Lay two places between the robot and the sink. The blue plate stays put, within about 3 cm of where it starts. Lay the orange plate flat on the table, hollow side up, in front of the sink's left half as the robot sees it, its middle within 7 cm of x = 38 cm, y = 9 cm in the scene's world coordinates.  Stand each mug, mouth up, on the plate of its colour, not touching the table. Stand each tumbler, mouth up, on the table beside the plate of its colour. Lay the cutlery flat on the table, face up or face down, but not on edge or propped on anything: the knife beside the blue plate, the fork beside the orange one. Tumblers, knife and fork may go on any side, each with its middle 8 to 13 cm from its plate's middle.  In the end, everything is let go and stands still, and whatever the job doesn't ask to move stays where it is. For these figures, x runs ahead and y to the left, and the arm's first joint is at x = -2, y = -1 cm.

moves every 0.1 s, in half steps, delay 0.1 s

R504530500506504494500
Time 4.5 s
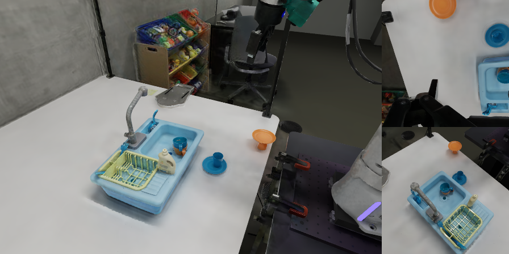C537 R549567427494598521446514417088e633469333

R508558500510508488500
R510584500516510482500
R512598502519512478500
R512600506519512478500
R510600506519512478494
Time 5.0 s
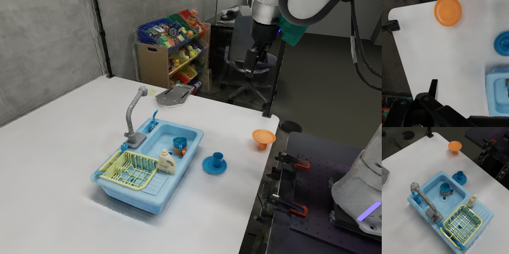C537 R551580426506596528443526422088e626467335

R510600508519514478494
R508598508519514478495
R506600506520512480483
R506600506520512480483
R504600506518512480485
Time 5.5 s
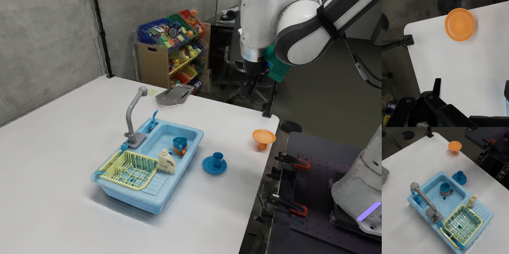C537 R554598425523589538443544431070e612466344

R502600508518514480478
R500600512518514480483
R502598514519514478483
R502598516519514476476
R502600516521514475486
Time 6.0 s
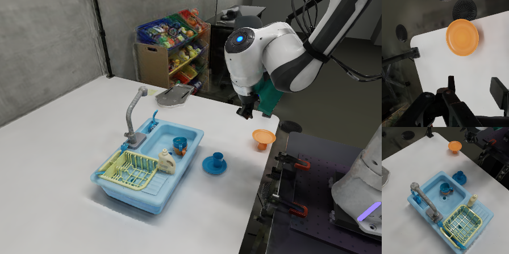C537 R557617423536582545444558440048e596470359

R500600514521514475488
R502600516521512475500
R506600518521512475500
R509594522521512475500
R505572522518508482500
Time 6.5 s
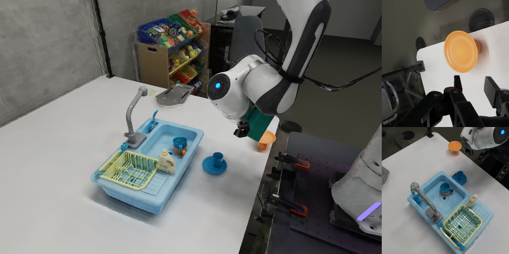C537 R559634423551571549449571451036e579481374

R509560528516506484500
R511546532516506486500
R513536534516506486500
R511530532514504488500
R509524528512502490500
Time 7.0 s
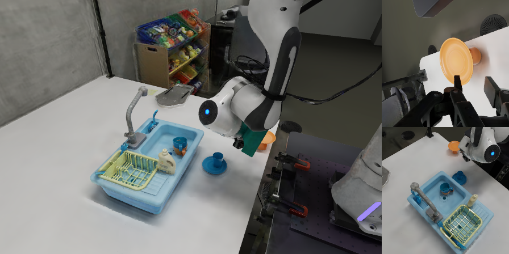C537 R562644425559563550453577458036e568491382

R507520524512500490500
R507516522512500492500
R507512522510500492500
R507512522510500492500
R507510522510500492500
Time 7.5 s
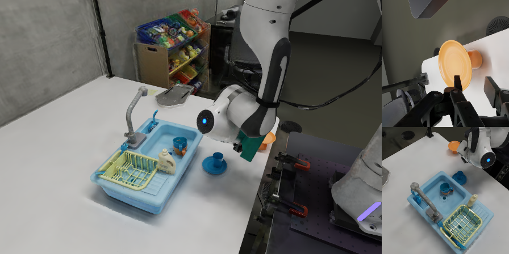C537 R564648427562560551455580461036e564497384

R504506520510500494500
R500502516508500496500
R498498516508498496500
R498494514506498496500
R498492514506498496500
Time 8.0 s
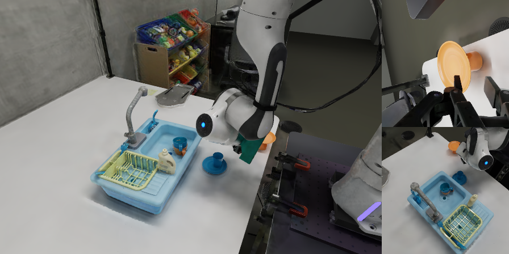C537 R564650427564558551456581462036e562499385

R500492514506498496500
R500494512506498498500
R500498508
hold
hold
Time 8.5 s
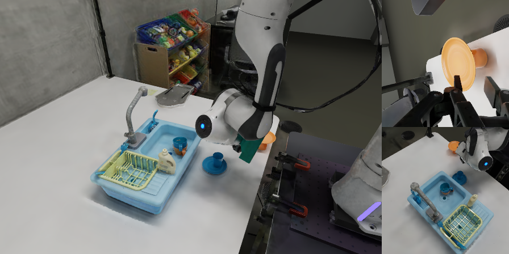C537 R564649429564556553457583464036e562499385

hold
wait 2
R510510506
R518520512
R524528515
R518526510
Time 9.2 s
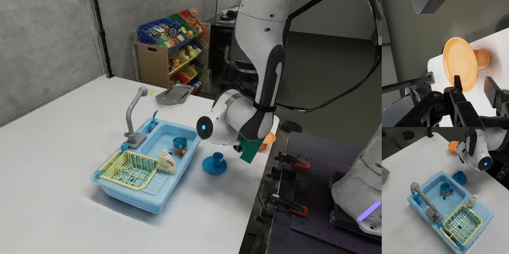C537 R566650431564554554458584465036e561500385

R514526508
R510526508496500504500
R508524508494500504500
R510524506494502506500
R508526506494502506500
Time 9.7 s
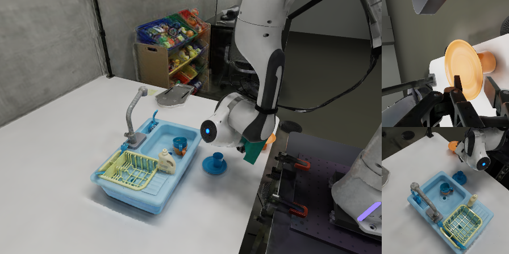C537 R569652433565553555460585466036e561503387

R510526506494502506500
R508524504494502506500
R506522500494502506500
R502518498494502506500
R498516496492502506500
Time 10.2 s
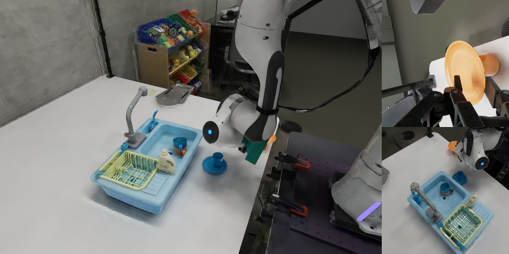C537 R571654435565552555460585466036e560504388

R498514494492502506500
R498514494492502506500
R500510496494502506500
R502506496
R500502498
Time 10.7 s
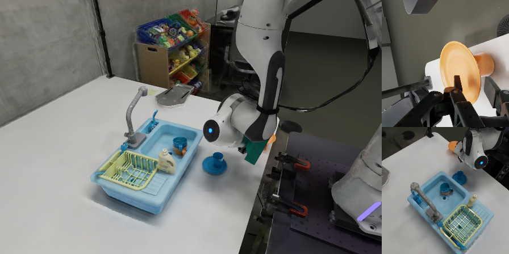C537 R571656434564556553457583465036e561504389

hold
R500498496
R500498496
R500496496
R500496496
R500496498
R500496498
R500496500
R500496500
R498496500
R498496500
R498496500
R500496500
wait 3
R500498500500500498465
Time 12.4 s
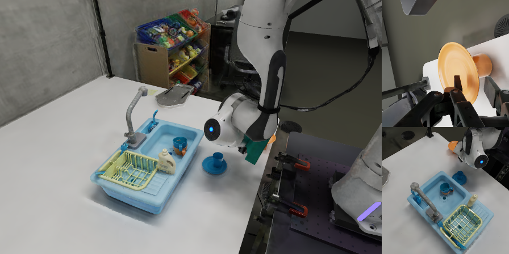C537 R571656434564556553457583464036e561504389

R500500500500500498465
R500500500500500498467
R500500500500500500477
R500500500500500500487
hold
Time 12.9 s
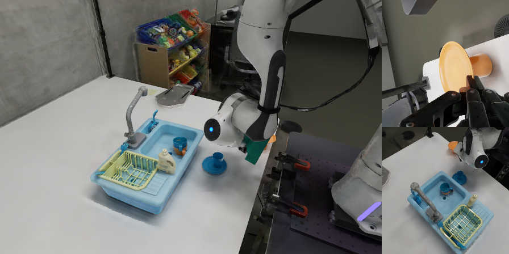C537 R571656434563556553457583464003e561504389

hold
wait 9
R500474500
R500446500
R488422480
R475406461
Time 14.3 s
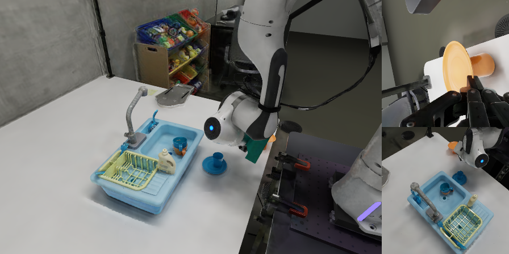C537 R570653434563557553457582463002e562501387

R461414437
R452426425504502498498
R450442419
R465460437
R467472441
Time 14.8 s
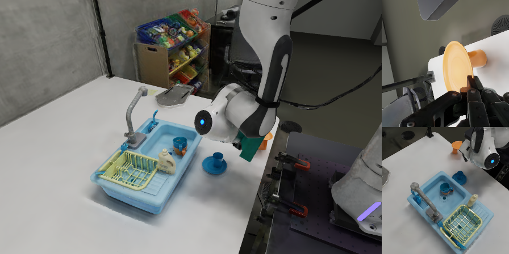C537 R560642421562557553456582463002e563493379

R465478439
R458480433
R461480447
R453482445506502498498
R449486441506504498498
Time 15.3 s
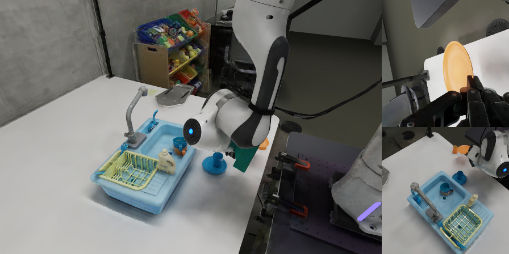C537 R553641409562557553457582462002e561493373

R444490433506504498498
R453494445506506498498
R451502443506506498498
R451508441506506498498
R444510433506506498498
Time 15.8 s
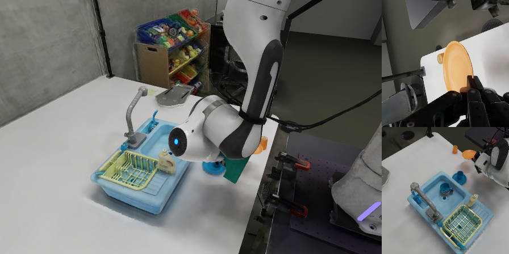C537 R544639398562557554458582461002e557494368

R453510443506506498498
R451512441506508498498
R447512437506508498498
R442514431506508496498
R451512443506508496498
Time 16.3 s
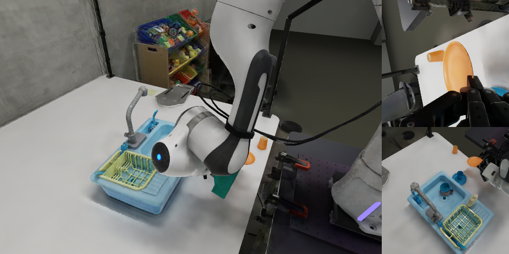C537 R535641386562557554458582461002e552498364

R449516439506508498498
R447518437506508498498
R442520431506508498498
R453518443506508498498
R449520439506508496498
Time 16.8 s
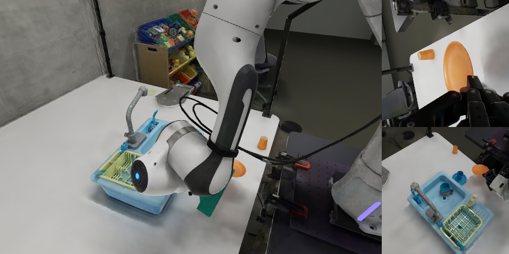C537 R525643375562557554458582461002e546504359

R447524437506508496498
R440528431506508496498
R451526443506508498498
R451532443506508498498
R449538441506508496498
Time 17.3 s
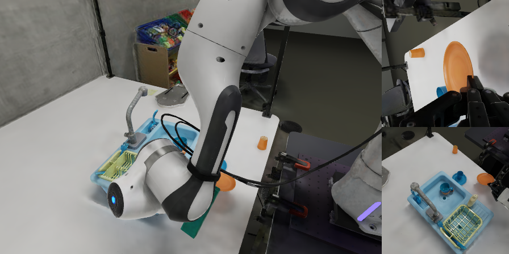C537 R516647364561557555458582461002e541512353

R445542437506510496498
R453538447506510496498
R459550455506510496498
R465556465506508496498
R471560471506508496498
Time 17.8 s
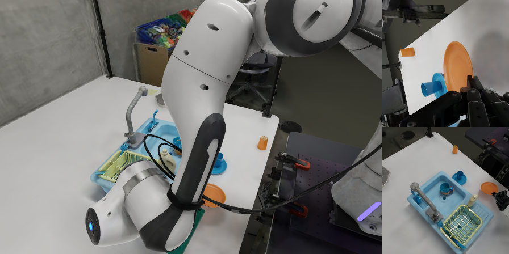C537 R507653354562557555458582462002e536522347

R475556477506508496498
R484540484506508496498
R488534492506508498498
R494530498506508498498
R496526500506508498498
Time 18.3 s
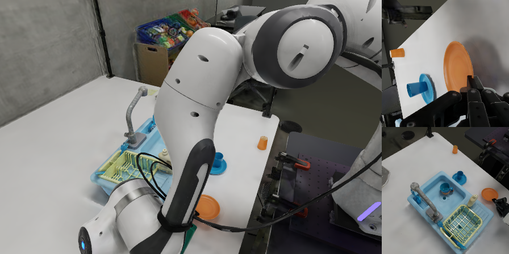C537 R504661351562556554458583462002e533532345

R498526502506508498498
R500526500506506498498
R500524500506506498498
R500524500506506498498
R500522500504506498498
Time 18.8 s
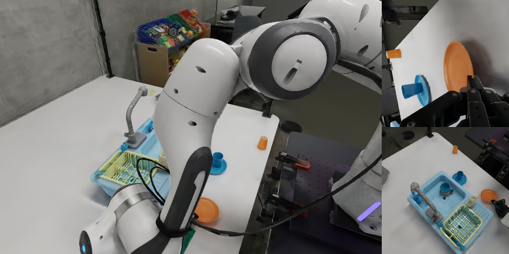C537 R504665351563556554458583462002e533535344

R500516500504506498498
R500512500504506498498
R500508500504506498498
R500506502504506498498
R500506502504506498498
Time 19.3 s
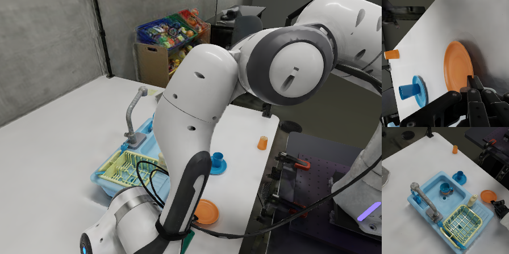C537 R503666351563556554458583463002e532537344

R502506502504504498498
R502506500504504498498
R502504500
R502504500
hold
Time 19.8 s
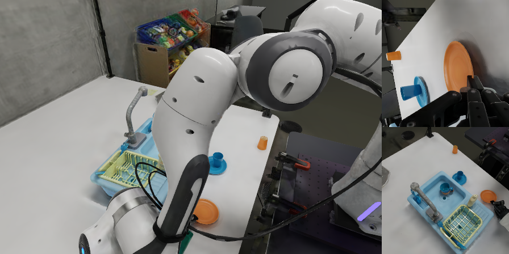C537 R503667351564554554459584465002e532539343

hold
hold
R502502498500500500514
R502502498500500500513
R502502500500500500511
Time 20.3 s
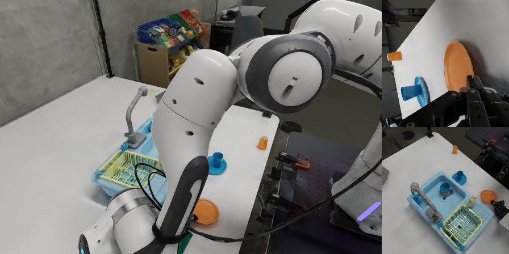C537 R504667351565554554459584465013e532539343

hold
R496498500
R496496500
R496498500
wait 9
R484494488
R469492475
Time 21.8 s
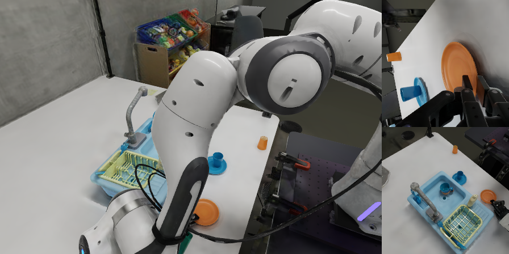C537 R503667351565554554458584465014e532540342

R459482465
R457474459
R477450473
R498430490498502494500
R533408525492498490500
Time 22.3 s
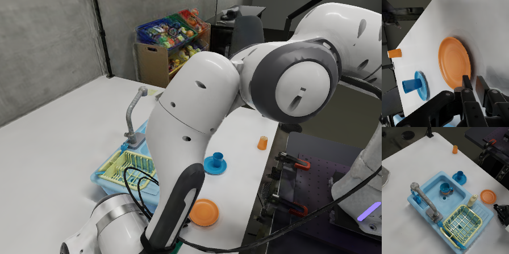C537 R496662345563555555456583466014e533537340

R559388553486496488500
R586384578476488481500
R604388592463482477500
R604412592459480477506
R600432586462480481506
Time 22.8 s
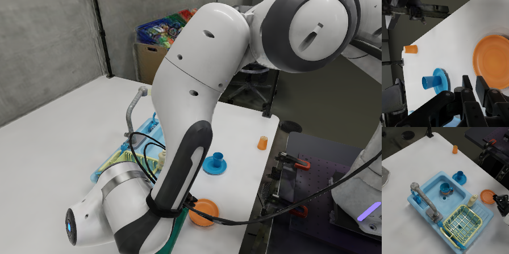C537 R505645357566555552467583455015e537521347

R592446578466478483505
R567464550474482489500
R561472551476480491511
R559476555474478491511
R566476569470476489509
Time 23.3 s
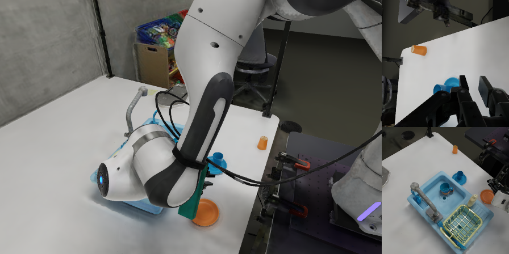C537 R517639369568556548479577440031e544507357

R551478555476482491500
R553480561476482491511
R554484565474480491511
R560486573470478489512
R547488557476482493500
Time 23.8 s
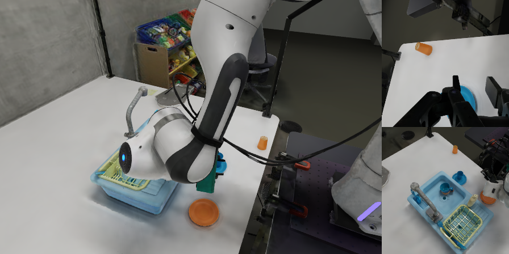C537 R527637380568557545491569428043e549501363

R549490561476482491511
R552494567474480491511
R558498577472478489509
R545498561478482493500
R547500563478484491511
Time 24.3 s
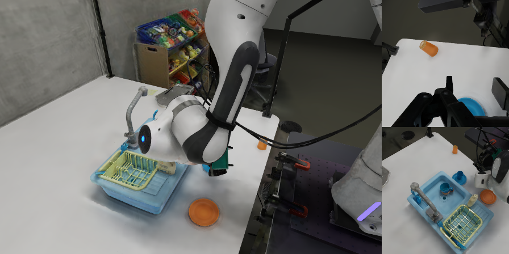C537 R536637392570558542501558419054e554497369

R548504565474482491511
R554506573472478489511
R543504557478482493500
R545508559476482493500
R545512563474482491500
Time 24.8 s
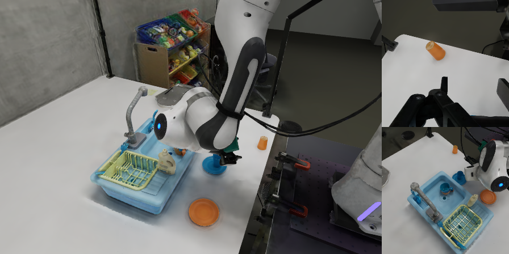C537 R544639403571558540511547412066e558496375

R552516573472478489500
R541514557478484493500
R543520557476484491500
R543528557474482489500
R548536565470478487500
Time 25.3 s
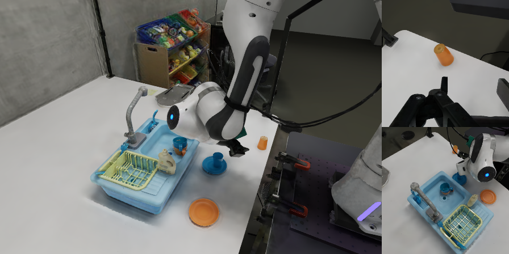C537 R551641415572558538521534408066e560497380

R537534549476484491500
R539540551476484491500
R539546555474482491500
R537550561472482489500
R531544551476484491500
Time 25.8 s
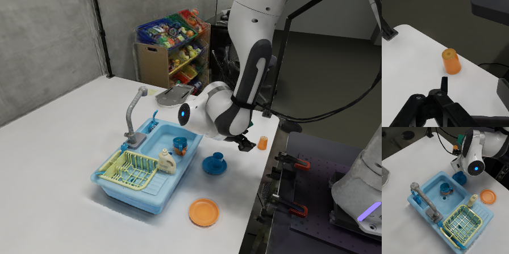C537 R560646425574557536531519407066e562500385

R527546543478486493500
R521544536480488494500
R519540530482488494500
R515538526484488496500
R513534524486490496500
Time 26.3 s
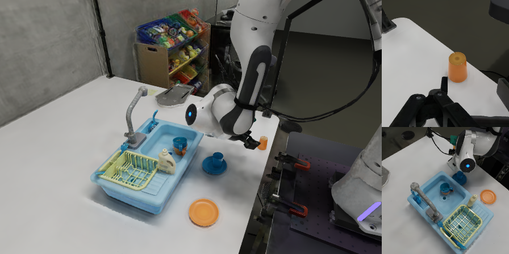C537 R565652431575556535536508407066e562504390

R510530520488490498500
R508528520488492498500
R508526518488492498500
R508526518488492498500
R506526518490492498500
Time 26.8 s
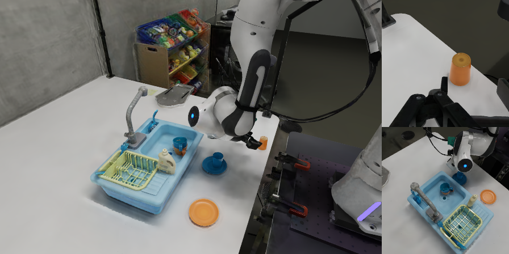C537 R568654433576556534539503408066e562507392

R504522514492492500500
R502518510492494502500
R500516508492494502500
R498512508494496502500
R498512508494496502500
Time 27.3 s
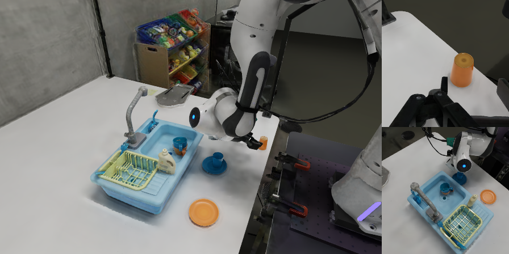C537 R568656434576556534540502408066e562508393

R498512506494496502500
R500512506494496502500
R502508504
R500506500
hold
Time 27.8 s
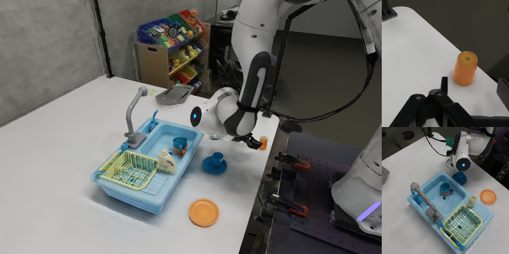C537 R569657435575557534542499409066e562509394

R496500498
R496498498
R496498498
hold
hold
hold
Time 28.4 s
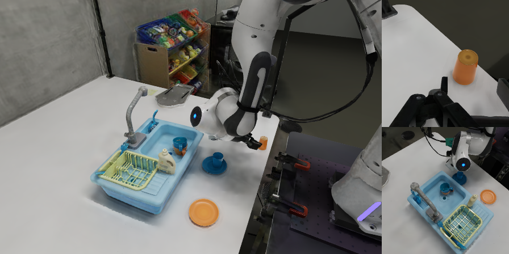C537 R568657435574558534542499409066e562509394

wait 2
R518508508
R532518515
R532518515
R538526517
R538528515
R536528515
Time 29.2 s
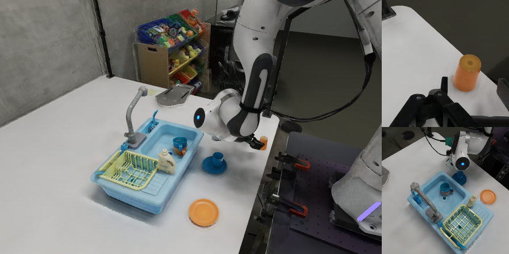C537 R573660437575557534543498410066e563510396

R526522511
R522520509
R518516510
R518516510504502504500
R518518510504502504500
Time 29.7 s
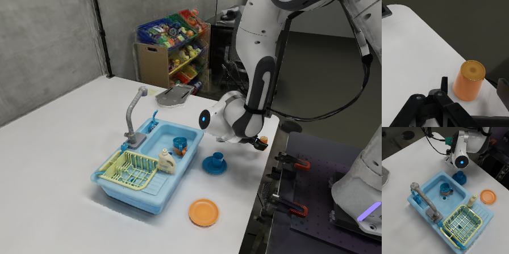C537 R577663439575557534543498410066e563512397

R520518510
R520518510
R516516508
R512512506
R508510504
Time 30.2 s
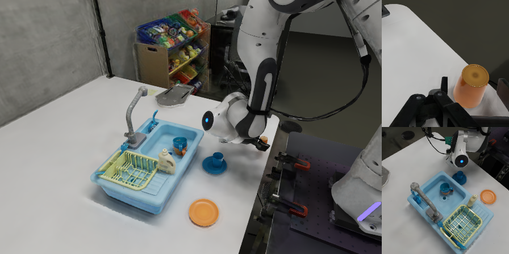C537 R579664440575557534543498410066e564513398

R504508504
R504506504
R504506504
R504506504
R504504502
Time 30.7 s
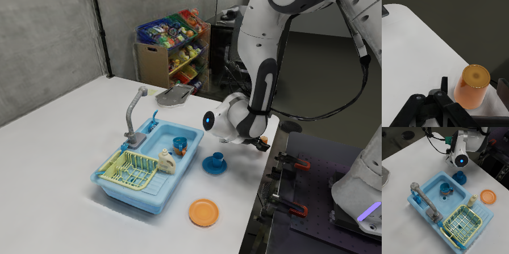C537 R580665440574557534542499409066e564514399

hold
hold
hold
hold
R498498500500500500460
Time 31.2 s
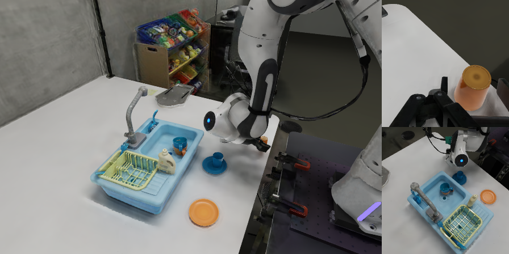C537 R580666440574558534542500409066e564514399

R498498500500500500460
R498498500500500500460
R498498500500500500460
R498498500500500500460
R500498500500500498465
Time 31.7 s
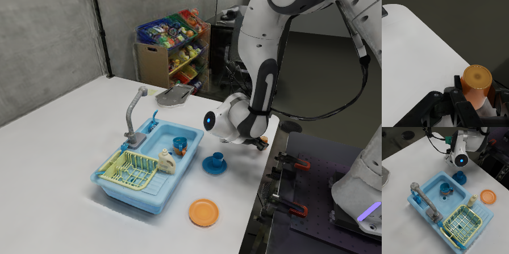C537 R580666440574558534542500409034e564514399

R500498498500500498467
R500498498500500498467
R500498498500500498467
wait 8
R500472498498500502490
R498446496494498504490
R477422469486494514490
R461404441477488523490
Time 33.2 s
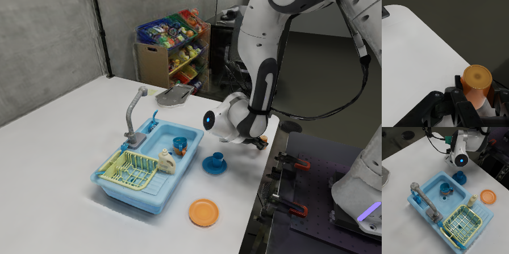C537 R579663440574558534543499410034e565510397

R448412417473486529490
R446424407473486529490
R450440405473486529490
R466458425477490523490
R464468425477490523490
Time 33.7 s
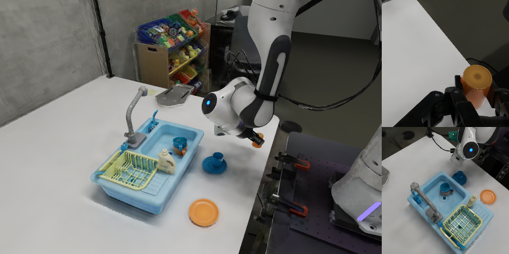C537 R568652427563571531550493414034e570496390

R460474423477490525490
R450476417475488527490
R460476433479490523490
R458474431481490522490
R454474429479490525490
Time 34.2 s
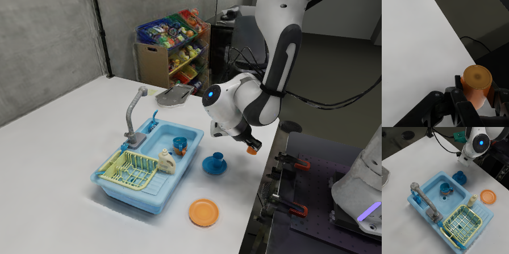C537 R560650415553581525555489417034e574490386

R448476419477488527490
R460476435481490522490
R458478435481488522490
R454480431479488523490
R448480421477486527490
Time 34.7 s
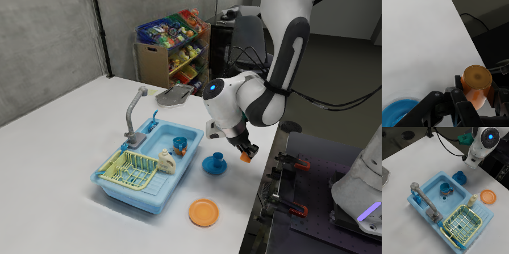C537 R551649402542589517561486422034e576486383

R459480437483490522490
R459480437483488522490
R454480433481488522490
R446482423479488527490
R459482439483490522490
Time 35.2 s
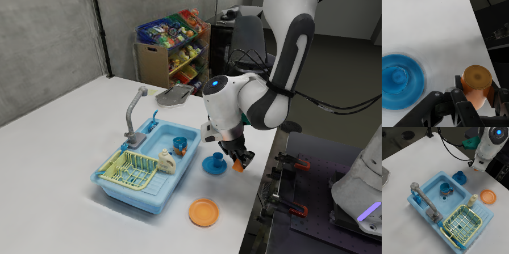C537 R541649389531595508567484428034e577485381

R457484439483488522490
R454484435481488524490
R446486427479486527490
R457486439483490522490
R455490437483490522490
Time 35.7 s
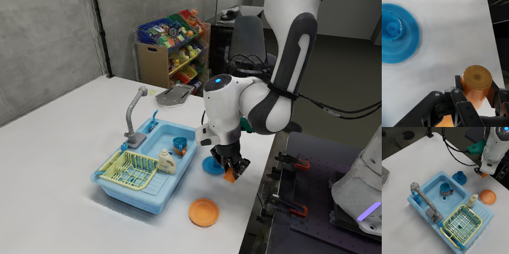C537 R533648377519598499573485434034e577485381

R450494431481488522490
R442498421477488525490
R452498435480490520490
R450502433479490523490
R444502431479490525490
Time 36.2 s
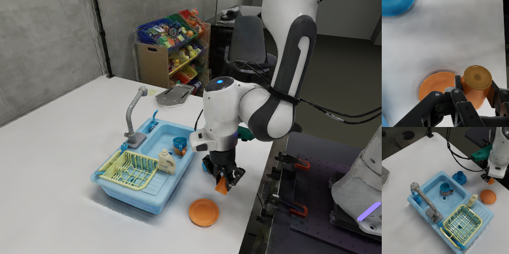C537 R525648365510599491579486440034e575487383

R436504423475488527490
R445502437479490523490
R441504437479490523490
R434508433479490525490
R428510426477488529490
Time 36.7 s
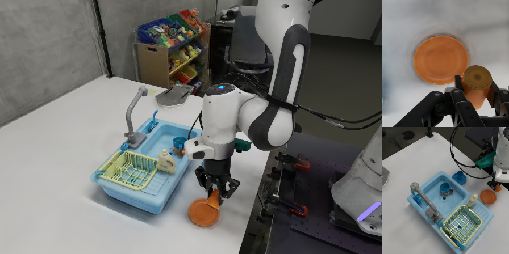C537 R516650353500598479583488446034e572492387

R441508437481490524490
R438514435481488524490
R436520435479488525490
R430526430479486529490
R441524443483488524490
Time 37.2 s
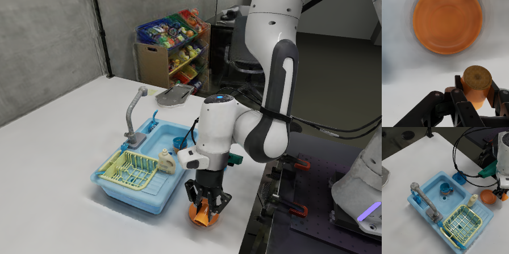C537 R507653341491594467587492451034e566501391

R449534453483488522490
R457538465485490522490
R459538473485490522490
R465534477486492520490
R470524481490494518490
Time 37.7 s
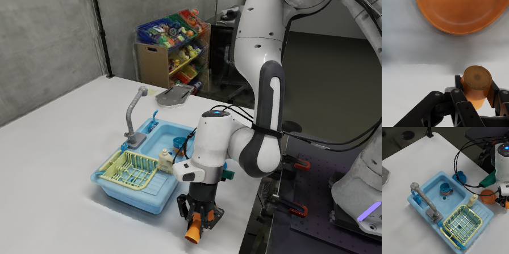C537 R502661333485590458590494456034e561513395

R474518489492496516490
R478514495496496514490
R480510498496496512490
R482510498498496512490
R484508498498496512490
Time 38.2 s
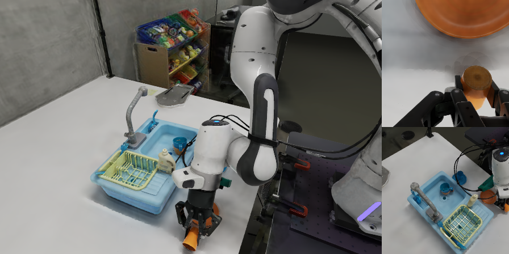C537 R501666332484588455590495457034e558520397

R484510498498496512490
R486504498498496512490
R484498498498496512490
R486498500498496510490
R488498502500496510490
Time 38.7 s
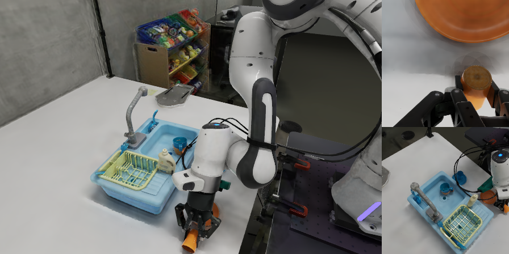C537 R500667332483588455591496458034e558522397

R488498502500498510490
R488498502498498508490
R490498500498498506490
R492498500
R496498502
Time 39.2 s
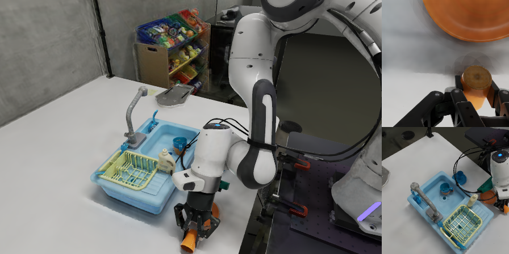C537 R499668332481587455591499459034e557523397

R498496502
hold
R500496502500502500536
R500496500500500500536
R500496500500500500536
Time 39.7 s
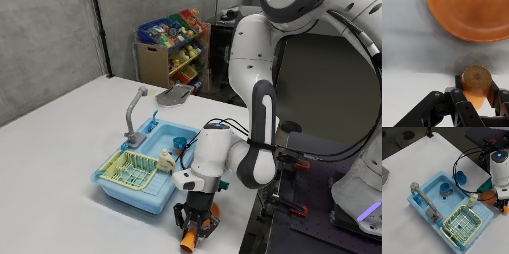C537 R499668332480587454591500459042e558524398

R502496498500500500528
R502496498500500500518
R502496498500500500509
R502496498
R502496498
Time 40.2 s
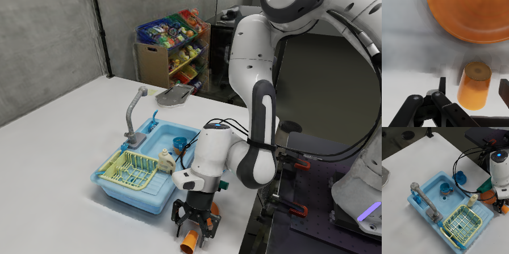C537 R499668332480586454591499459070e557523397

R502496498
R502496498
R502496498
R502496498
R500496498
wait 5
R502498504516500494500
R502498504530500487500
R502496504544500481500
R494490504552502479500
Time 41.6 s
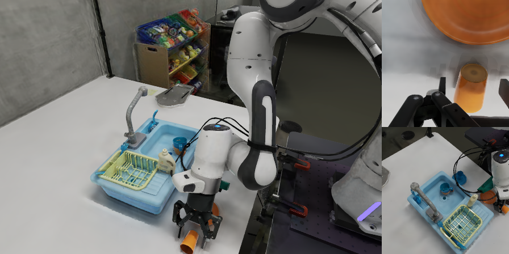C537 R500669332484591461592499460070e553518387

R490482504556502479500
R496482512555502477500
R502486520555504475500
R507492528555504475500
R507498530555506475500
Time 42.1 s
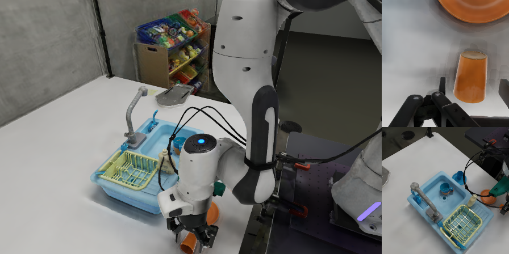C537 R499666330496600492592500461070e545505355

R503504528553506475500
R501506524553506475500
R499508524553504477500
R499510522553504477500
R498512520553504477500
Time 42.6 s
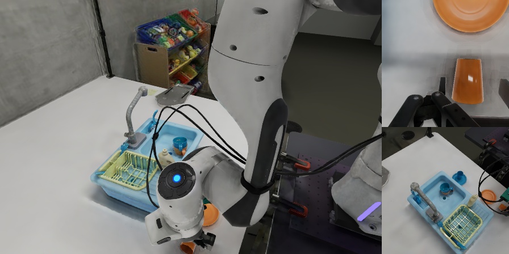C537 R500665332510597523592500461070e546502336

R496516518553506477500
R496522518553506477500
R496528516553506475500
R496530516555506475500
R496532514555504475500
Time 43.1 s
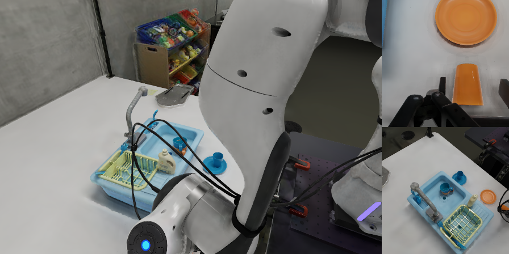C537 R501663333522583552592500461070e545509323

R494532512555504477500
R494532510553504477500
R496532510553506477500
R496530510540506483500
R496530508526506489500
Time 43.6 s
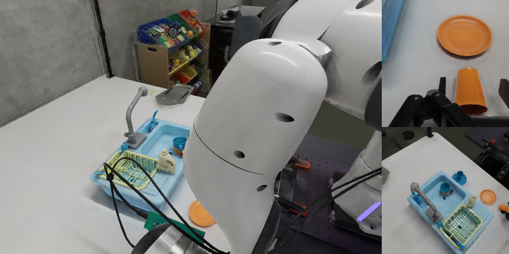C537 R500664334531560574592500461070e542522312

R498524508516506494500
R502516510510508496500
R504510510508508496500
R506510508506506496500
R506512506506504496500
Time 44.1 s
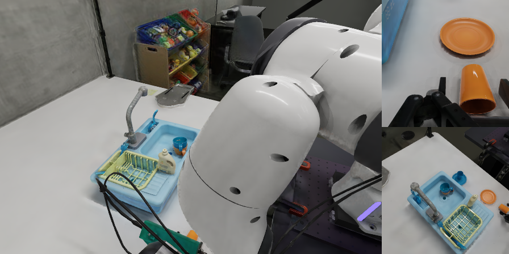C537 R499666335533556576592501460070e541530309

R506512502
R504508500
hold
hold
R500494500
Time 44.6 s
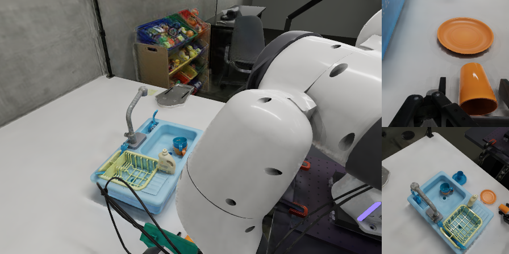C537 R500668335535554577591500459070e541533309

R500494500
R500494502
R502496502
R502496500498500500460
R502496500498500500460
R502496500498500500460
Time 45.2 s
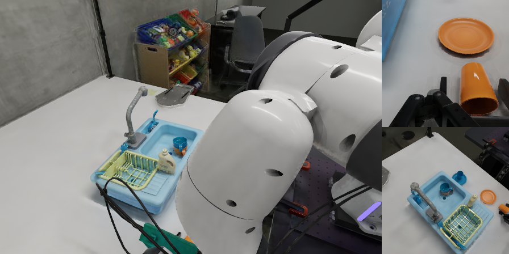C537 R500668335534554577591500459057e541533309

R502496500498500500460
R502496500498500500460
R504498500498500498462
R504498502498500498463
R504500502500500500463
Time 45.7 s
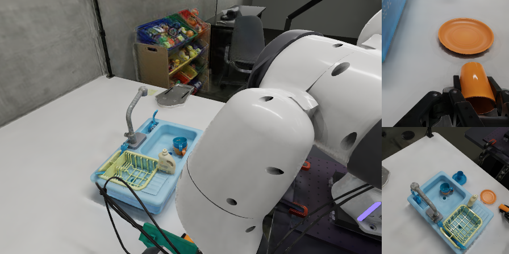C537 R500667335535554577591500459037e541532309

R502500502500500500464
hold
hold
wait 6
R498490500484500506490
R498476498470500515490
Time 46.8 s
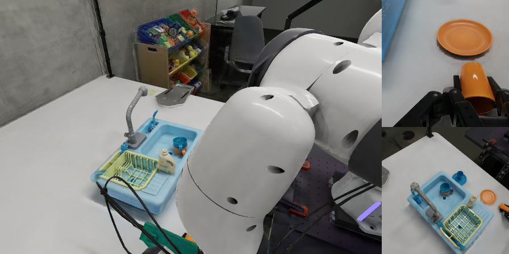C537 R500667335534555576591500459037e541529310

R500468500458500519490
R504460500450500521490
R510462502448500521490
R516468500448498521490
R518476498450496521490
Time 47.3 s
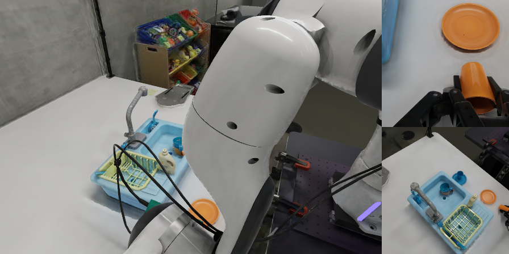C537 R498664335526578556590501457037e543514320

R518484494450496521490
R516488492450494521490
R514490492450494521490
R510492492450494521490
R508492492450494521490
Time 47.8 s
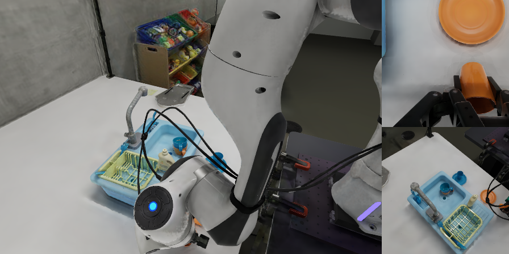C537 R499663335513595528590500457037e547502334

R506492492450496521490
R506492490450496521490
R504492490451496523490
R502492490451496523490
R500496490451496523490
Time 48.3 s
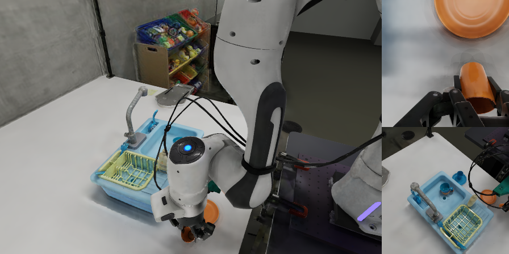C537 R500662335499600497590500457037e549500353

R498500488451496523490
R494512486451494523490
R492520482449496525490
R490528480456496521490
R485530478466498517490
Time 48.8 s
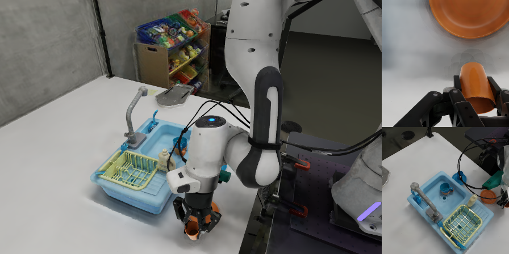C537 R501662335487594469591499458037e553506378

R481530476474498513490
R475526475482496510490
R471518479488496508490
R474512485494496508490
R476508489496498506490
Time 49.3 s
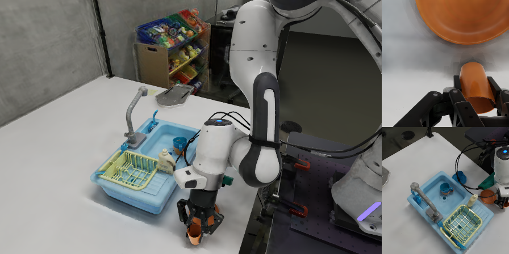C537 R502665334483590460591498458037e556515391

R478508491498498506490
R480508490
R484508492
R490508492
R494506496
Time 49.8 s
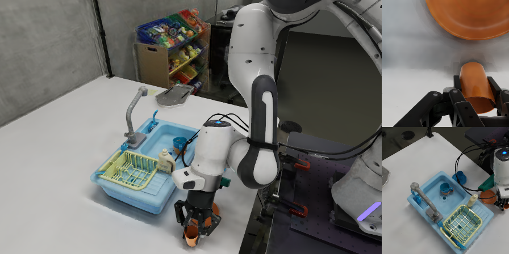C537 R499666333481589459591500458037e555517391

R498504498
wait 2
R504500504
R504500504
R504500504
R504500504
R504500504
R504500504
R504500504
R504500504
R504500504
R504500504500500498532
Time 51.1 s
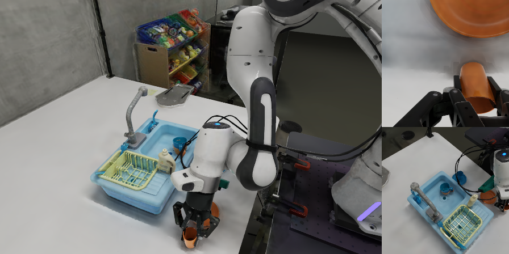C537 R499666332481589459591500459037e554518391

R504500504500500498532
R504500504500500498532
R502498500500498498524
R500496496500498500515
R500496494500498500506
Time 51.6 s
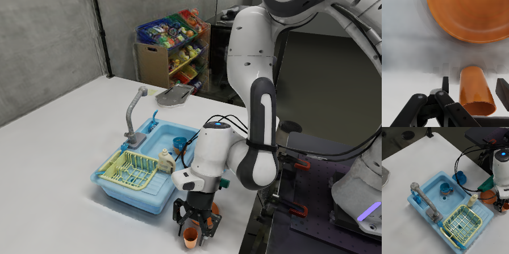C537 R499667333481589459591500458069e554518392

R498496494
R498496496
R498496496
R500496496
hold
hold
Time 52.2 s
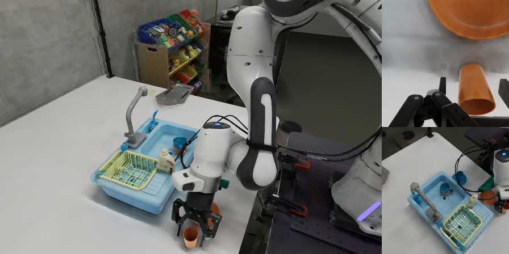C537 R499666332481589459591500459069e555518392

hold
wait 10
R502474508
R504448516
R505418528500500498500
R505398538504498498500
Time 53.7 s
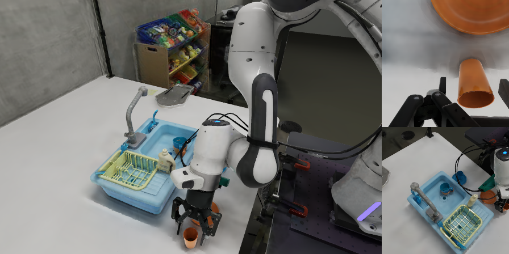C537 R499661333482589458591499459069e559514394

R483388554506494498500
R465384563508492500500
R436392570510490500500
R418402570510490500500
R407422562506490502493
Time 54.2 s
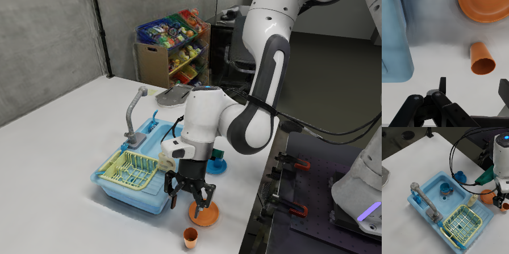C537 R493641344486592463592499461069e574503399

R401438550504490502493
R403450544502490502494
R427468528498492502500
R423472526498494504491
R417474528496494502491
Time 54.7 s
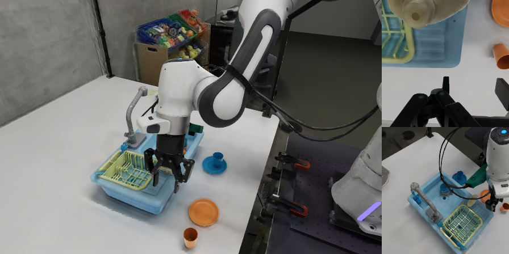C537 R480631353488594468594500465061e577501399

R405472532496492502493
R418480522496494504500
R412482522494494504492
R408484522494494502492
R399482530496492502491
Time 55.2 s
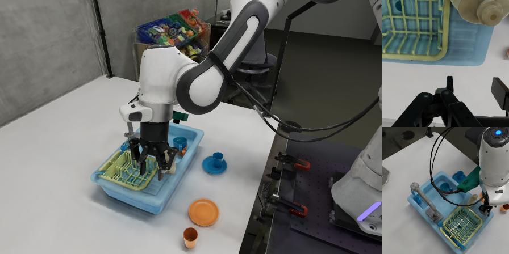C537 R469626360490595471594500467046e574502398

R414488520494494502500
R410492522494494502493
R409496526494492502493
R397496534496492502494
R415504528494494502500
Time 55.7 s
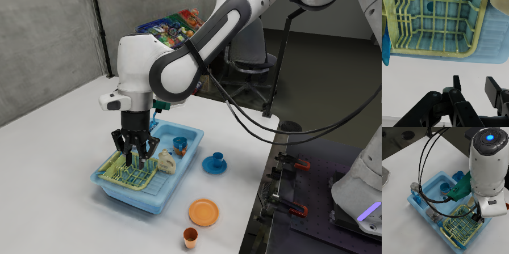C537 R457621365491596473595500470038e568506397

R411510528494494500500
R407514530496494500500
R395516536496492500500
R415518526496494500500
R415528524494494500500
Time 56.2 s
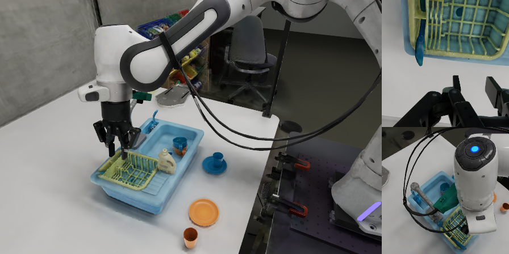C537 R443618371493597476596500472039e560512394

R420538522494494500500
R421542524494494500500
R424544522494494502500
R442540513494494502500
R454546509494496502500
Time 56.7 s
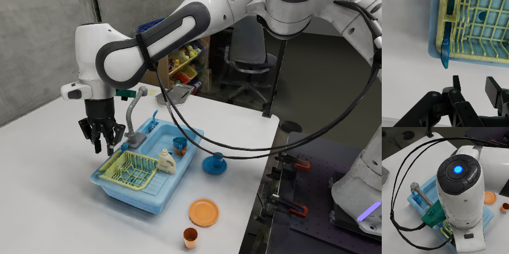C537 R433620375493597477596500474039e552520390

R464550507494496500500
R470552507496496500500
R472552505496494500500
R474552505496494500500
R476550505496496500500
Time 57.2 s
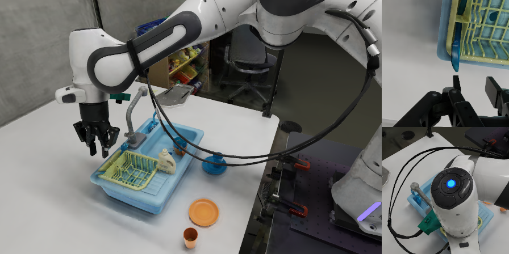C537 R429623375494597477597500474039e549525388

R478550505496496500500
R480548504496496502500
R484542504496496502500
R486538506496496502500
R488536506
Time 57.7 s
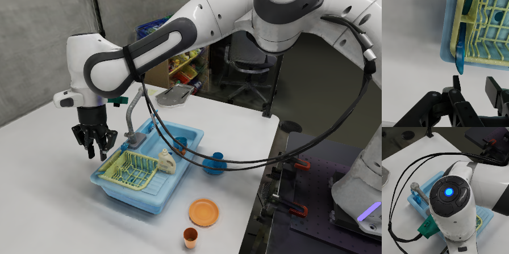C537 R428625375494597476597500474039e547528387

R488534506
R490534504
R490530502
R490522500
R492510500
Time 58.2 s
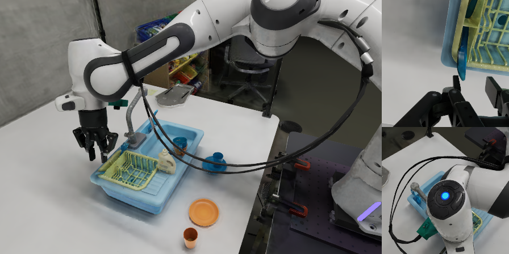C537 R427629376495597475597499476039e546531386

R494500500
R496494500
R498494500
R502496500
R504498500
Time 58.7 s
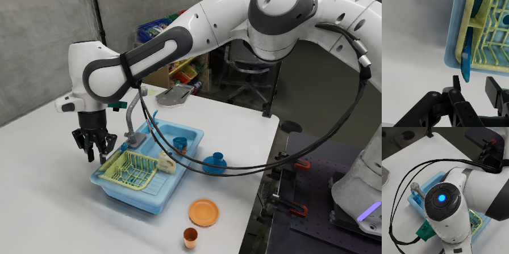C537 R426630376494597475597500476039e545532385

R504498500
R504498500
R504498500
R504498500
R504498500
R504498500
R504498500
R504498500
R504498502
R504498502
hold
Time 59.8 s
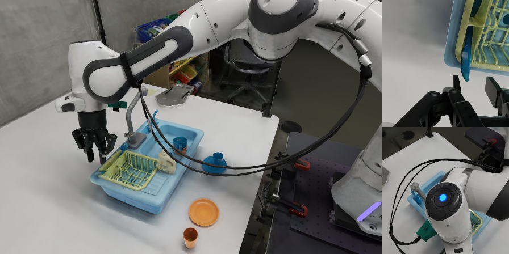C537 R426629375494597475597500476039e545532386

hold
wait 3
R498506498
R496512494498502500500
R494516492
R492520490496502500500
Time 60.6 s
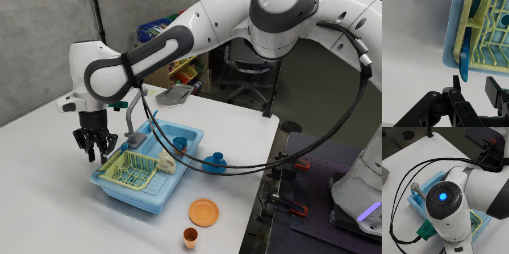C537 R427630375494597475597500476039e546532386

R490524490494502500500
R488528488494502502500
R486530488494502502500
R484532488494502502500
R484528488494502502500
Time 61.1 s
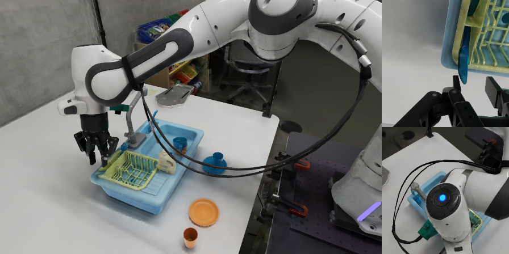C537 R427633374494596473597499475039e546533386

R484528488494502502500
R482528490
R482528490
R482530490
R480530490
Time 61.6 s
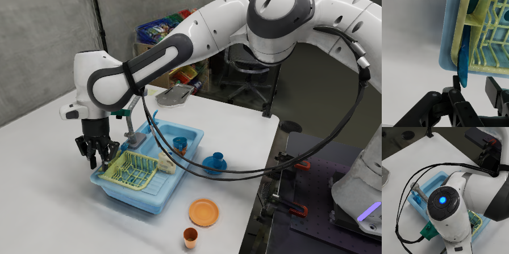C537 R427636373494596471597499475039e545535386

R480530492
R480530492
R480532492
R480530494
R480524496
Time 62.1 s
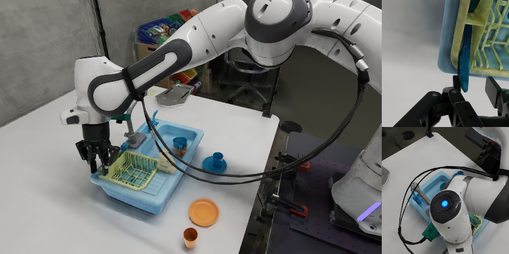C537 R427639371494595471597499475039e544536385

R480518496
R480514498
R482512498
R484512500
R488508504
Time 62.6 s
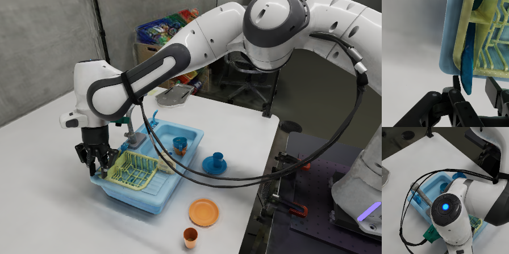C537 R426641370493595470597499474039e544539384

R492502508
R496498508
R500494506
R504494500
R506496498
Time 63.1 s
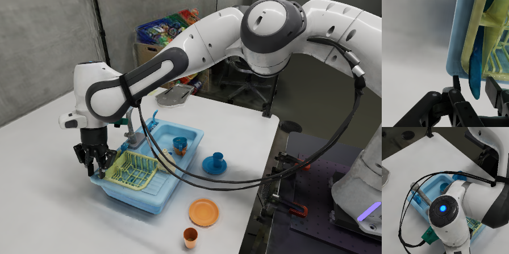C537 R424642372492595470597500474039e543541384

R506496496
R506496496
R506496498
R506496500
R504496500
R504496502
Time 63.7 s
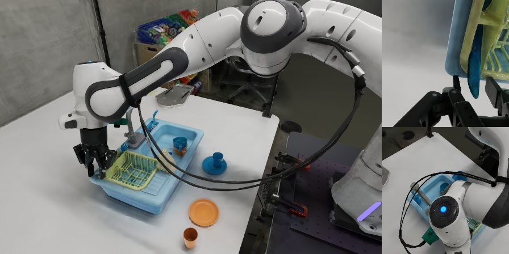C537 R424642371493595470597500475039e543541383

R502496502
R502496502
R502498502
R502498502
hold
R502500502500500500462
R502500500500500500462
R502500500500500500464
R502500498500500500474
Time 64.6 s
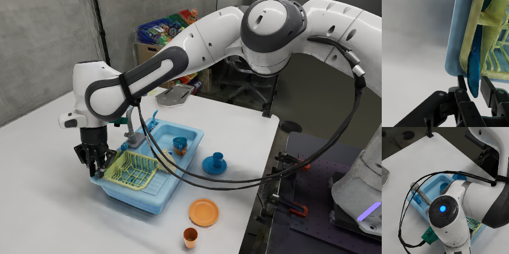C537 R424641371493595470597500475016e543541384

R502500498500500500484
R502500498500500500486
R502500498500500500486
R502500500500500500486
hold
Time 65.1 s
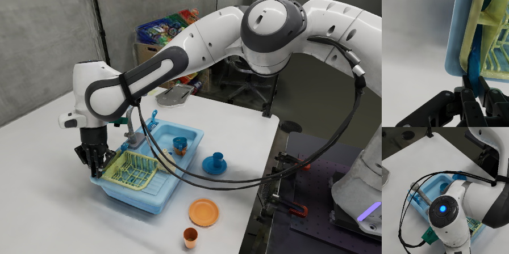C537 R425641371493595470597499475015e543540384

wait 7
R498476494
R498450490
R496424484
R496408484
R504398486500510494490
R510396490498518490490
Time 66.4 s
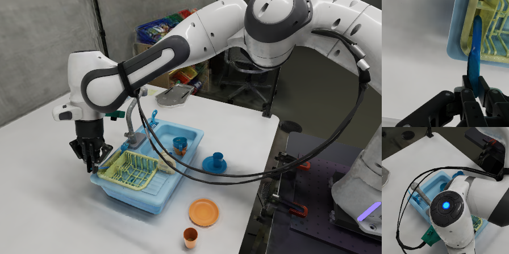C537 R424630369492595471597501475015e545533384

R538404507498530484490
R565412527498540480490
R583436542497542478490
R595456550497542478490
R593470548500538480490
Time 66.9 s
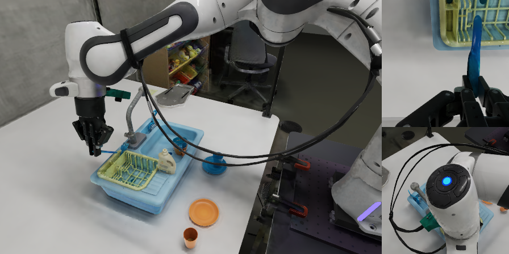C537 R433616374496596471589491456015e551520387

R591482544500538482490
R585486542500538484490
R577488540502538486490
R573492544504538488490
R569494546504540488490
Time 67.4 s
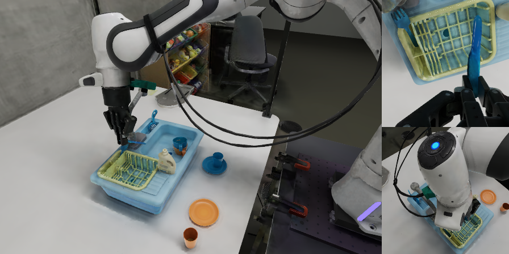C537 R451616383503596471576479438015e561510393

R565496545504538490490
R563498547504538490490
R563498547506540490490
R559498545506538492490
R557500545506538492490
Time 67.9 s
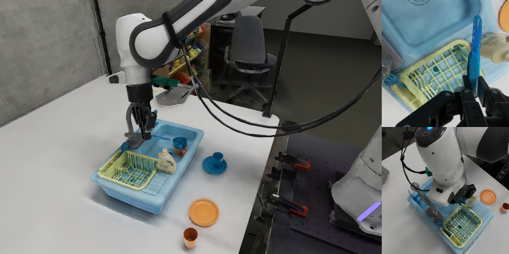C537 R467618392508596472557473423015e568502394

R557502545508540492490
R553504545508538492490
R553506545508538494490
R553508543508538494490
R549508543508538494490
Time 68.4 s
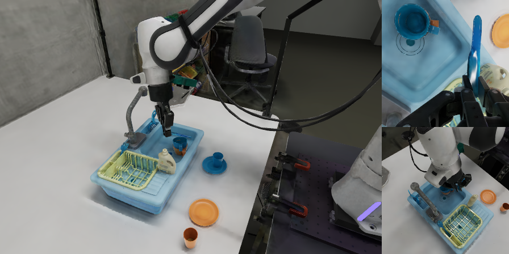C537 R483623401512596473536471412015e574497394

R549510543508538494490
R549512543508540494490
R545512541508538494490
R545514543510538494490
R545516543510538494490
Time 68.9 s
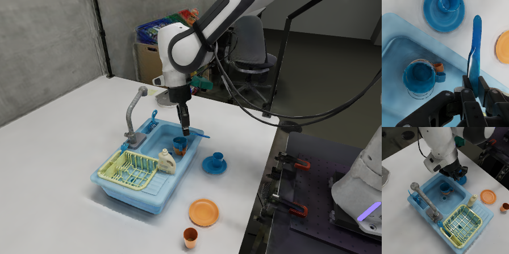C537 R498628409515595474513472405015e579494394

R541518541510536494490
R541522541510538494490
R541524543512538494490
R537526541512536494490
R537530541512536494490
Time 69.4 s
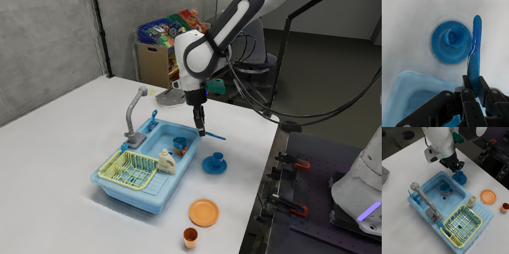C537 R513635416519595475489476404015e581493395

R537532541512536494490
R535534541514536494490
R533540541514534494490
R531548541516534494490
R527552541516532492490
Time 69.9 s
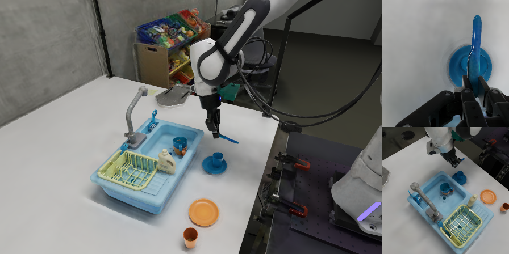C537 R527643422521594474465483408015e582494396

R523562539516532492490
R519572540516534492490
R515576538516532492490
R503580534516528492490
R491576528516524494490
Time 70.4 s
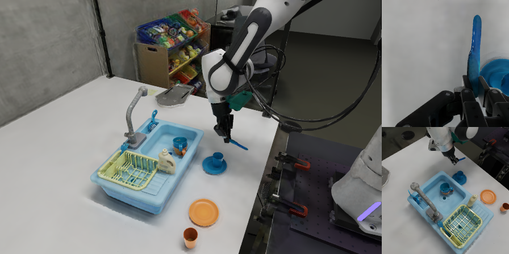C537 R538653426524594475445492417015e581497399

R479570527514520496490
R471560527514516496490
R467552531512512498490
R465538531510508500490
R463534531510504502490
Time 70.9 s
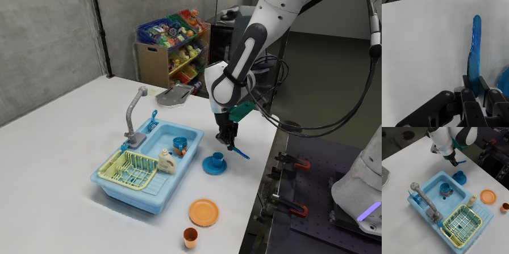C537 R541662426526594476436498423015e577503401

R463532531508502502490
R463534529508500504490
R461534527508498504490
R461536525508498504490
R463534525508498502490
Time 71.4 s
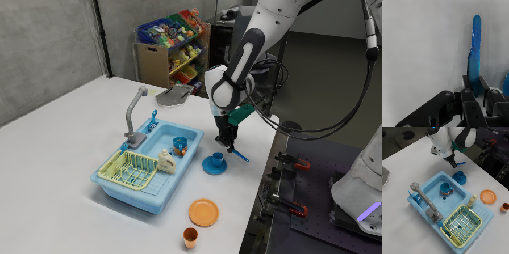C537 R541666426525594476435498424015e576505402

R463530527508498502490
R463524527508498504490
R463520527508498504490
R463516527508498504490
R463514527506498504490
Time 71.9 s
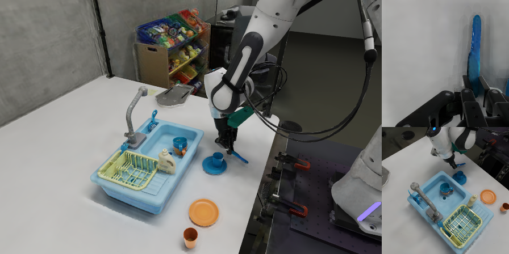C537 R541667426526594476434499424015e575507403

R463514527506498504490
R469514523506498502490
R478512515
R488508506
R496504502
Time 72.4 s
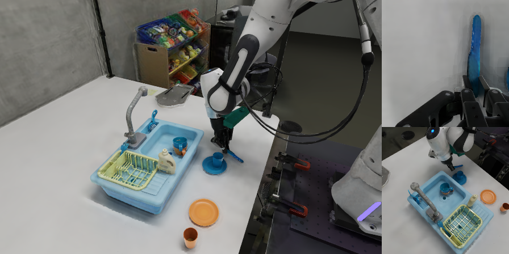C537 R536669429525595479435500424015e573509403

hold
R504496502
R504494500
R502494498
R502494498
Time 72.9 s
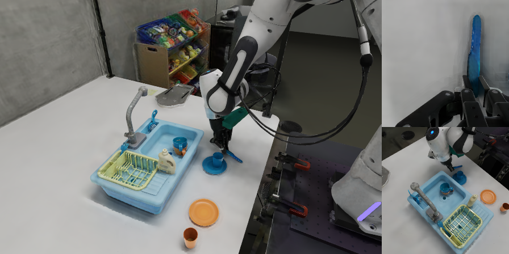C537 R536670430525595480435500424015e572510403

R502494498
R502494498
R502494498
R502494498
R502494498
R502494498
R502496496
R504498494
R502498494
R502498496
hold
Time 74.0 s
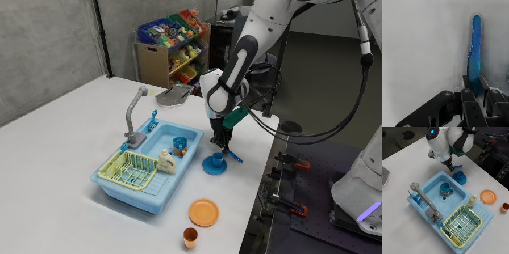C537 R537669430525595479435501424015e573509403

R498500498500500500516
R498500498500500500516
R498500498500500500516
R500500500500500500508
hold
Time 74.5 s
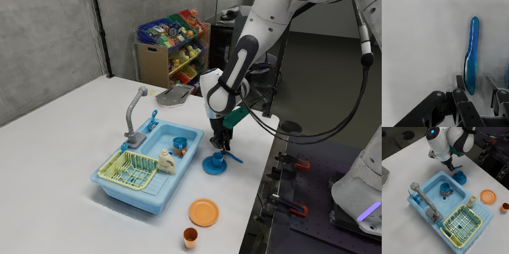C537 R536669429525595479435500424031e573509403

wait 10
R500476500500498502500
R500450500
R494414488506490512500
R487388474510480520500
R479378446517474526532
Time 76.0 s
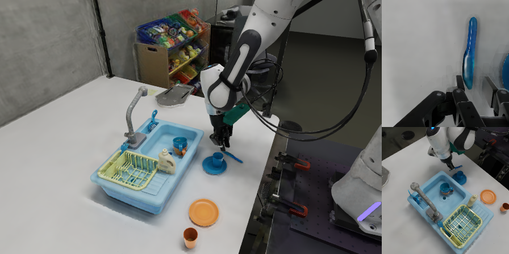C537 R534662430521596483437500422031e575502399

R474378423519470530532
R476410415517472526538
R482442420512476520529
R487470436510482516519
R487486454508488512510
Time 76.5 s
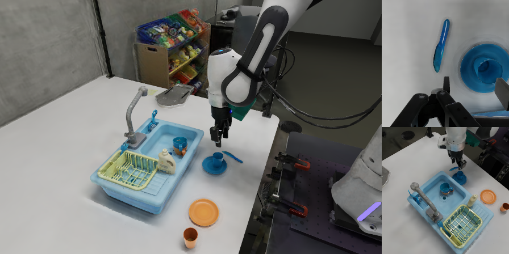C537 R529646417508600494451499413070e581488388

R487500470506492510500
R490508482506494508500
R490514492506496506500
R492516496506498506500
R490518498506498506500
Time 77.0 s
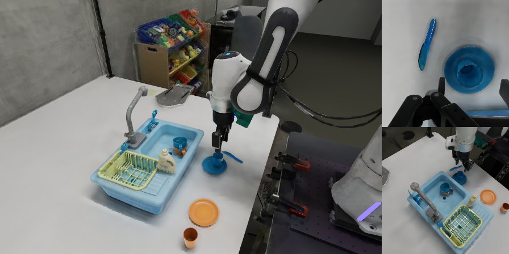C537 R528647411503600497456499410071e580486385

R488522498506498506500
R488522498504498504500
R488520500
R490516504
R490514508
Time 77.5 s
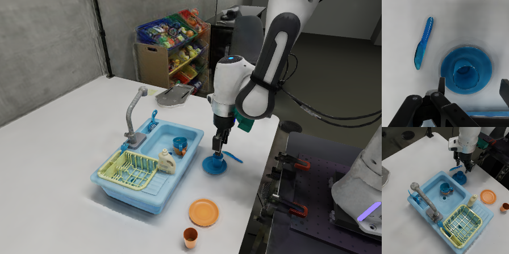C537 R528648409501600499458499409071e578486385

R490512510
R490510508
R490508506
R492506506
R494504504
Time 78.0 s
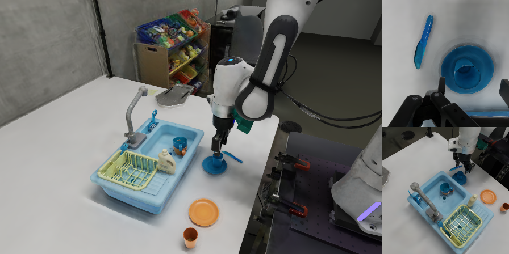C537 R527650410501600499457500410071e577487385

hold
hold
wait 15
R500518500
R498536498
R496548498
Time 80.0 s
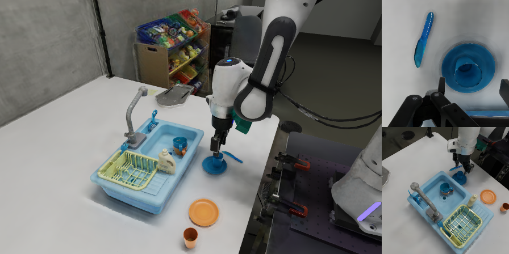C537 R527651411501600500457500410071e576489386

R494546498
R490546502
R488542506
R488538508
R490536508
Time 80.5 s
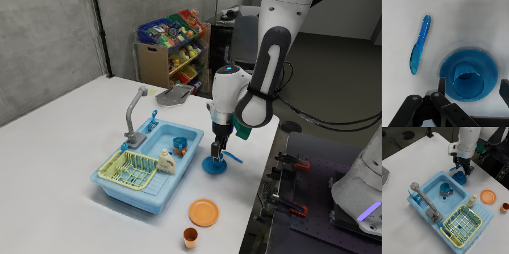C537 R527657410501600499457500410071e572492387

R490534506
R490534506
R490534506
R490530506
R492524506
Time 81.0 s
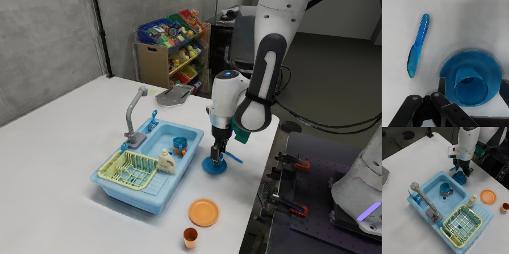C537 R527660410501600499457500410071e570495389

R492520506
R492514506
R492512506
R492512504
R492512504
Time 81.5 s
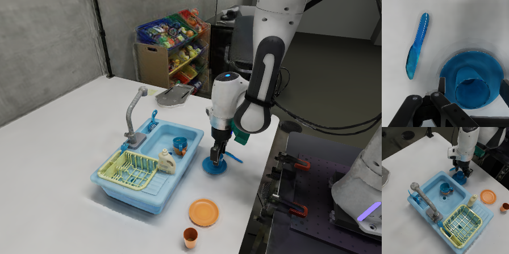C537 R527661410501600499457500410071e569497389

R494512504
R496510502
R498506502
hold
hold
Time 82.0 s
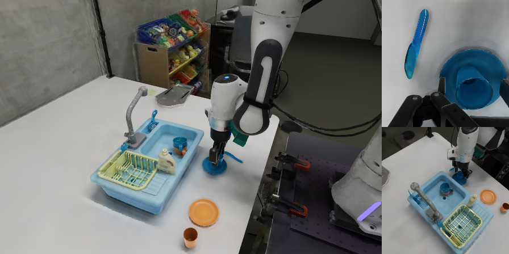C537 R526663411501600499457500410071e568498390

hold
hold
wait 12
R502496500500500500460
R502496498500500500460
R502498498500500500460
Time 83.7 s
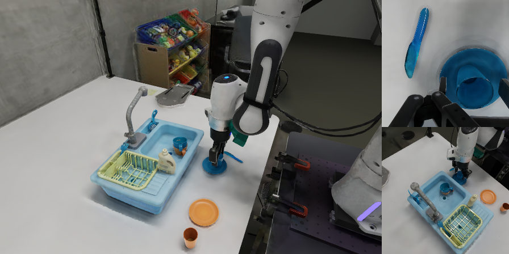C537 R525663411500600500457500410059e568498390

R502498498500500500460
R502500498500500500460
R502500498500500500460
R502500498500500500460
R500500500500500500460
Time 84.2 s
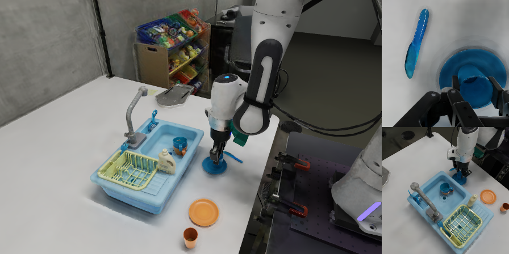C537 R526663410501600500457500410041e568497389

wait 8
R502476498
R502452494
R515436470
R531426441
R548446419
R556466407
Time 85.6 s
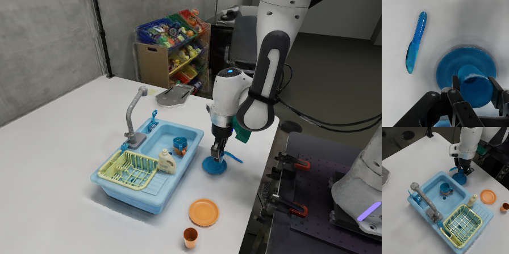C537 R528655406499600500458500409041e570492385

R550484411
R542506427
R533522445
R527530461
R519534472
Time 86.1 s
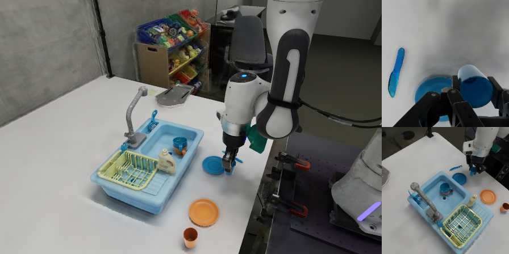C537 R535654392500600500457500409041e569488377

R514530482
R508532492
R504532498
R502534502
R500536504
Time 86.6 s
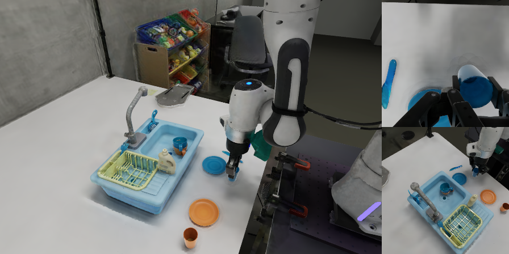C537 R537658389500600500457500409041e565490375

R498536504
R496538506
R494534506
R494530506
R494524508
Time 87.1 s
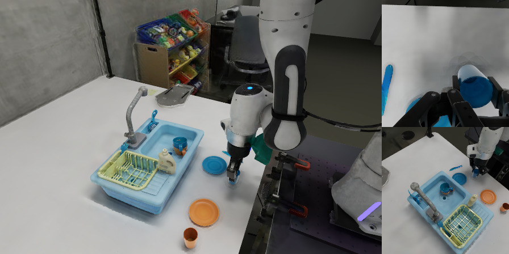C537 R538661388500600499458500409041e562493376

R494520508
R494516508
R494516508
R496514506
R498512504
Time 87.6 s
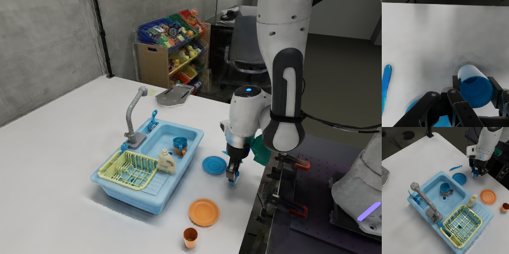C537 R537662389500600500458500409041e561494376

R498508502
hold
hold
hold
hold
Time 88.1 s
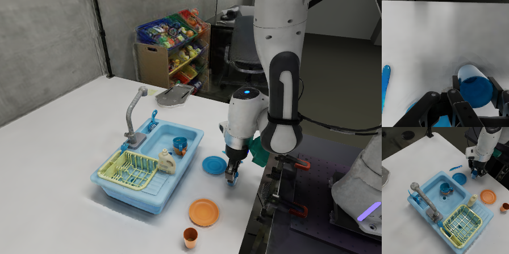C537 R537664389501600500457500410041e559496377

R502496500500500500523
R502496500500500500523
R502496500500500500523
R502496500500500500517
R502496500500500500507
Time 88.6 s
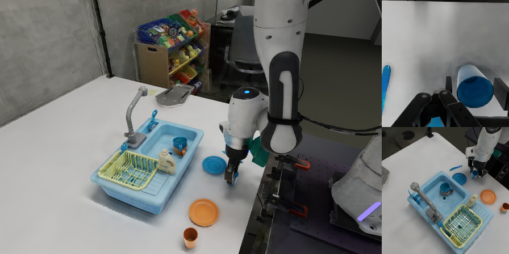C537 R537664389501600500457500410064e559496377

hold
hold
hold
hold
hold
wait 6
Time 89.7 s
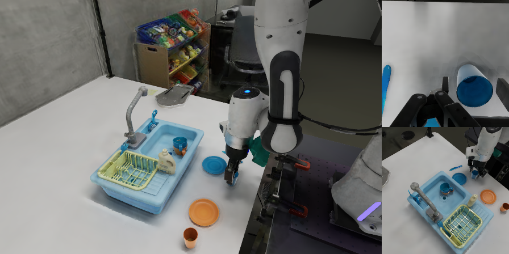C537 R537663389500600500457500410064e560495376

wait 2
R500474500
R500448500
R486414510496512498500
R474388521492522496500
R451376543490532494500
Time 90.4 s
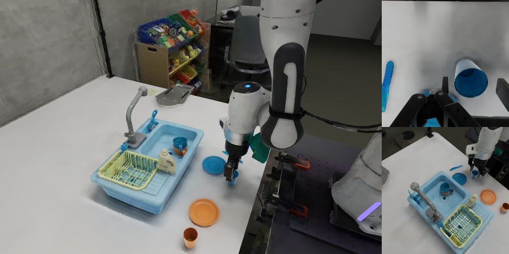C537 R534656389500600498453498412064e567489376

R437372563490536494500
R432396568490534494507
R425422558490530494507
R423444548488526494507
R439468529490518494500
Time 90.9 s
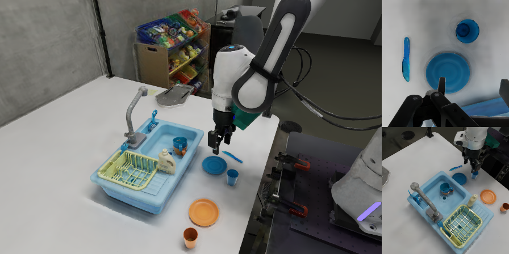C537 R524636401501600493435495424071e584479377

R435476532490520494508
R431480538488522494507
R419478544488526494507
R429488536490522496500
R423496538488524496500
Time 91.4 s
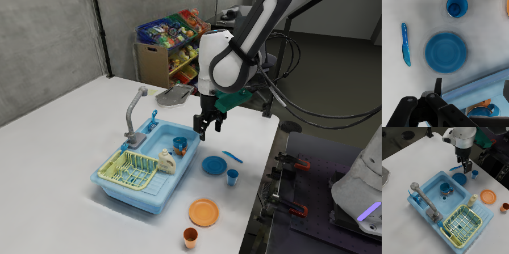C537 R514629409502599489427494432078e584480378

R419504538486526494500
R407504546486530494500
R421508536488524494500
R419520536488524494500
R425530532488524494500
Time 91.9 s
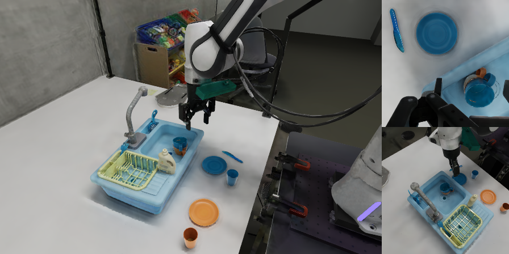C537 R503627417501599485419491442078e580484383

R425534532490524494500
R433534532490522494500
R447532523492518494500
R458534517492516492500
R468538511494516492500
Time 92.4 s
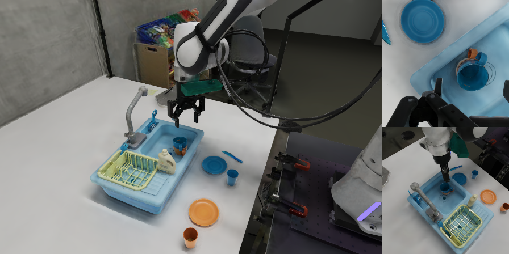C537 R494629422499598481414490451078e575491388

R472538507494514492500
R474538505494514494500
R476536503494512494500
R478536505494512494500
R478536505496512494500
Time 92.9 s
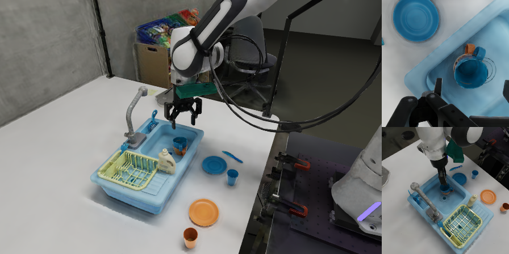C537 R491633423499598479411489455078e573494390

R480532502496512494500
R482526500496510494500
R484522500496508494500
R488518500498506494500
R490518500498506494500
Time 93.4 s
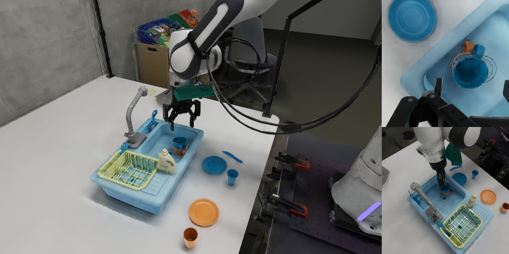C537 R490635423499598478411489457078e571497391

R490516500498506494500
R490516500498506496500
R492512502
R496508502
hold
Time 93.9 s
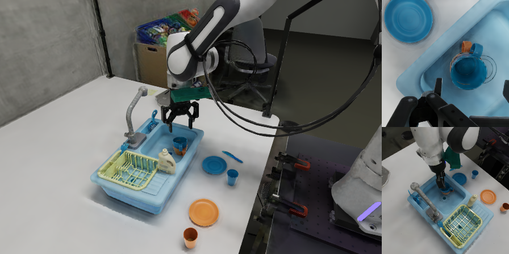C537 R489637423500597477409491460078e570498392

hold
R502496500
R504496500
R504496498
R504496498
R504496498
R504496498
R504496498
R504496498
R504496498
R504496498
R504496498
R504498498
hold
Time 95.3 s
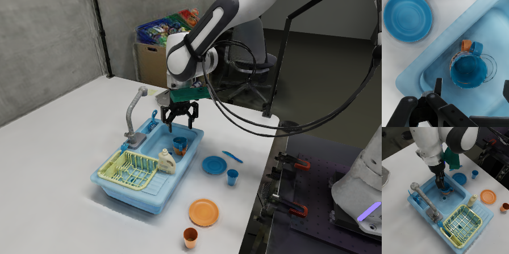C537 R489637423500597477409491460078e570499392

hold
hold
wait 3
R496520496500498498500
R494538492500498496500
R492550488500498494500
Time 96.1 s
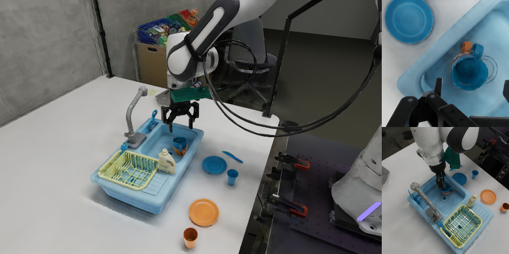C537 R489638422501597477409491459078e569499392

R492546492
R488548496
R486544504
R484542508
R482540510
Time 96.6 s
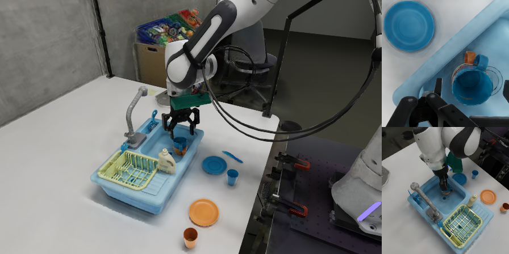C537 R491643419505597476409494458078e567501392

R480540510
R478540511
R478540511
R478536511
R478532511
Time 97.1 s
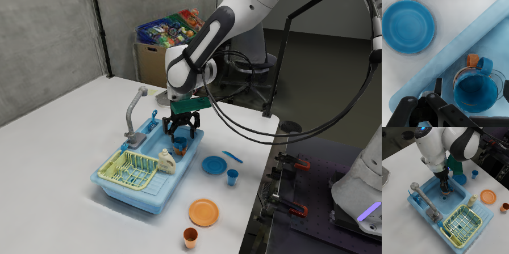C537 R491647418505597475409494458078e566503393

R480526512
R480522514
R480520514
R480520514
R480520512
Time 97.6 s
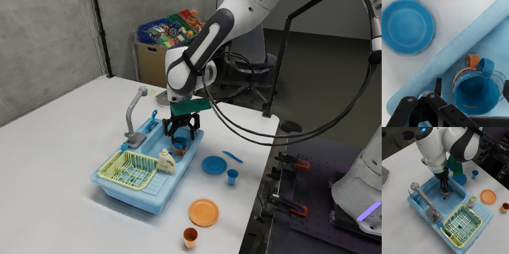C537 R491648418504597476409494458078e566504393

R482518510
R488514506
R492508504
R498502502
hold
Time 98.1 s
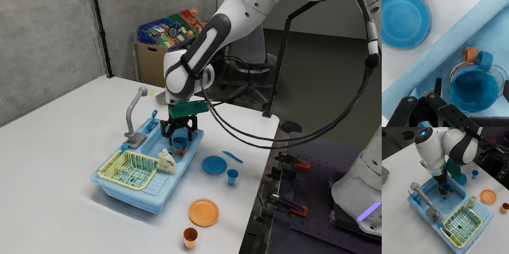C537 R488650420503597477409493459078e564506394

R502496500
R502496500
R502496500
R504496498
R504496498
R504496498
R504496498
R504496498
R504496498
R504496498
R504496498
R504496498
R504498498
R504498498
R504498498
R502498498500500498460
R502500500500500498460
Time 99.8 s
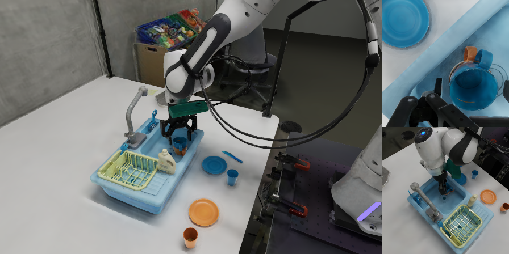C537 R488650420503597477409494459076e564506394

R502500500500500498460
R502500500500500498460
R502500500500500498460
R502500500500500498460
R502500500500500498460
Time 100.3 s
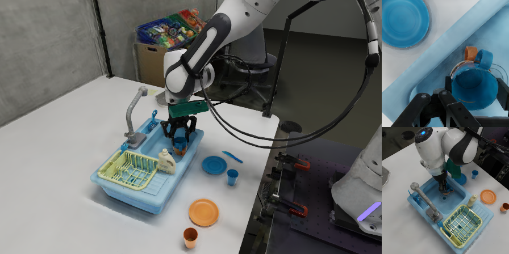C537 R488650420503597478409494459057e564506394

hold
hold
hold
hold
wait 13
R498480500
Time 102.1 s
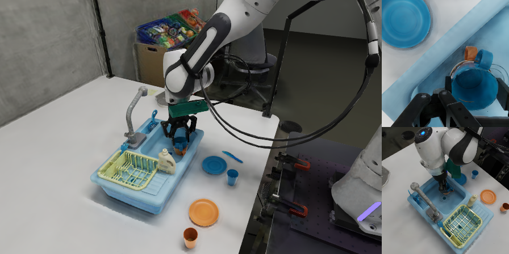C537 R489649420504597478409495459057e565505393

R498458500
R502434498502500502490
R506416494502498502490
R536408481506496504490
R567408468508492504490
R595432458508492504490
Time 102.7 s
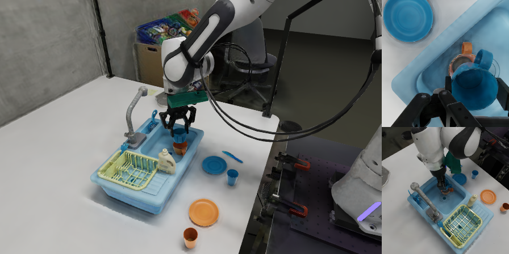C537 R490637421505598481410496457057e568498389

R609454457510490506490
R613476459510488508490
R585488470508490508490
R581510472510490508490
R577524476512488510490
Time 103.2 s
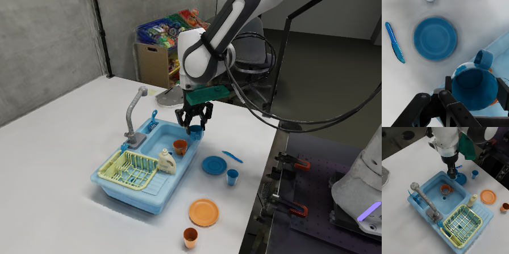C537 R506632415506599485411499454057e576486383

R583540474512488510490
R566530480510490510490
R556542483510488510490
R546552487510488510490
R546566485512486510490
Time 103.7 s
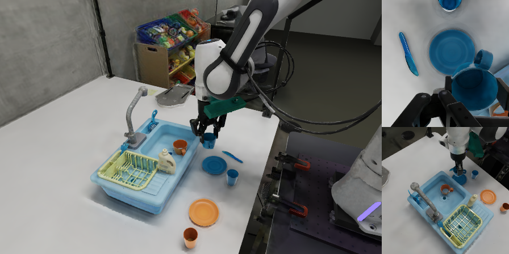C537 R518640412505600491414500450057e577485382

R532558487510490508490
R518566488508492508490
R506566490508494508490
R500566494508494508490
R500564494506494508490
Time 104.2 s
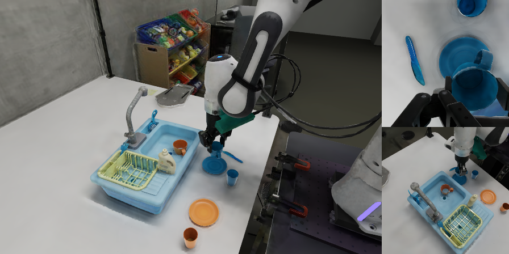C537 R523651411504600497416502445057e573489383

R498556494506496508490
R496544496504496508490
R494536498504498508490
R490530500502498508490
R488528502502498508490
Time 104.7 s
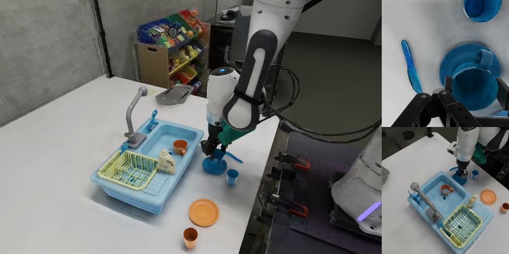C537 R524658410503600499418502443057e567494384

R488528502502500506490
R490528502502500506490
R488528500502500506490
R488522500502500506490
R488516500502498508490
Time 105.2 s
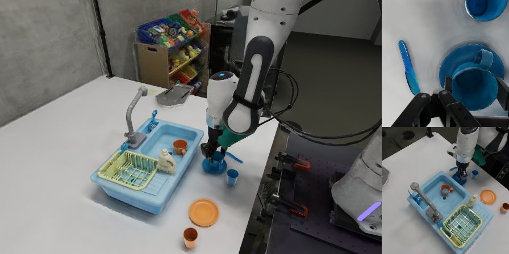C537 R524661410503600499418502444057e565496385

R490512500502498508490
R490508500500500508490
R492508500500500506490
R492508500500500506490
R494508498
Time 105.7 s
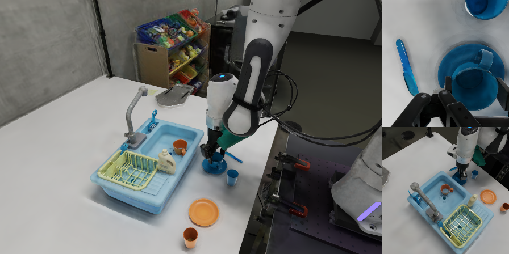C537 R524662410502600500418502443057e565497385

R496506498
R498504500
hold
hold
hold
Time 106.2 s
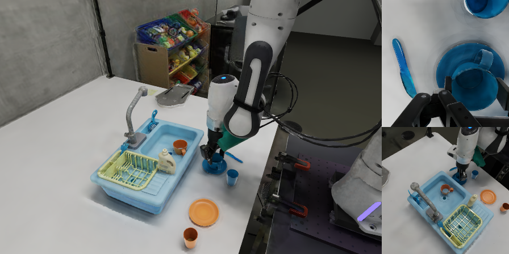C537 R523663410501600500418500443057e564498386

R498498496
R498498496
R500498496
hold
hold
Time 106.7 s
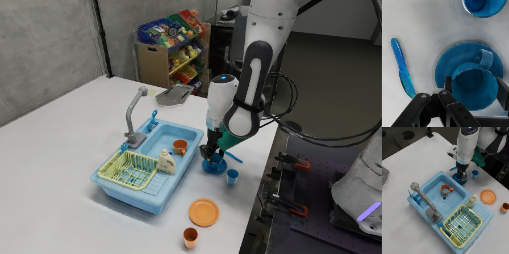C537 R523663410500600500418500443057e564498386

R502498500500500500521
R502498500500500500521
R502498500500500500521
R502498500500500500514
R502498498500500500505
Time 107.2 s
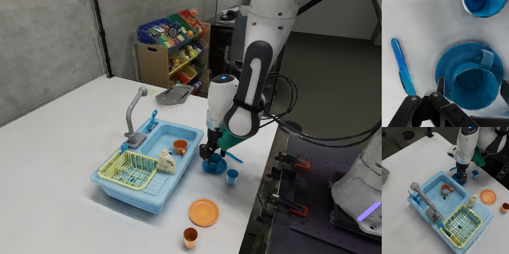C537 R523663410500600500418500443079e564498386

hold
hold
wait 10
R498472500
R498448500
R486414504500494500500
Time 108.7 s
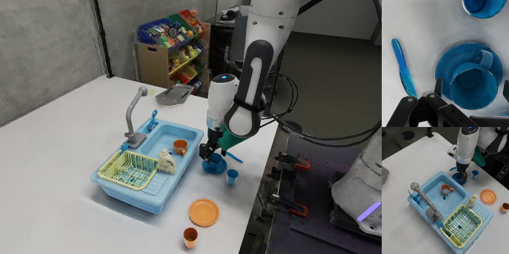C537 R522661410499600500418499443078e566495385

R478390509500488498500
R454378517500480496500
R437378523498476494500
R427402526498478494500
R419430528498480494500
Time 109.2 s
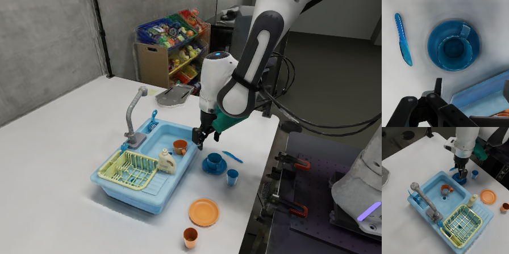C537 R512641413498600502424500435078e574486380

R417454528496482494500
R440480519494488494500
R438500519494488496500
R438514517494488496500
R436522517494488496500
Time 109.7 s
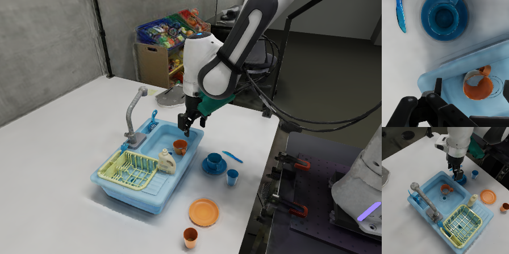C537 R501632417498600503429501429078e575485379

R438526515494490494500
R450526513494492494500
R460532509494492494500
R468534507494492494500
R474536505494494494500
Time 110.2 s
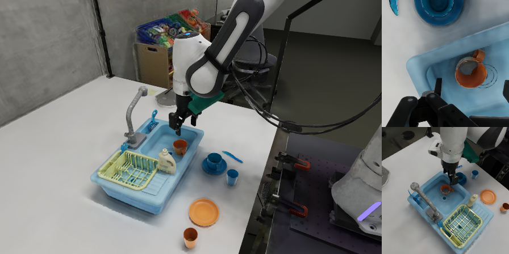C537 R494634419498600502432500426078e571488381

R476536505494494494500
R478536503496494496500
R478534503496494496500
R478534505496492496500
R480530504498494496500
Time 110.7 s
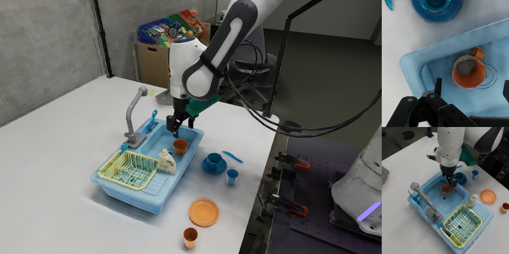C537 R491637419498600501434500425078e569491383

R484526504498494496500
R488522504498496496500
R490518504498496496500
R490518504498496496500
R490518504498496496500
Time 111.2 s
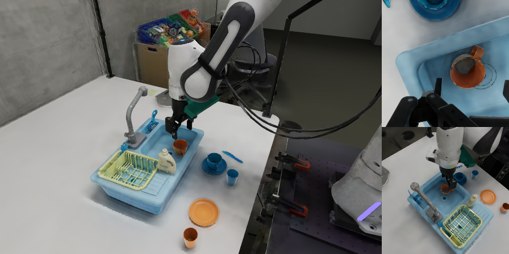C537 R490638420498600501434499425078e568493384

R492516504498496496500
R496512504
R498508504
hold
hold
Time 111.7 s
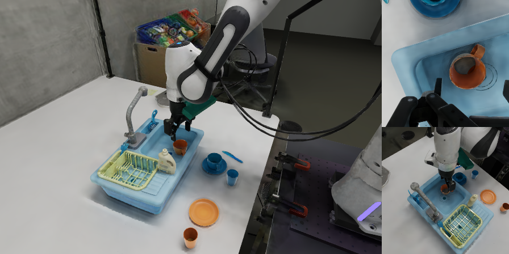C537 R489641420500600500436500423078e566495385

R502496498
R502496498
R504496498
R504496498
R504496498
R504496496
R504496496
R504496498
R504496498
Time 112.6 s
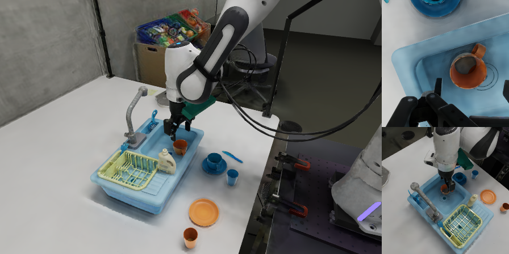C537 R489641420500600500435500424078e566495385

R504496498
R504496498
R504496498
R502498498
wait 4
R498520500500508500500
R496540500500516500500
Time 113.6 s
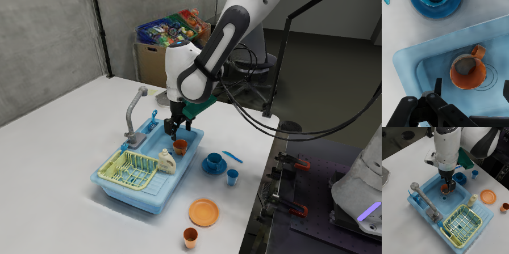C537 R490641420500600500435500424078e566495384

R494556500500518500500
R488564500500516500500
R482564502502512502500
R476550507502510504500
R474544511502508506500
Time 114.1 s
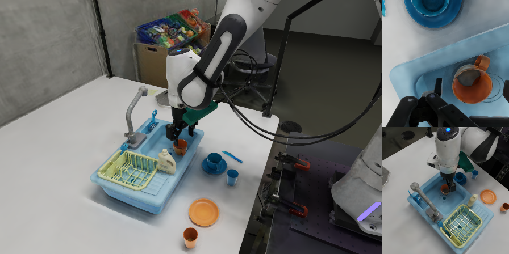C537 R492647418503600499431501428078e564498385

R474538511502506506500
R476538513502506506500
R476538511502506506500
R476540511502504506500
R476540509502504506500
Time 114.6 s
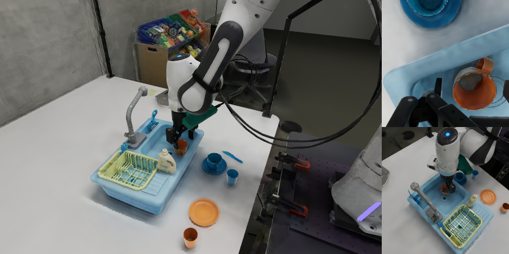C537 R492651419503600499430501428078e562500386

R476536509502504506500
R476530509504504506500
R476524511504504504500
R476522511504504504500
R478520511502504504500
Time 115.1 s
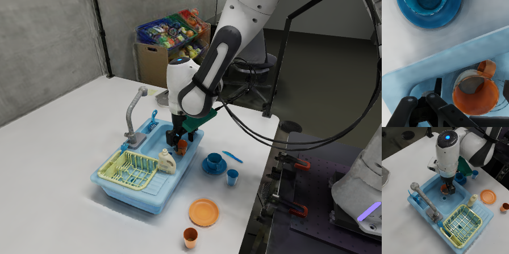C537 R491653419502600499430501428078e561502386

R480520508502504504500
R482518508
R488514506
R492508504
R496502502
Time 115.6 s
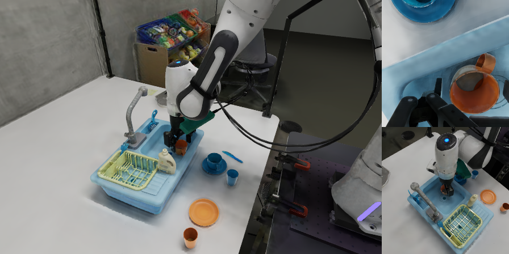C537 R489656420501600499429500430078e559504387

hold
R502494500
R502496498
R504496498
R504496498
R504496498
R504496498
R504496498
R504496498
R504496498
R504496498
R504496498
R504496498
R504496498
R504498498
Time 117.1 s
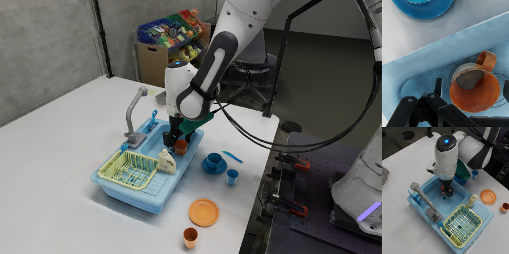C537 R489656420501600500429500430078e559505387

hold
hold
R500500500500500500460
R498500500500500500460
R498500500500500500460
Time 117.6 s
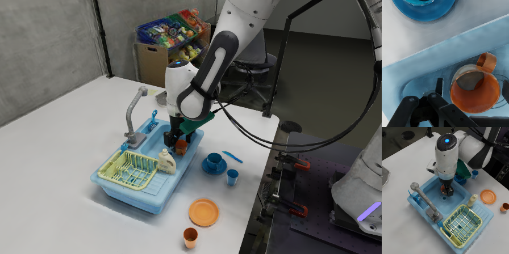C537 R489655420501600500429500430066e559504387

R498500500500500500460
R498500500500500500460
R500502500500500500460
R500502500500500500460
hold
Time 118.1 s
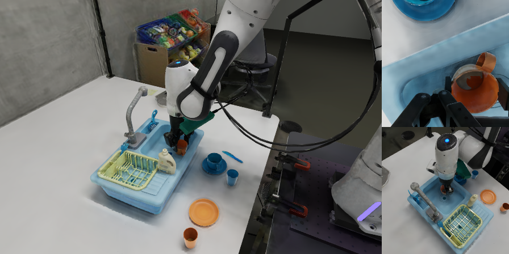C537 R489655420501600500429500429058e560503386

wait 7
R498480500
R498458500
R502424494
R510396488
R533378459
R552370433
R564396411
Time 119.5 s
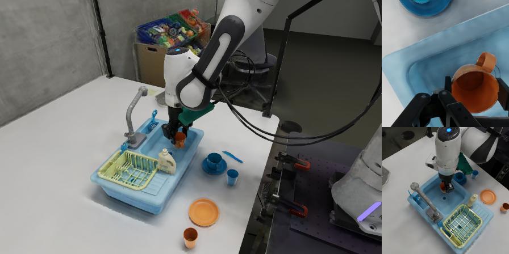C537 R488641418499600501430500429058e565495383

R570422400496502496490
R570444398496504496490
R556464423
R546476423
R538486421
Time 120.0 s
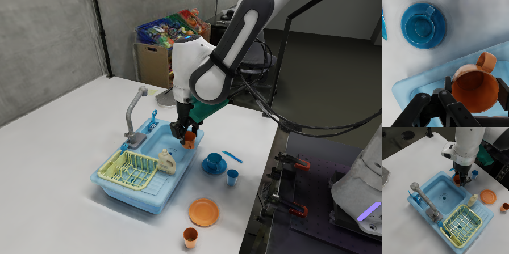C537 R499632402502600500430501429058e573483373

R538492411
R528492425
R526498423
R524504423
R526510415
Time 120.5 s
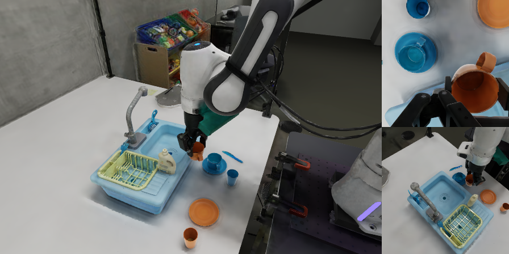C537 R505633388502600500430501429058e575480368

R520508432
R516514434
R513520436
R512530430
R509526444
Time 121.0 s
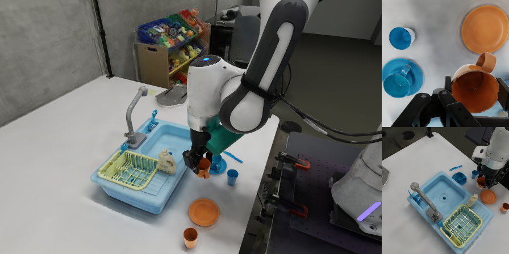C537 R509637373501600499429500429058e573479364

R505540446
R501554448
R499566446
R497560456
R493568466
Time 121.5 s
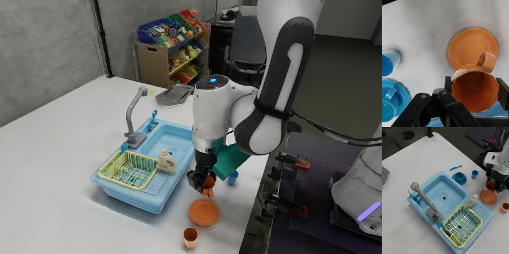C537 R512645361501600499429500429058e567483360

R490568480
R484568490
R480564496
R478558499
R478548503
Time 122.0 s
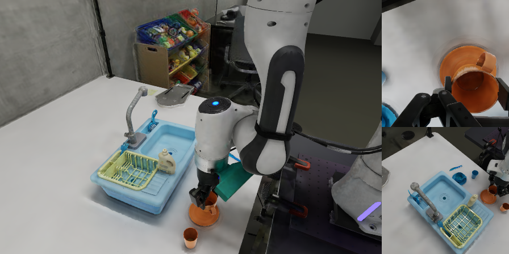C537 R513655356501600499429500430058e558489358

R478540507
R480534508
R480530510
R482528512
R482528512
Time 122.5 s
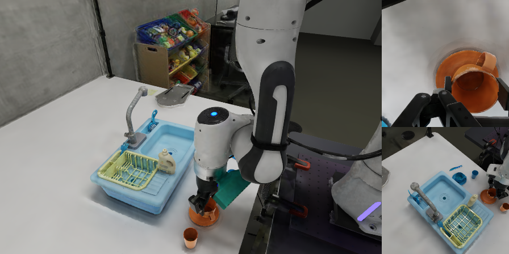C537 R513660355501600498429500430058e553494357

R482528512
R482524510
R482518510
R482512510
R482510512
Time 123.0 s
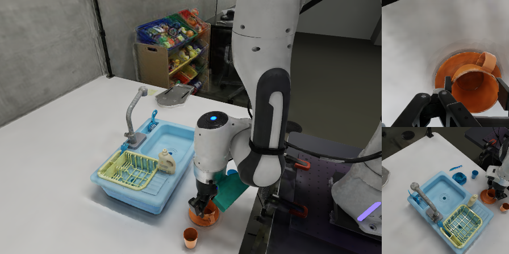C537 R513663355501600498429500430058e551496357

R482508512
R484508512
R486508508
R492506504
R496504502
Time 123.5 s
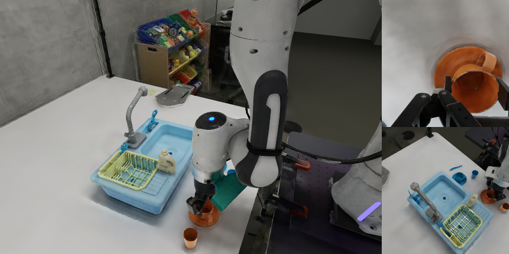C537 R511664356501600500429500430058e551497356

hold
hold
hold
hold
R500498500500500500521
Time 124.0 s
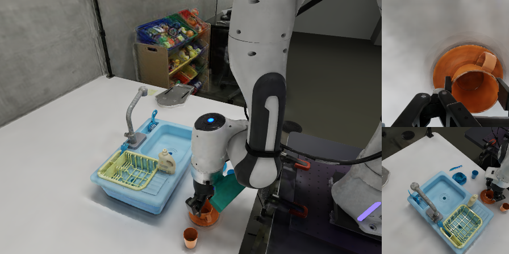C537 R510664357500600500429500430058e550497356

R500498500500500500521
R500498500500500500521
R500498500500500500514
R500498500500500500505
hold
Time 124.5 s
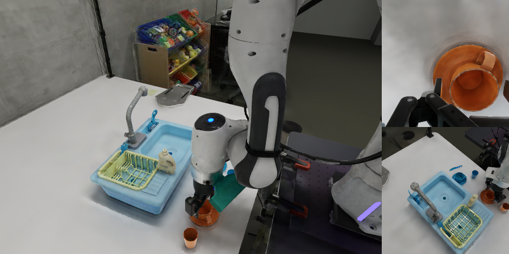C537 R510664357500600500429500430079e551497356

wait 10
R500472500
R500444500
R488408500506512500500
R482382500510524500500
R464364501514536500500
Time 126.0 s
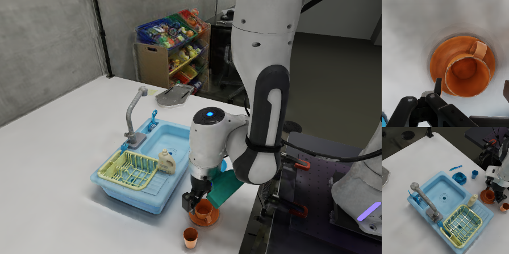C537 R506656358498600502426500433079e555492354

R448358501516542498500
R434366508516546498500
R420376514516548498500
R407394526516548500491
R399408534516548498491
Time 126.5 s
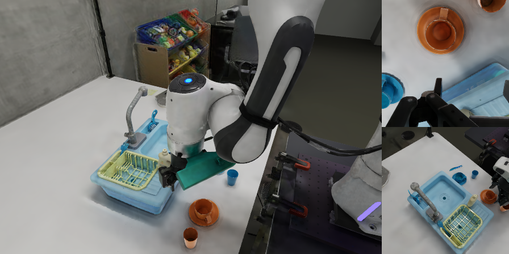C537 R491631360497599513410503456077e567480347

R405432536514542498484
R411450536512538496492
R419466534510534496493
R442488521506526494500
R441500523506524494492
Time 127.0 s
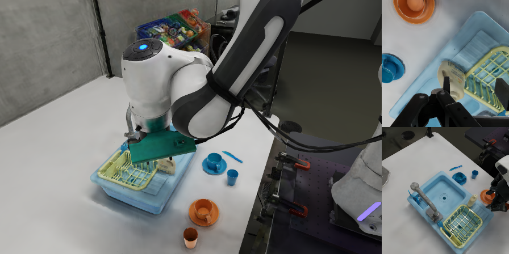C537 R474617368498597522403503478061e567480345

R437504527506526494491
R425500536508528494493
R439504525506522494500
R435510530506522496492
R433516534506526496492
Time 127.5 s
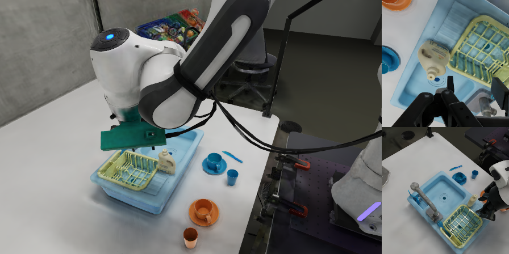C537 R463613375500596528400503492051e561485344

R427518542508528496494
R441520529504522494500
R439530533504522494500
R437536539506526494500
R431540550506528496500
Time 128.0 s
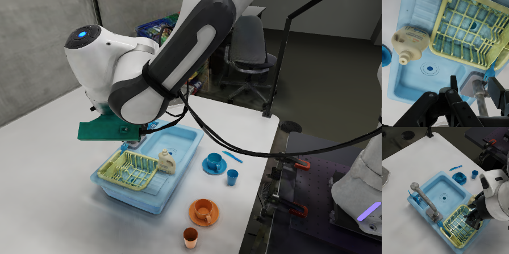C537 R453612384504594533400501507045e553493344

R445540535504522496500
R447552539504522496500
R451560541504524496500
R451562545504526496500
R457560539502522496500
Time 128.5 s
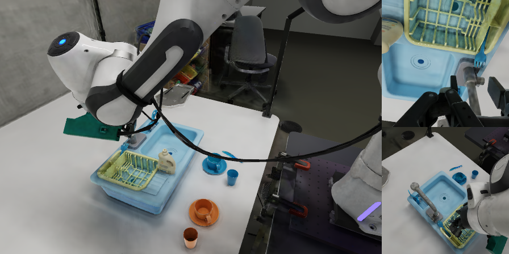C537 R444616395508592538402499522045e545504346

R465564529500518496500
R474562519498512494500
R482560510498510494500
R488554506496508494500
R492548502496506496500
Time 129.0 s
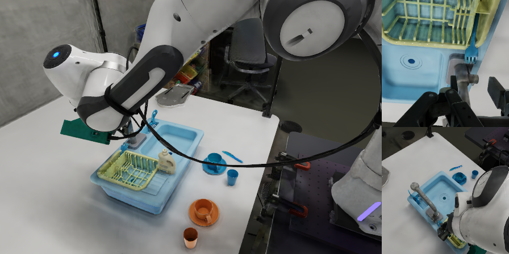C537 R439623401511591540404498529045e539514348

R494544498494506496500
R496542498494506496500
R496542498494506496500
R498542498494504494500
R500538494494504494500
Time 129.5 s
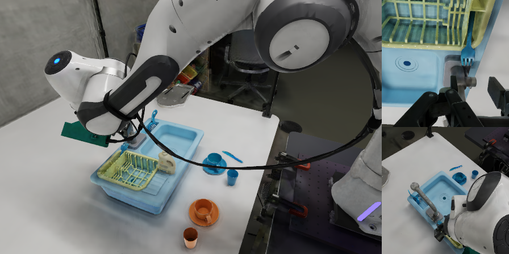C537 R438626404511591541405497532045e537518349

R500534490494504494500
R502530488494502494500
R502528486494502494500
R504528486492502494500
R506526486492502494500
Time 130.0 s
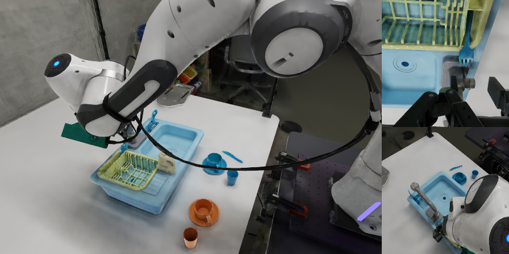C537 R438627404512591541406498533045e537520349

R504524488494500496500
R500518492
R500510496
hold
hold
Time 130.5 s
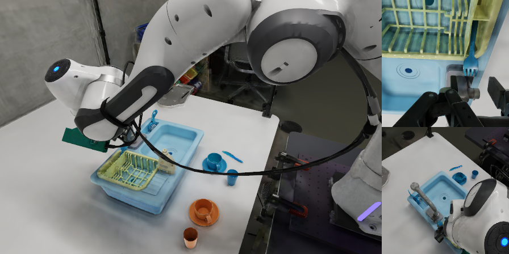C537 R438631403514591539406500533045e536522349

R500494500
R502496500
R502498498
R504498498
R504498496
R504498496
R504498496
R504498498
R504498498
R504498498
R504498498
R504498498
R504498500
hold
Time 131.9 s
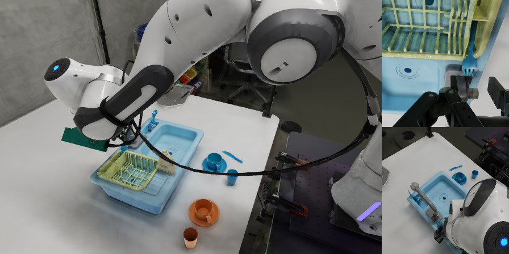C537 R438630402513591538405500533045e536522349

hold
hold
hold
hold
hold
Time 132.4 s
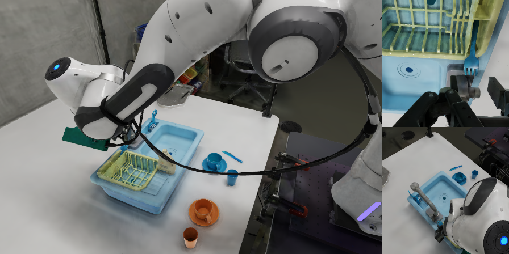C537 R439630402514592538406501533045e536522350

R498506502500502500500
R496512504498504502500
R496518506
R496522508496506502500
R494526508496506502500
R492530508496506502500
R490532508496506504500
R486534508496506504500
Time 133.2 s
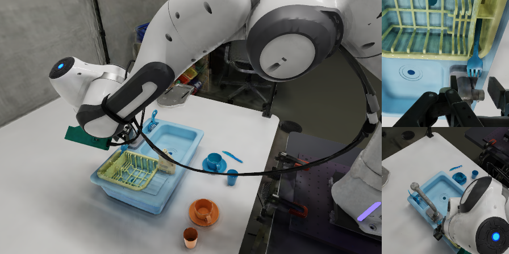C537 R440633403515593535407502535045e536522351

R484534508498506504500
R480534510498504504500
R480534510
R478534511
R478534513
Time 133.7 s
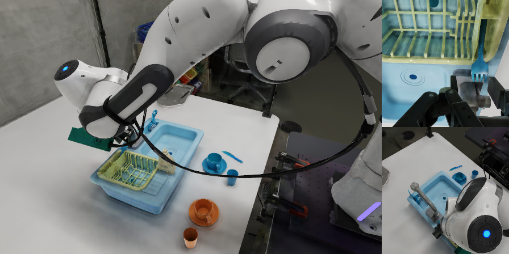C537 R441636404516593533407503537045e536524352

R478534513
R478534513502502506500
R476534513500502506500
R476530511500500506500
R474524509502500508500
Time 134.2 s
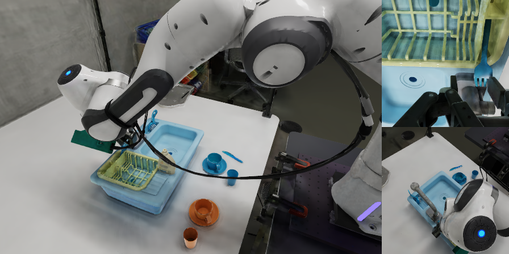C537 R442639405517593532408503538045e535526353

R474520507502500508500
R474516507502500506500
R476516505
R476516505
R480516506
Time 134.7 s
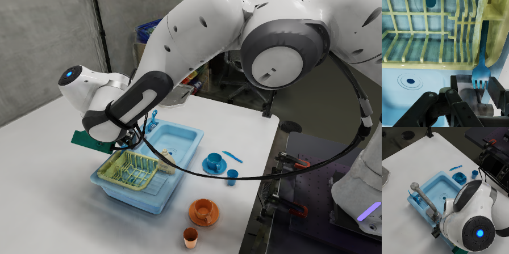C537 R440640405515593532407502538045e535528354

R486512506
R492506506
R496500506
R498496504
R500494502
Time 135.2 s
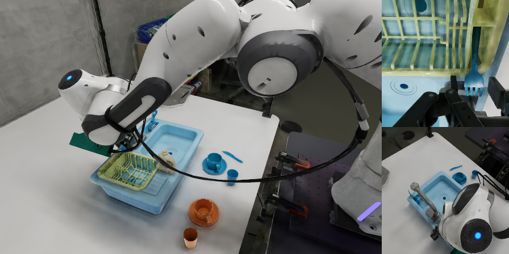C537 R438642406514593533407500538045e534531354

R504496500
R506498498
R506498498
R506498498
R506498498
R506498498
R506500498
R506500498
R506500498
R504498498
R504498498
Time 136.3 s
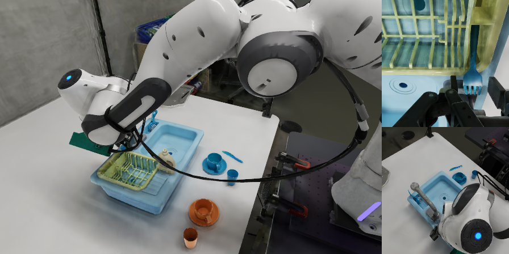C537 R438642406514593533407500538045e534531354

R502496498
R502496500
R502496500500500500460
R502496500500500500460
R502496498500500500460
R502496498500500500468
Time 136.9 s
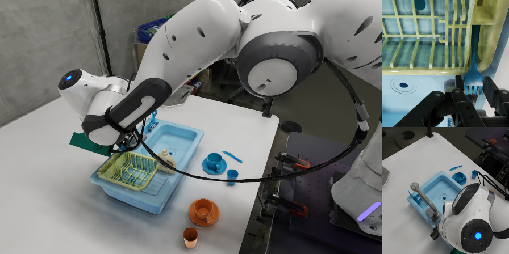C537 R438642407514593533407500538023e534530354

R502498498498500500478
R502500498500500500478
R500502500500500500478
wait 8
R500476500
R500450500
R502426502
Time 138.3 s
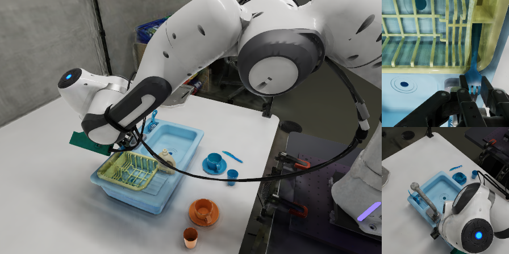C537 R438640406514593533408500538022e535528353

R504406502
R512396498496494496490
R518392494494488496490
R543388471490476494490
R569388448484464490490
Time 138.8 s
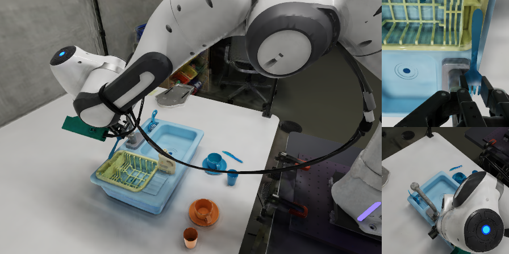C537 R438625406511594532407499535022e539518353

R587404436482462490490
R594418434482462492490
R597434440484464496490
R573456460490472498490
R575466466490472500490
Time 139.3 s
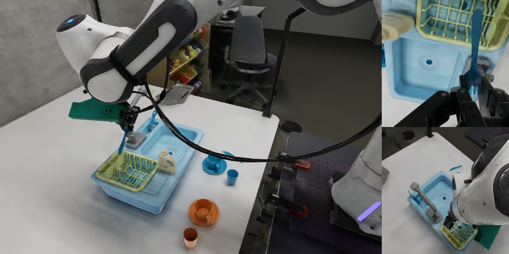C537 R451611395511597523402507518022e549498350

R577472468490468500490
R583472466488466500490
R565474474492472500490
R568476478490472502490
R574482480490470502490
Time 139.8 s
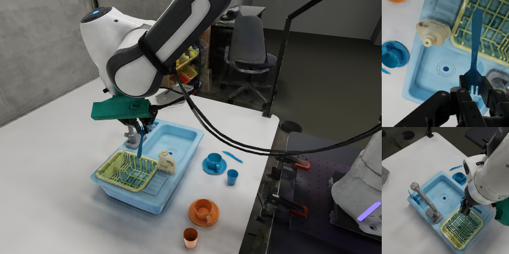C537 R465609388511598518401510503022e559487350

R584486480488468502490
R564486487492474502490
R566492488490474502490
R568498488490472502490
R578508488488468502490
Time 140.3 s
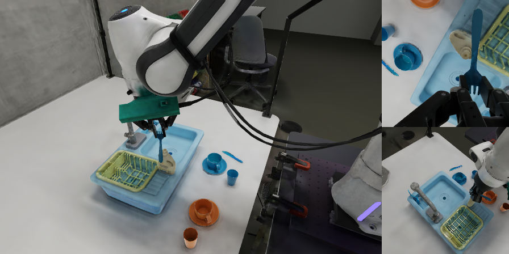C537 R479610384511599513402512487022e568480350

R558504493490476504490
R558510495488476504490
R558516495486474504490
R566524494484470504490
R546516499488476504490
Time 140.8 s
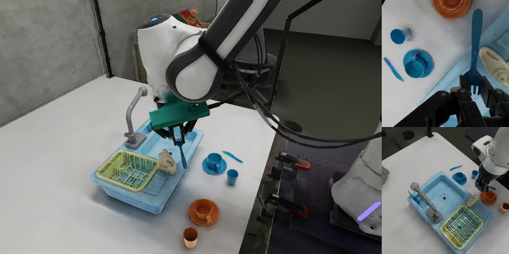C537 R493616381511599507405513472022e574476352

R544522501488476504490
R542530501488474504490
R550540501486472504490
R534530505490478506490
R530538507490478506490
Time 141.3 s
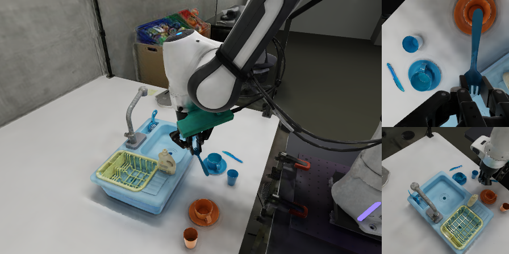C537 R506624380512599501410512458022e576475354

R526546509488474504490
R530560509486470504490
R516550512490478504490
R512560514490478504490
R508570514488474502490
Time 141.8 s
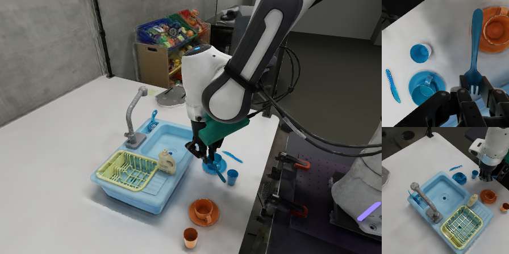C537 R515633379513599496417509445022e574477357

R510582514486472502490
R500566516490478502490
R496572516490478504490
R490578516488476504490
R488588516486472504490
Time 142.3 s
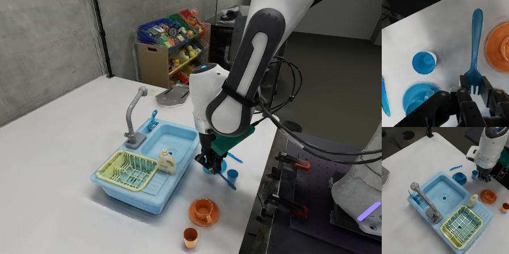C537 R521646379516598491426506434022e567483362

R480572518488478504490
R474574519492484504490
R468570519494488504490
R466566517496490504490
R468560517496490506490
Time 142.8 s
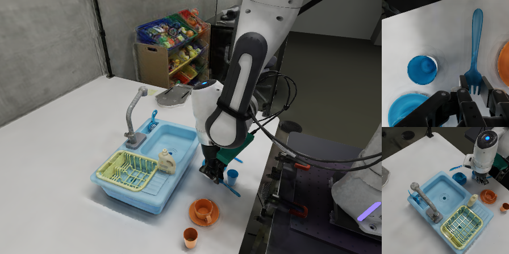C537 R523658379518598487432503426022e560491368

R468554517496492506490
R470542519496492506490
R468534519498494506490
R468530521498496506490
R468528519500496506490
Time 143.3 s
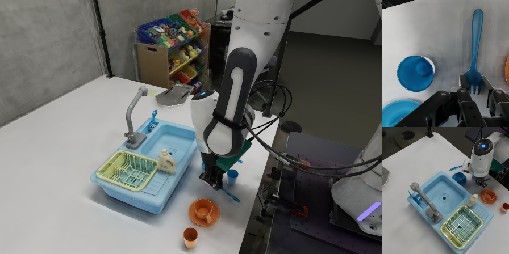C537 R523665379519597486434502425022e556497371

R468528519500496506490
R470530519500496506490
R470528517500496506490
R472522517500496506490
R472516519500496506490
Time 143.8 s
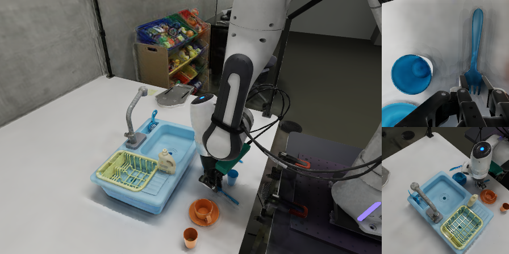C537 R523668379519597486434502425022e554499372

R470512519500496506490
R470508519500496506490
R470508519500496506490
R476508515
R486508510
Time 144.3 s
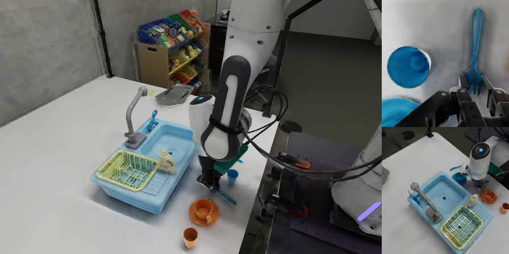C537 R520669381517598486435501424022e553501373

R494506504
hold
hold
hold
hold
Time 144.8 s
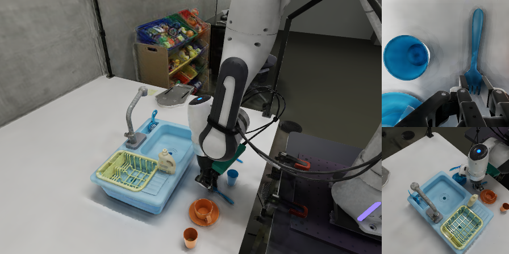C537 R519670381516598486436500423022e553502374

hold
R502496500
R502496500
R502496500
R502496500
R502496500
R502496500
R502496500
R502496500
R502496500
R502496500
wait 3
R502498500500502500516
R502500500500502500516
R502500500500500500516
R500502502500500500509
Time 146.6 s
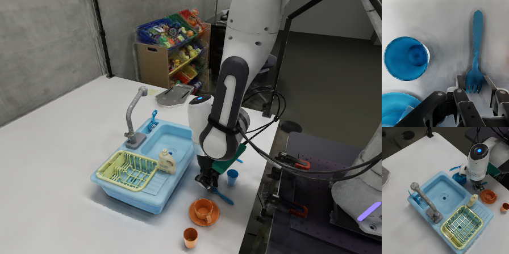C537 R519669381516598486435500424038e553501374

hold
hold
hold
hold
hold
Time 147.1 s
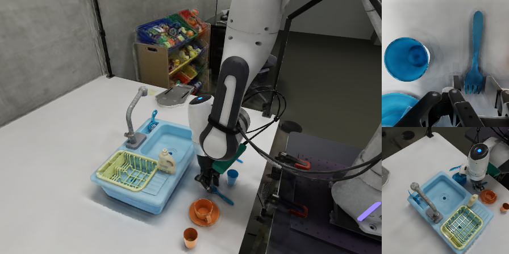C537 R520669381516598486435500424038e554500373

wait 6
R498472500500500500505
R500442500500500500505
R500412500500500500517
R508390496498500498513
R514378492498500496527
R518376488498500496517
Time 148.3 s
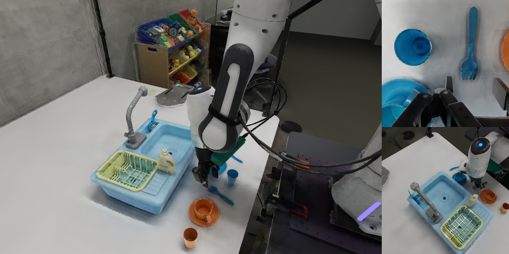C537 R517658383514598488435500424057e559494371

R520378486498500496532
R522382483496500494524
R522414481496500494515
R520446482496502496505
R518472482
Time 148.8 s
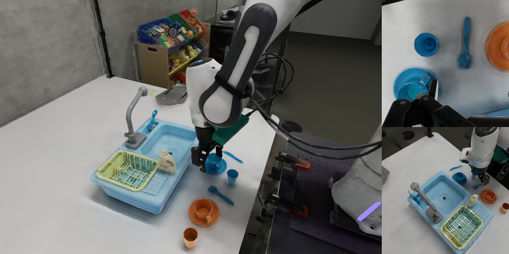C537 R517641384514598488436500423089e569482366

R518490482496502494500
R514494482496502494500
R510494484496502496500
R506494488
R504494492
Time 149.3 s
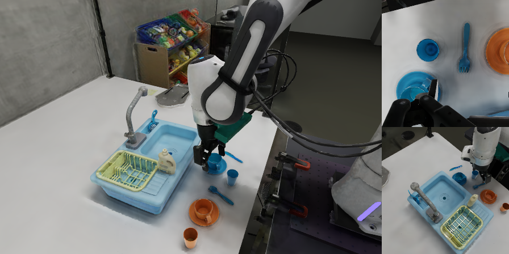C537 R519640382516598487436500423089e571481365

R502494494
R500494496
R500496498
hold
hold
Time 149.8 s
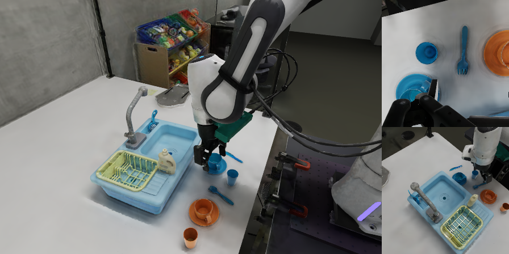C537 R519639381516598486435500424089e572480364

hold
hold
hold
hold
hold
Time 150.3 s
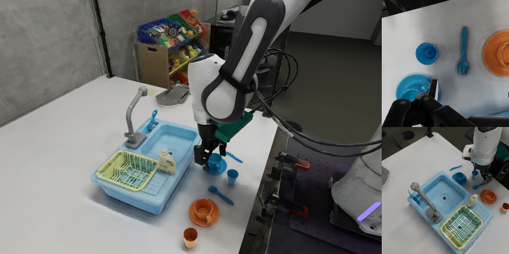C537 R520639381516598486435500424089e572480364

hold
hold
hold
hold
hold
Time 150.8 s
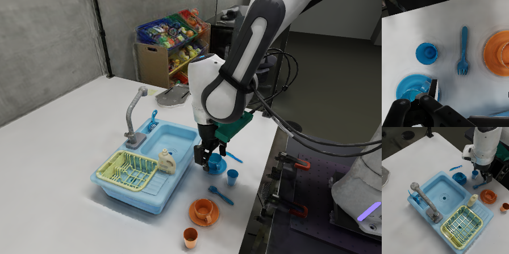C537 R520639381516598486435500424089e572480364

hold
hold
hold
hold
hold
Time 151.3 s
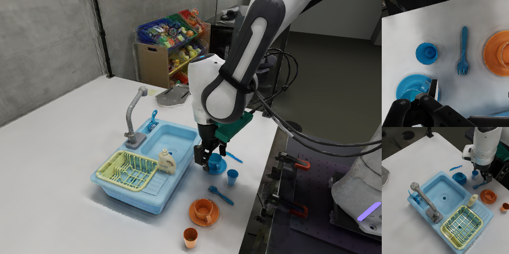C537 R520639381516598486435500424089e572480364

done
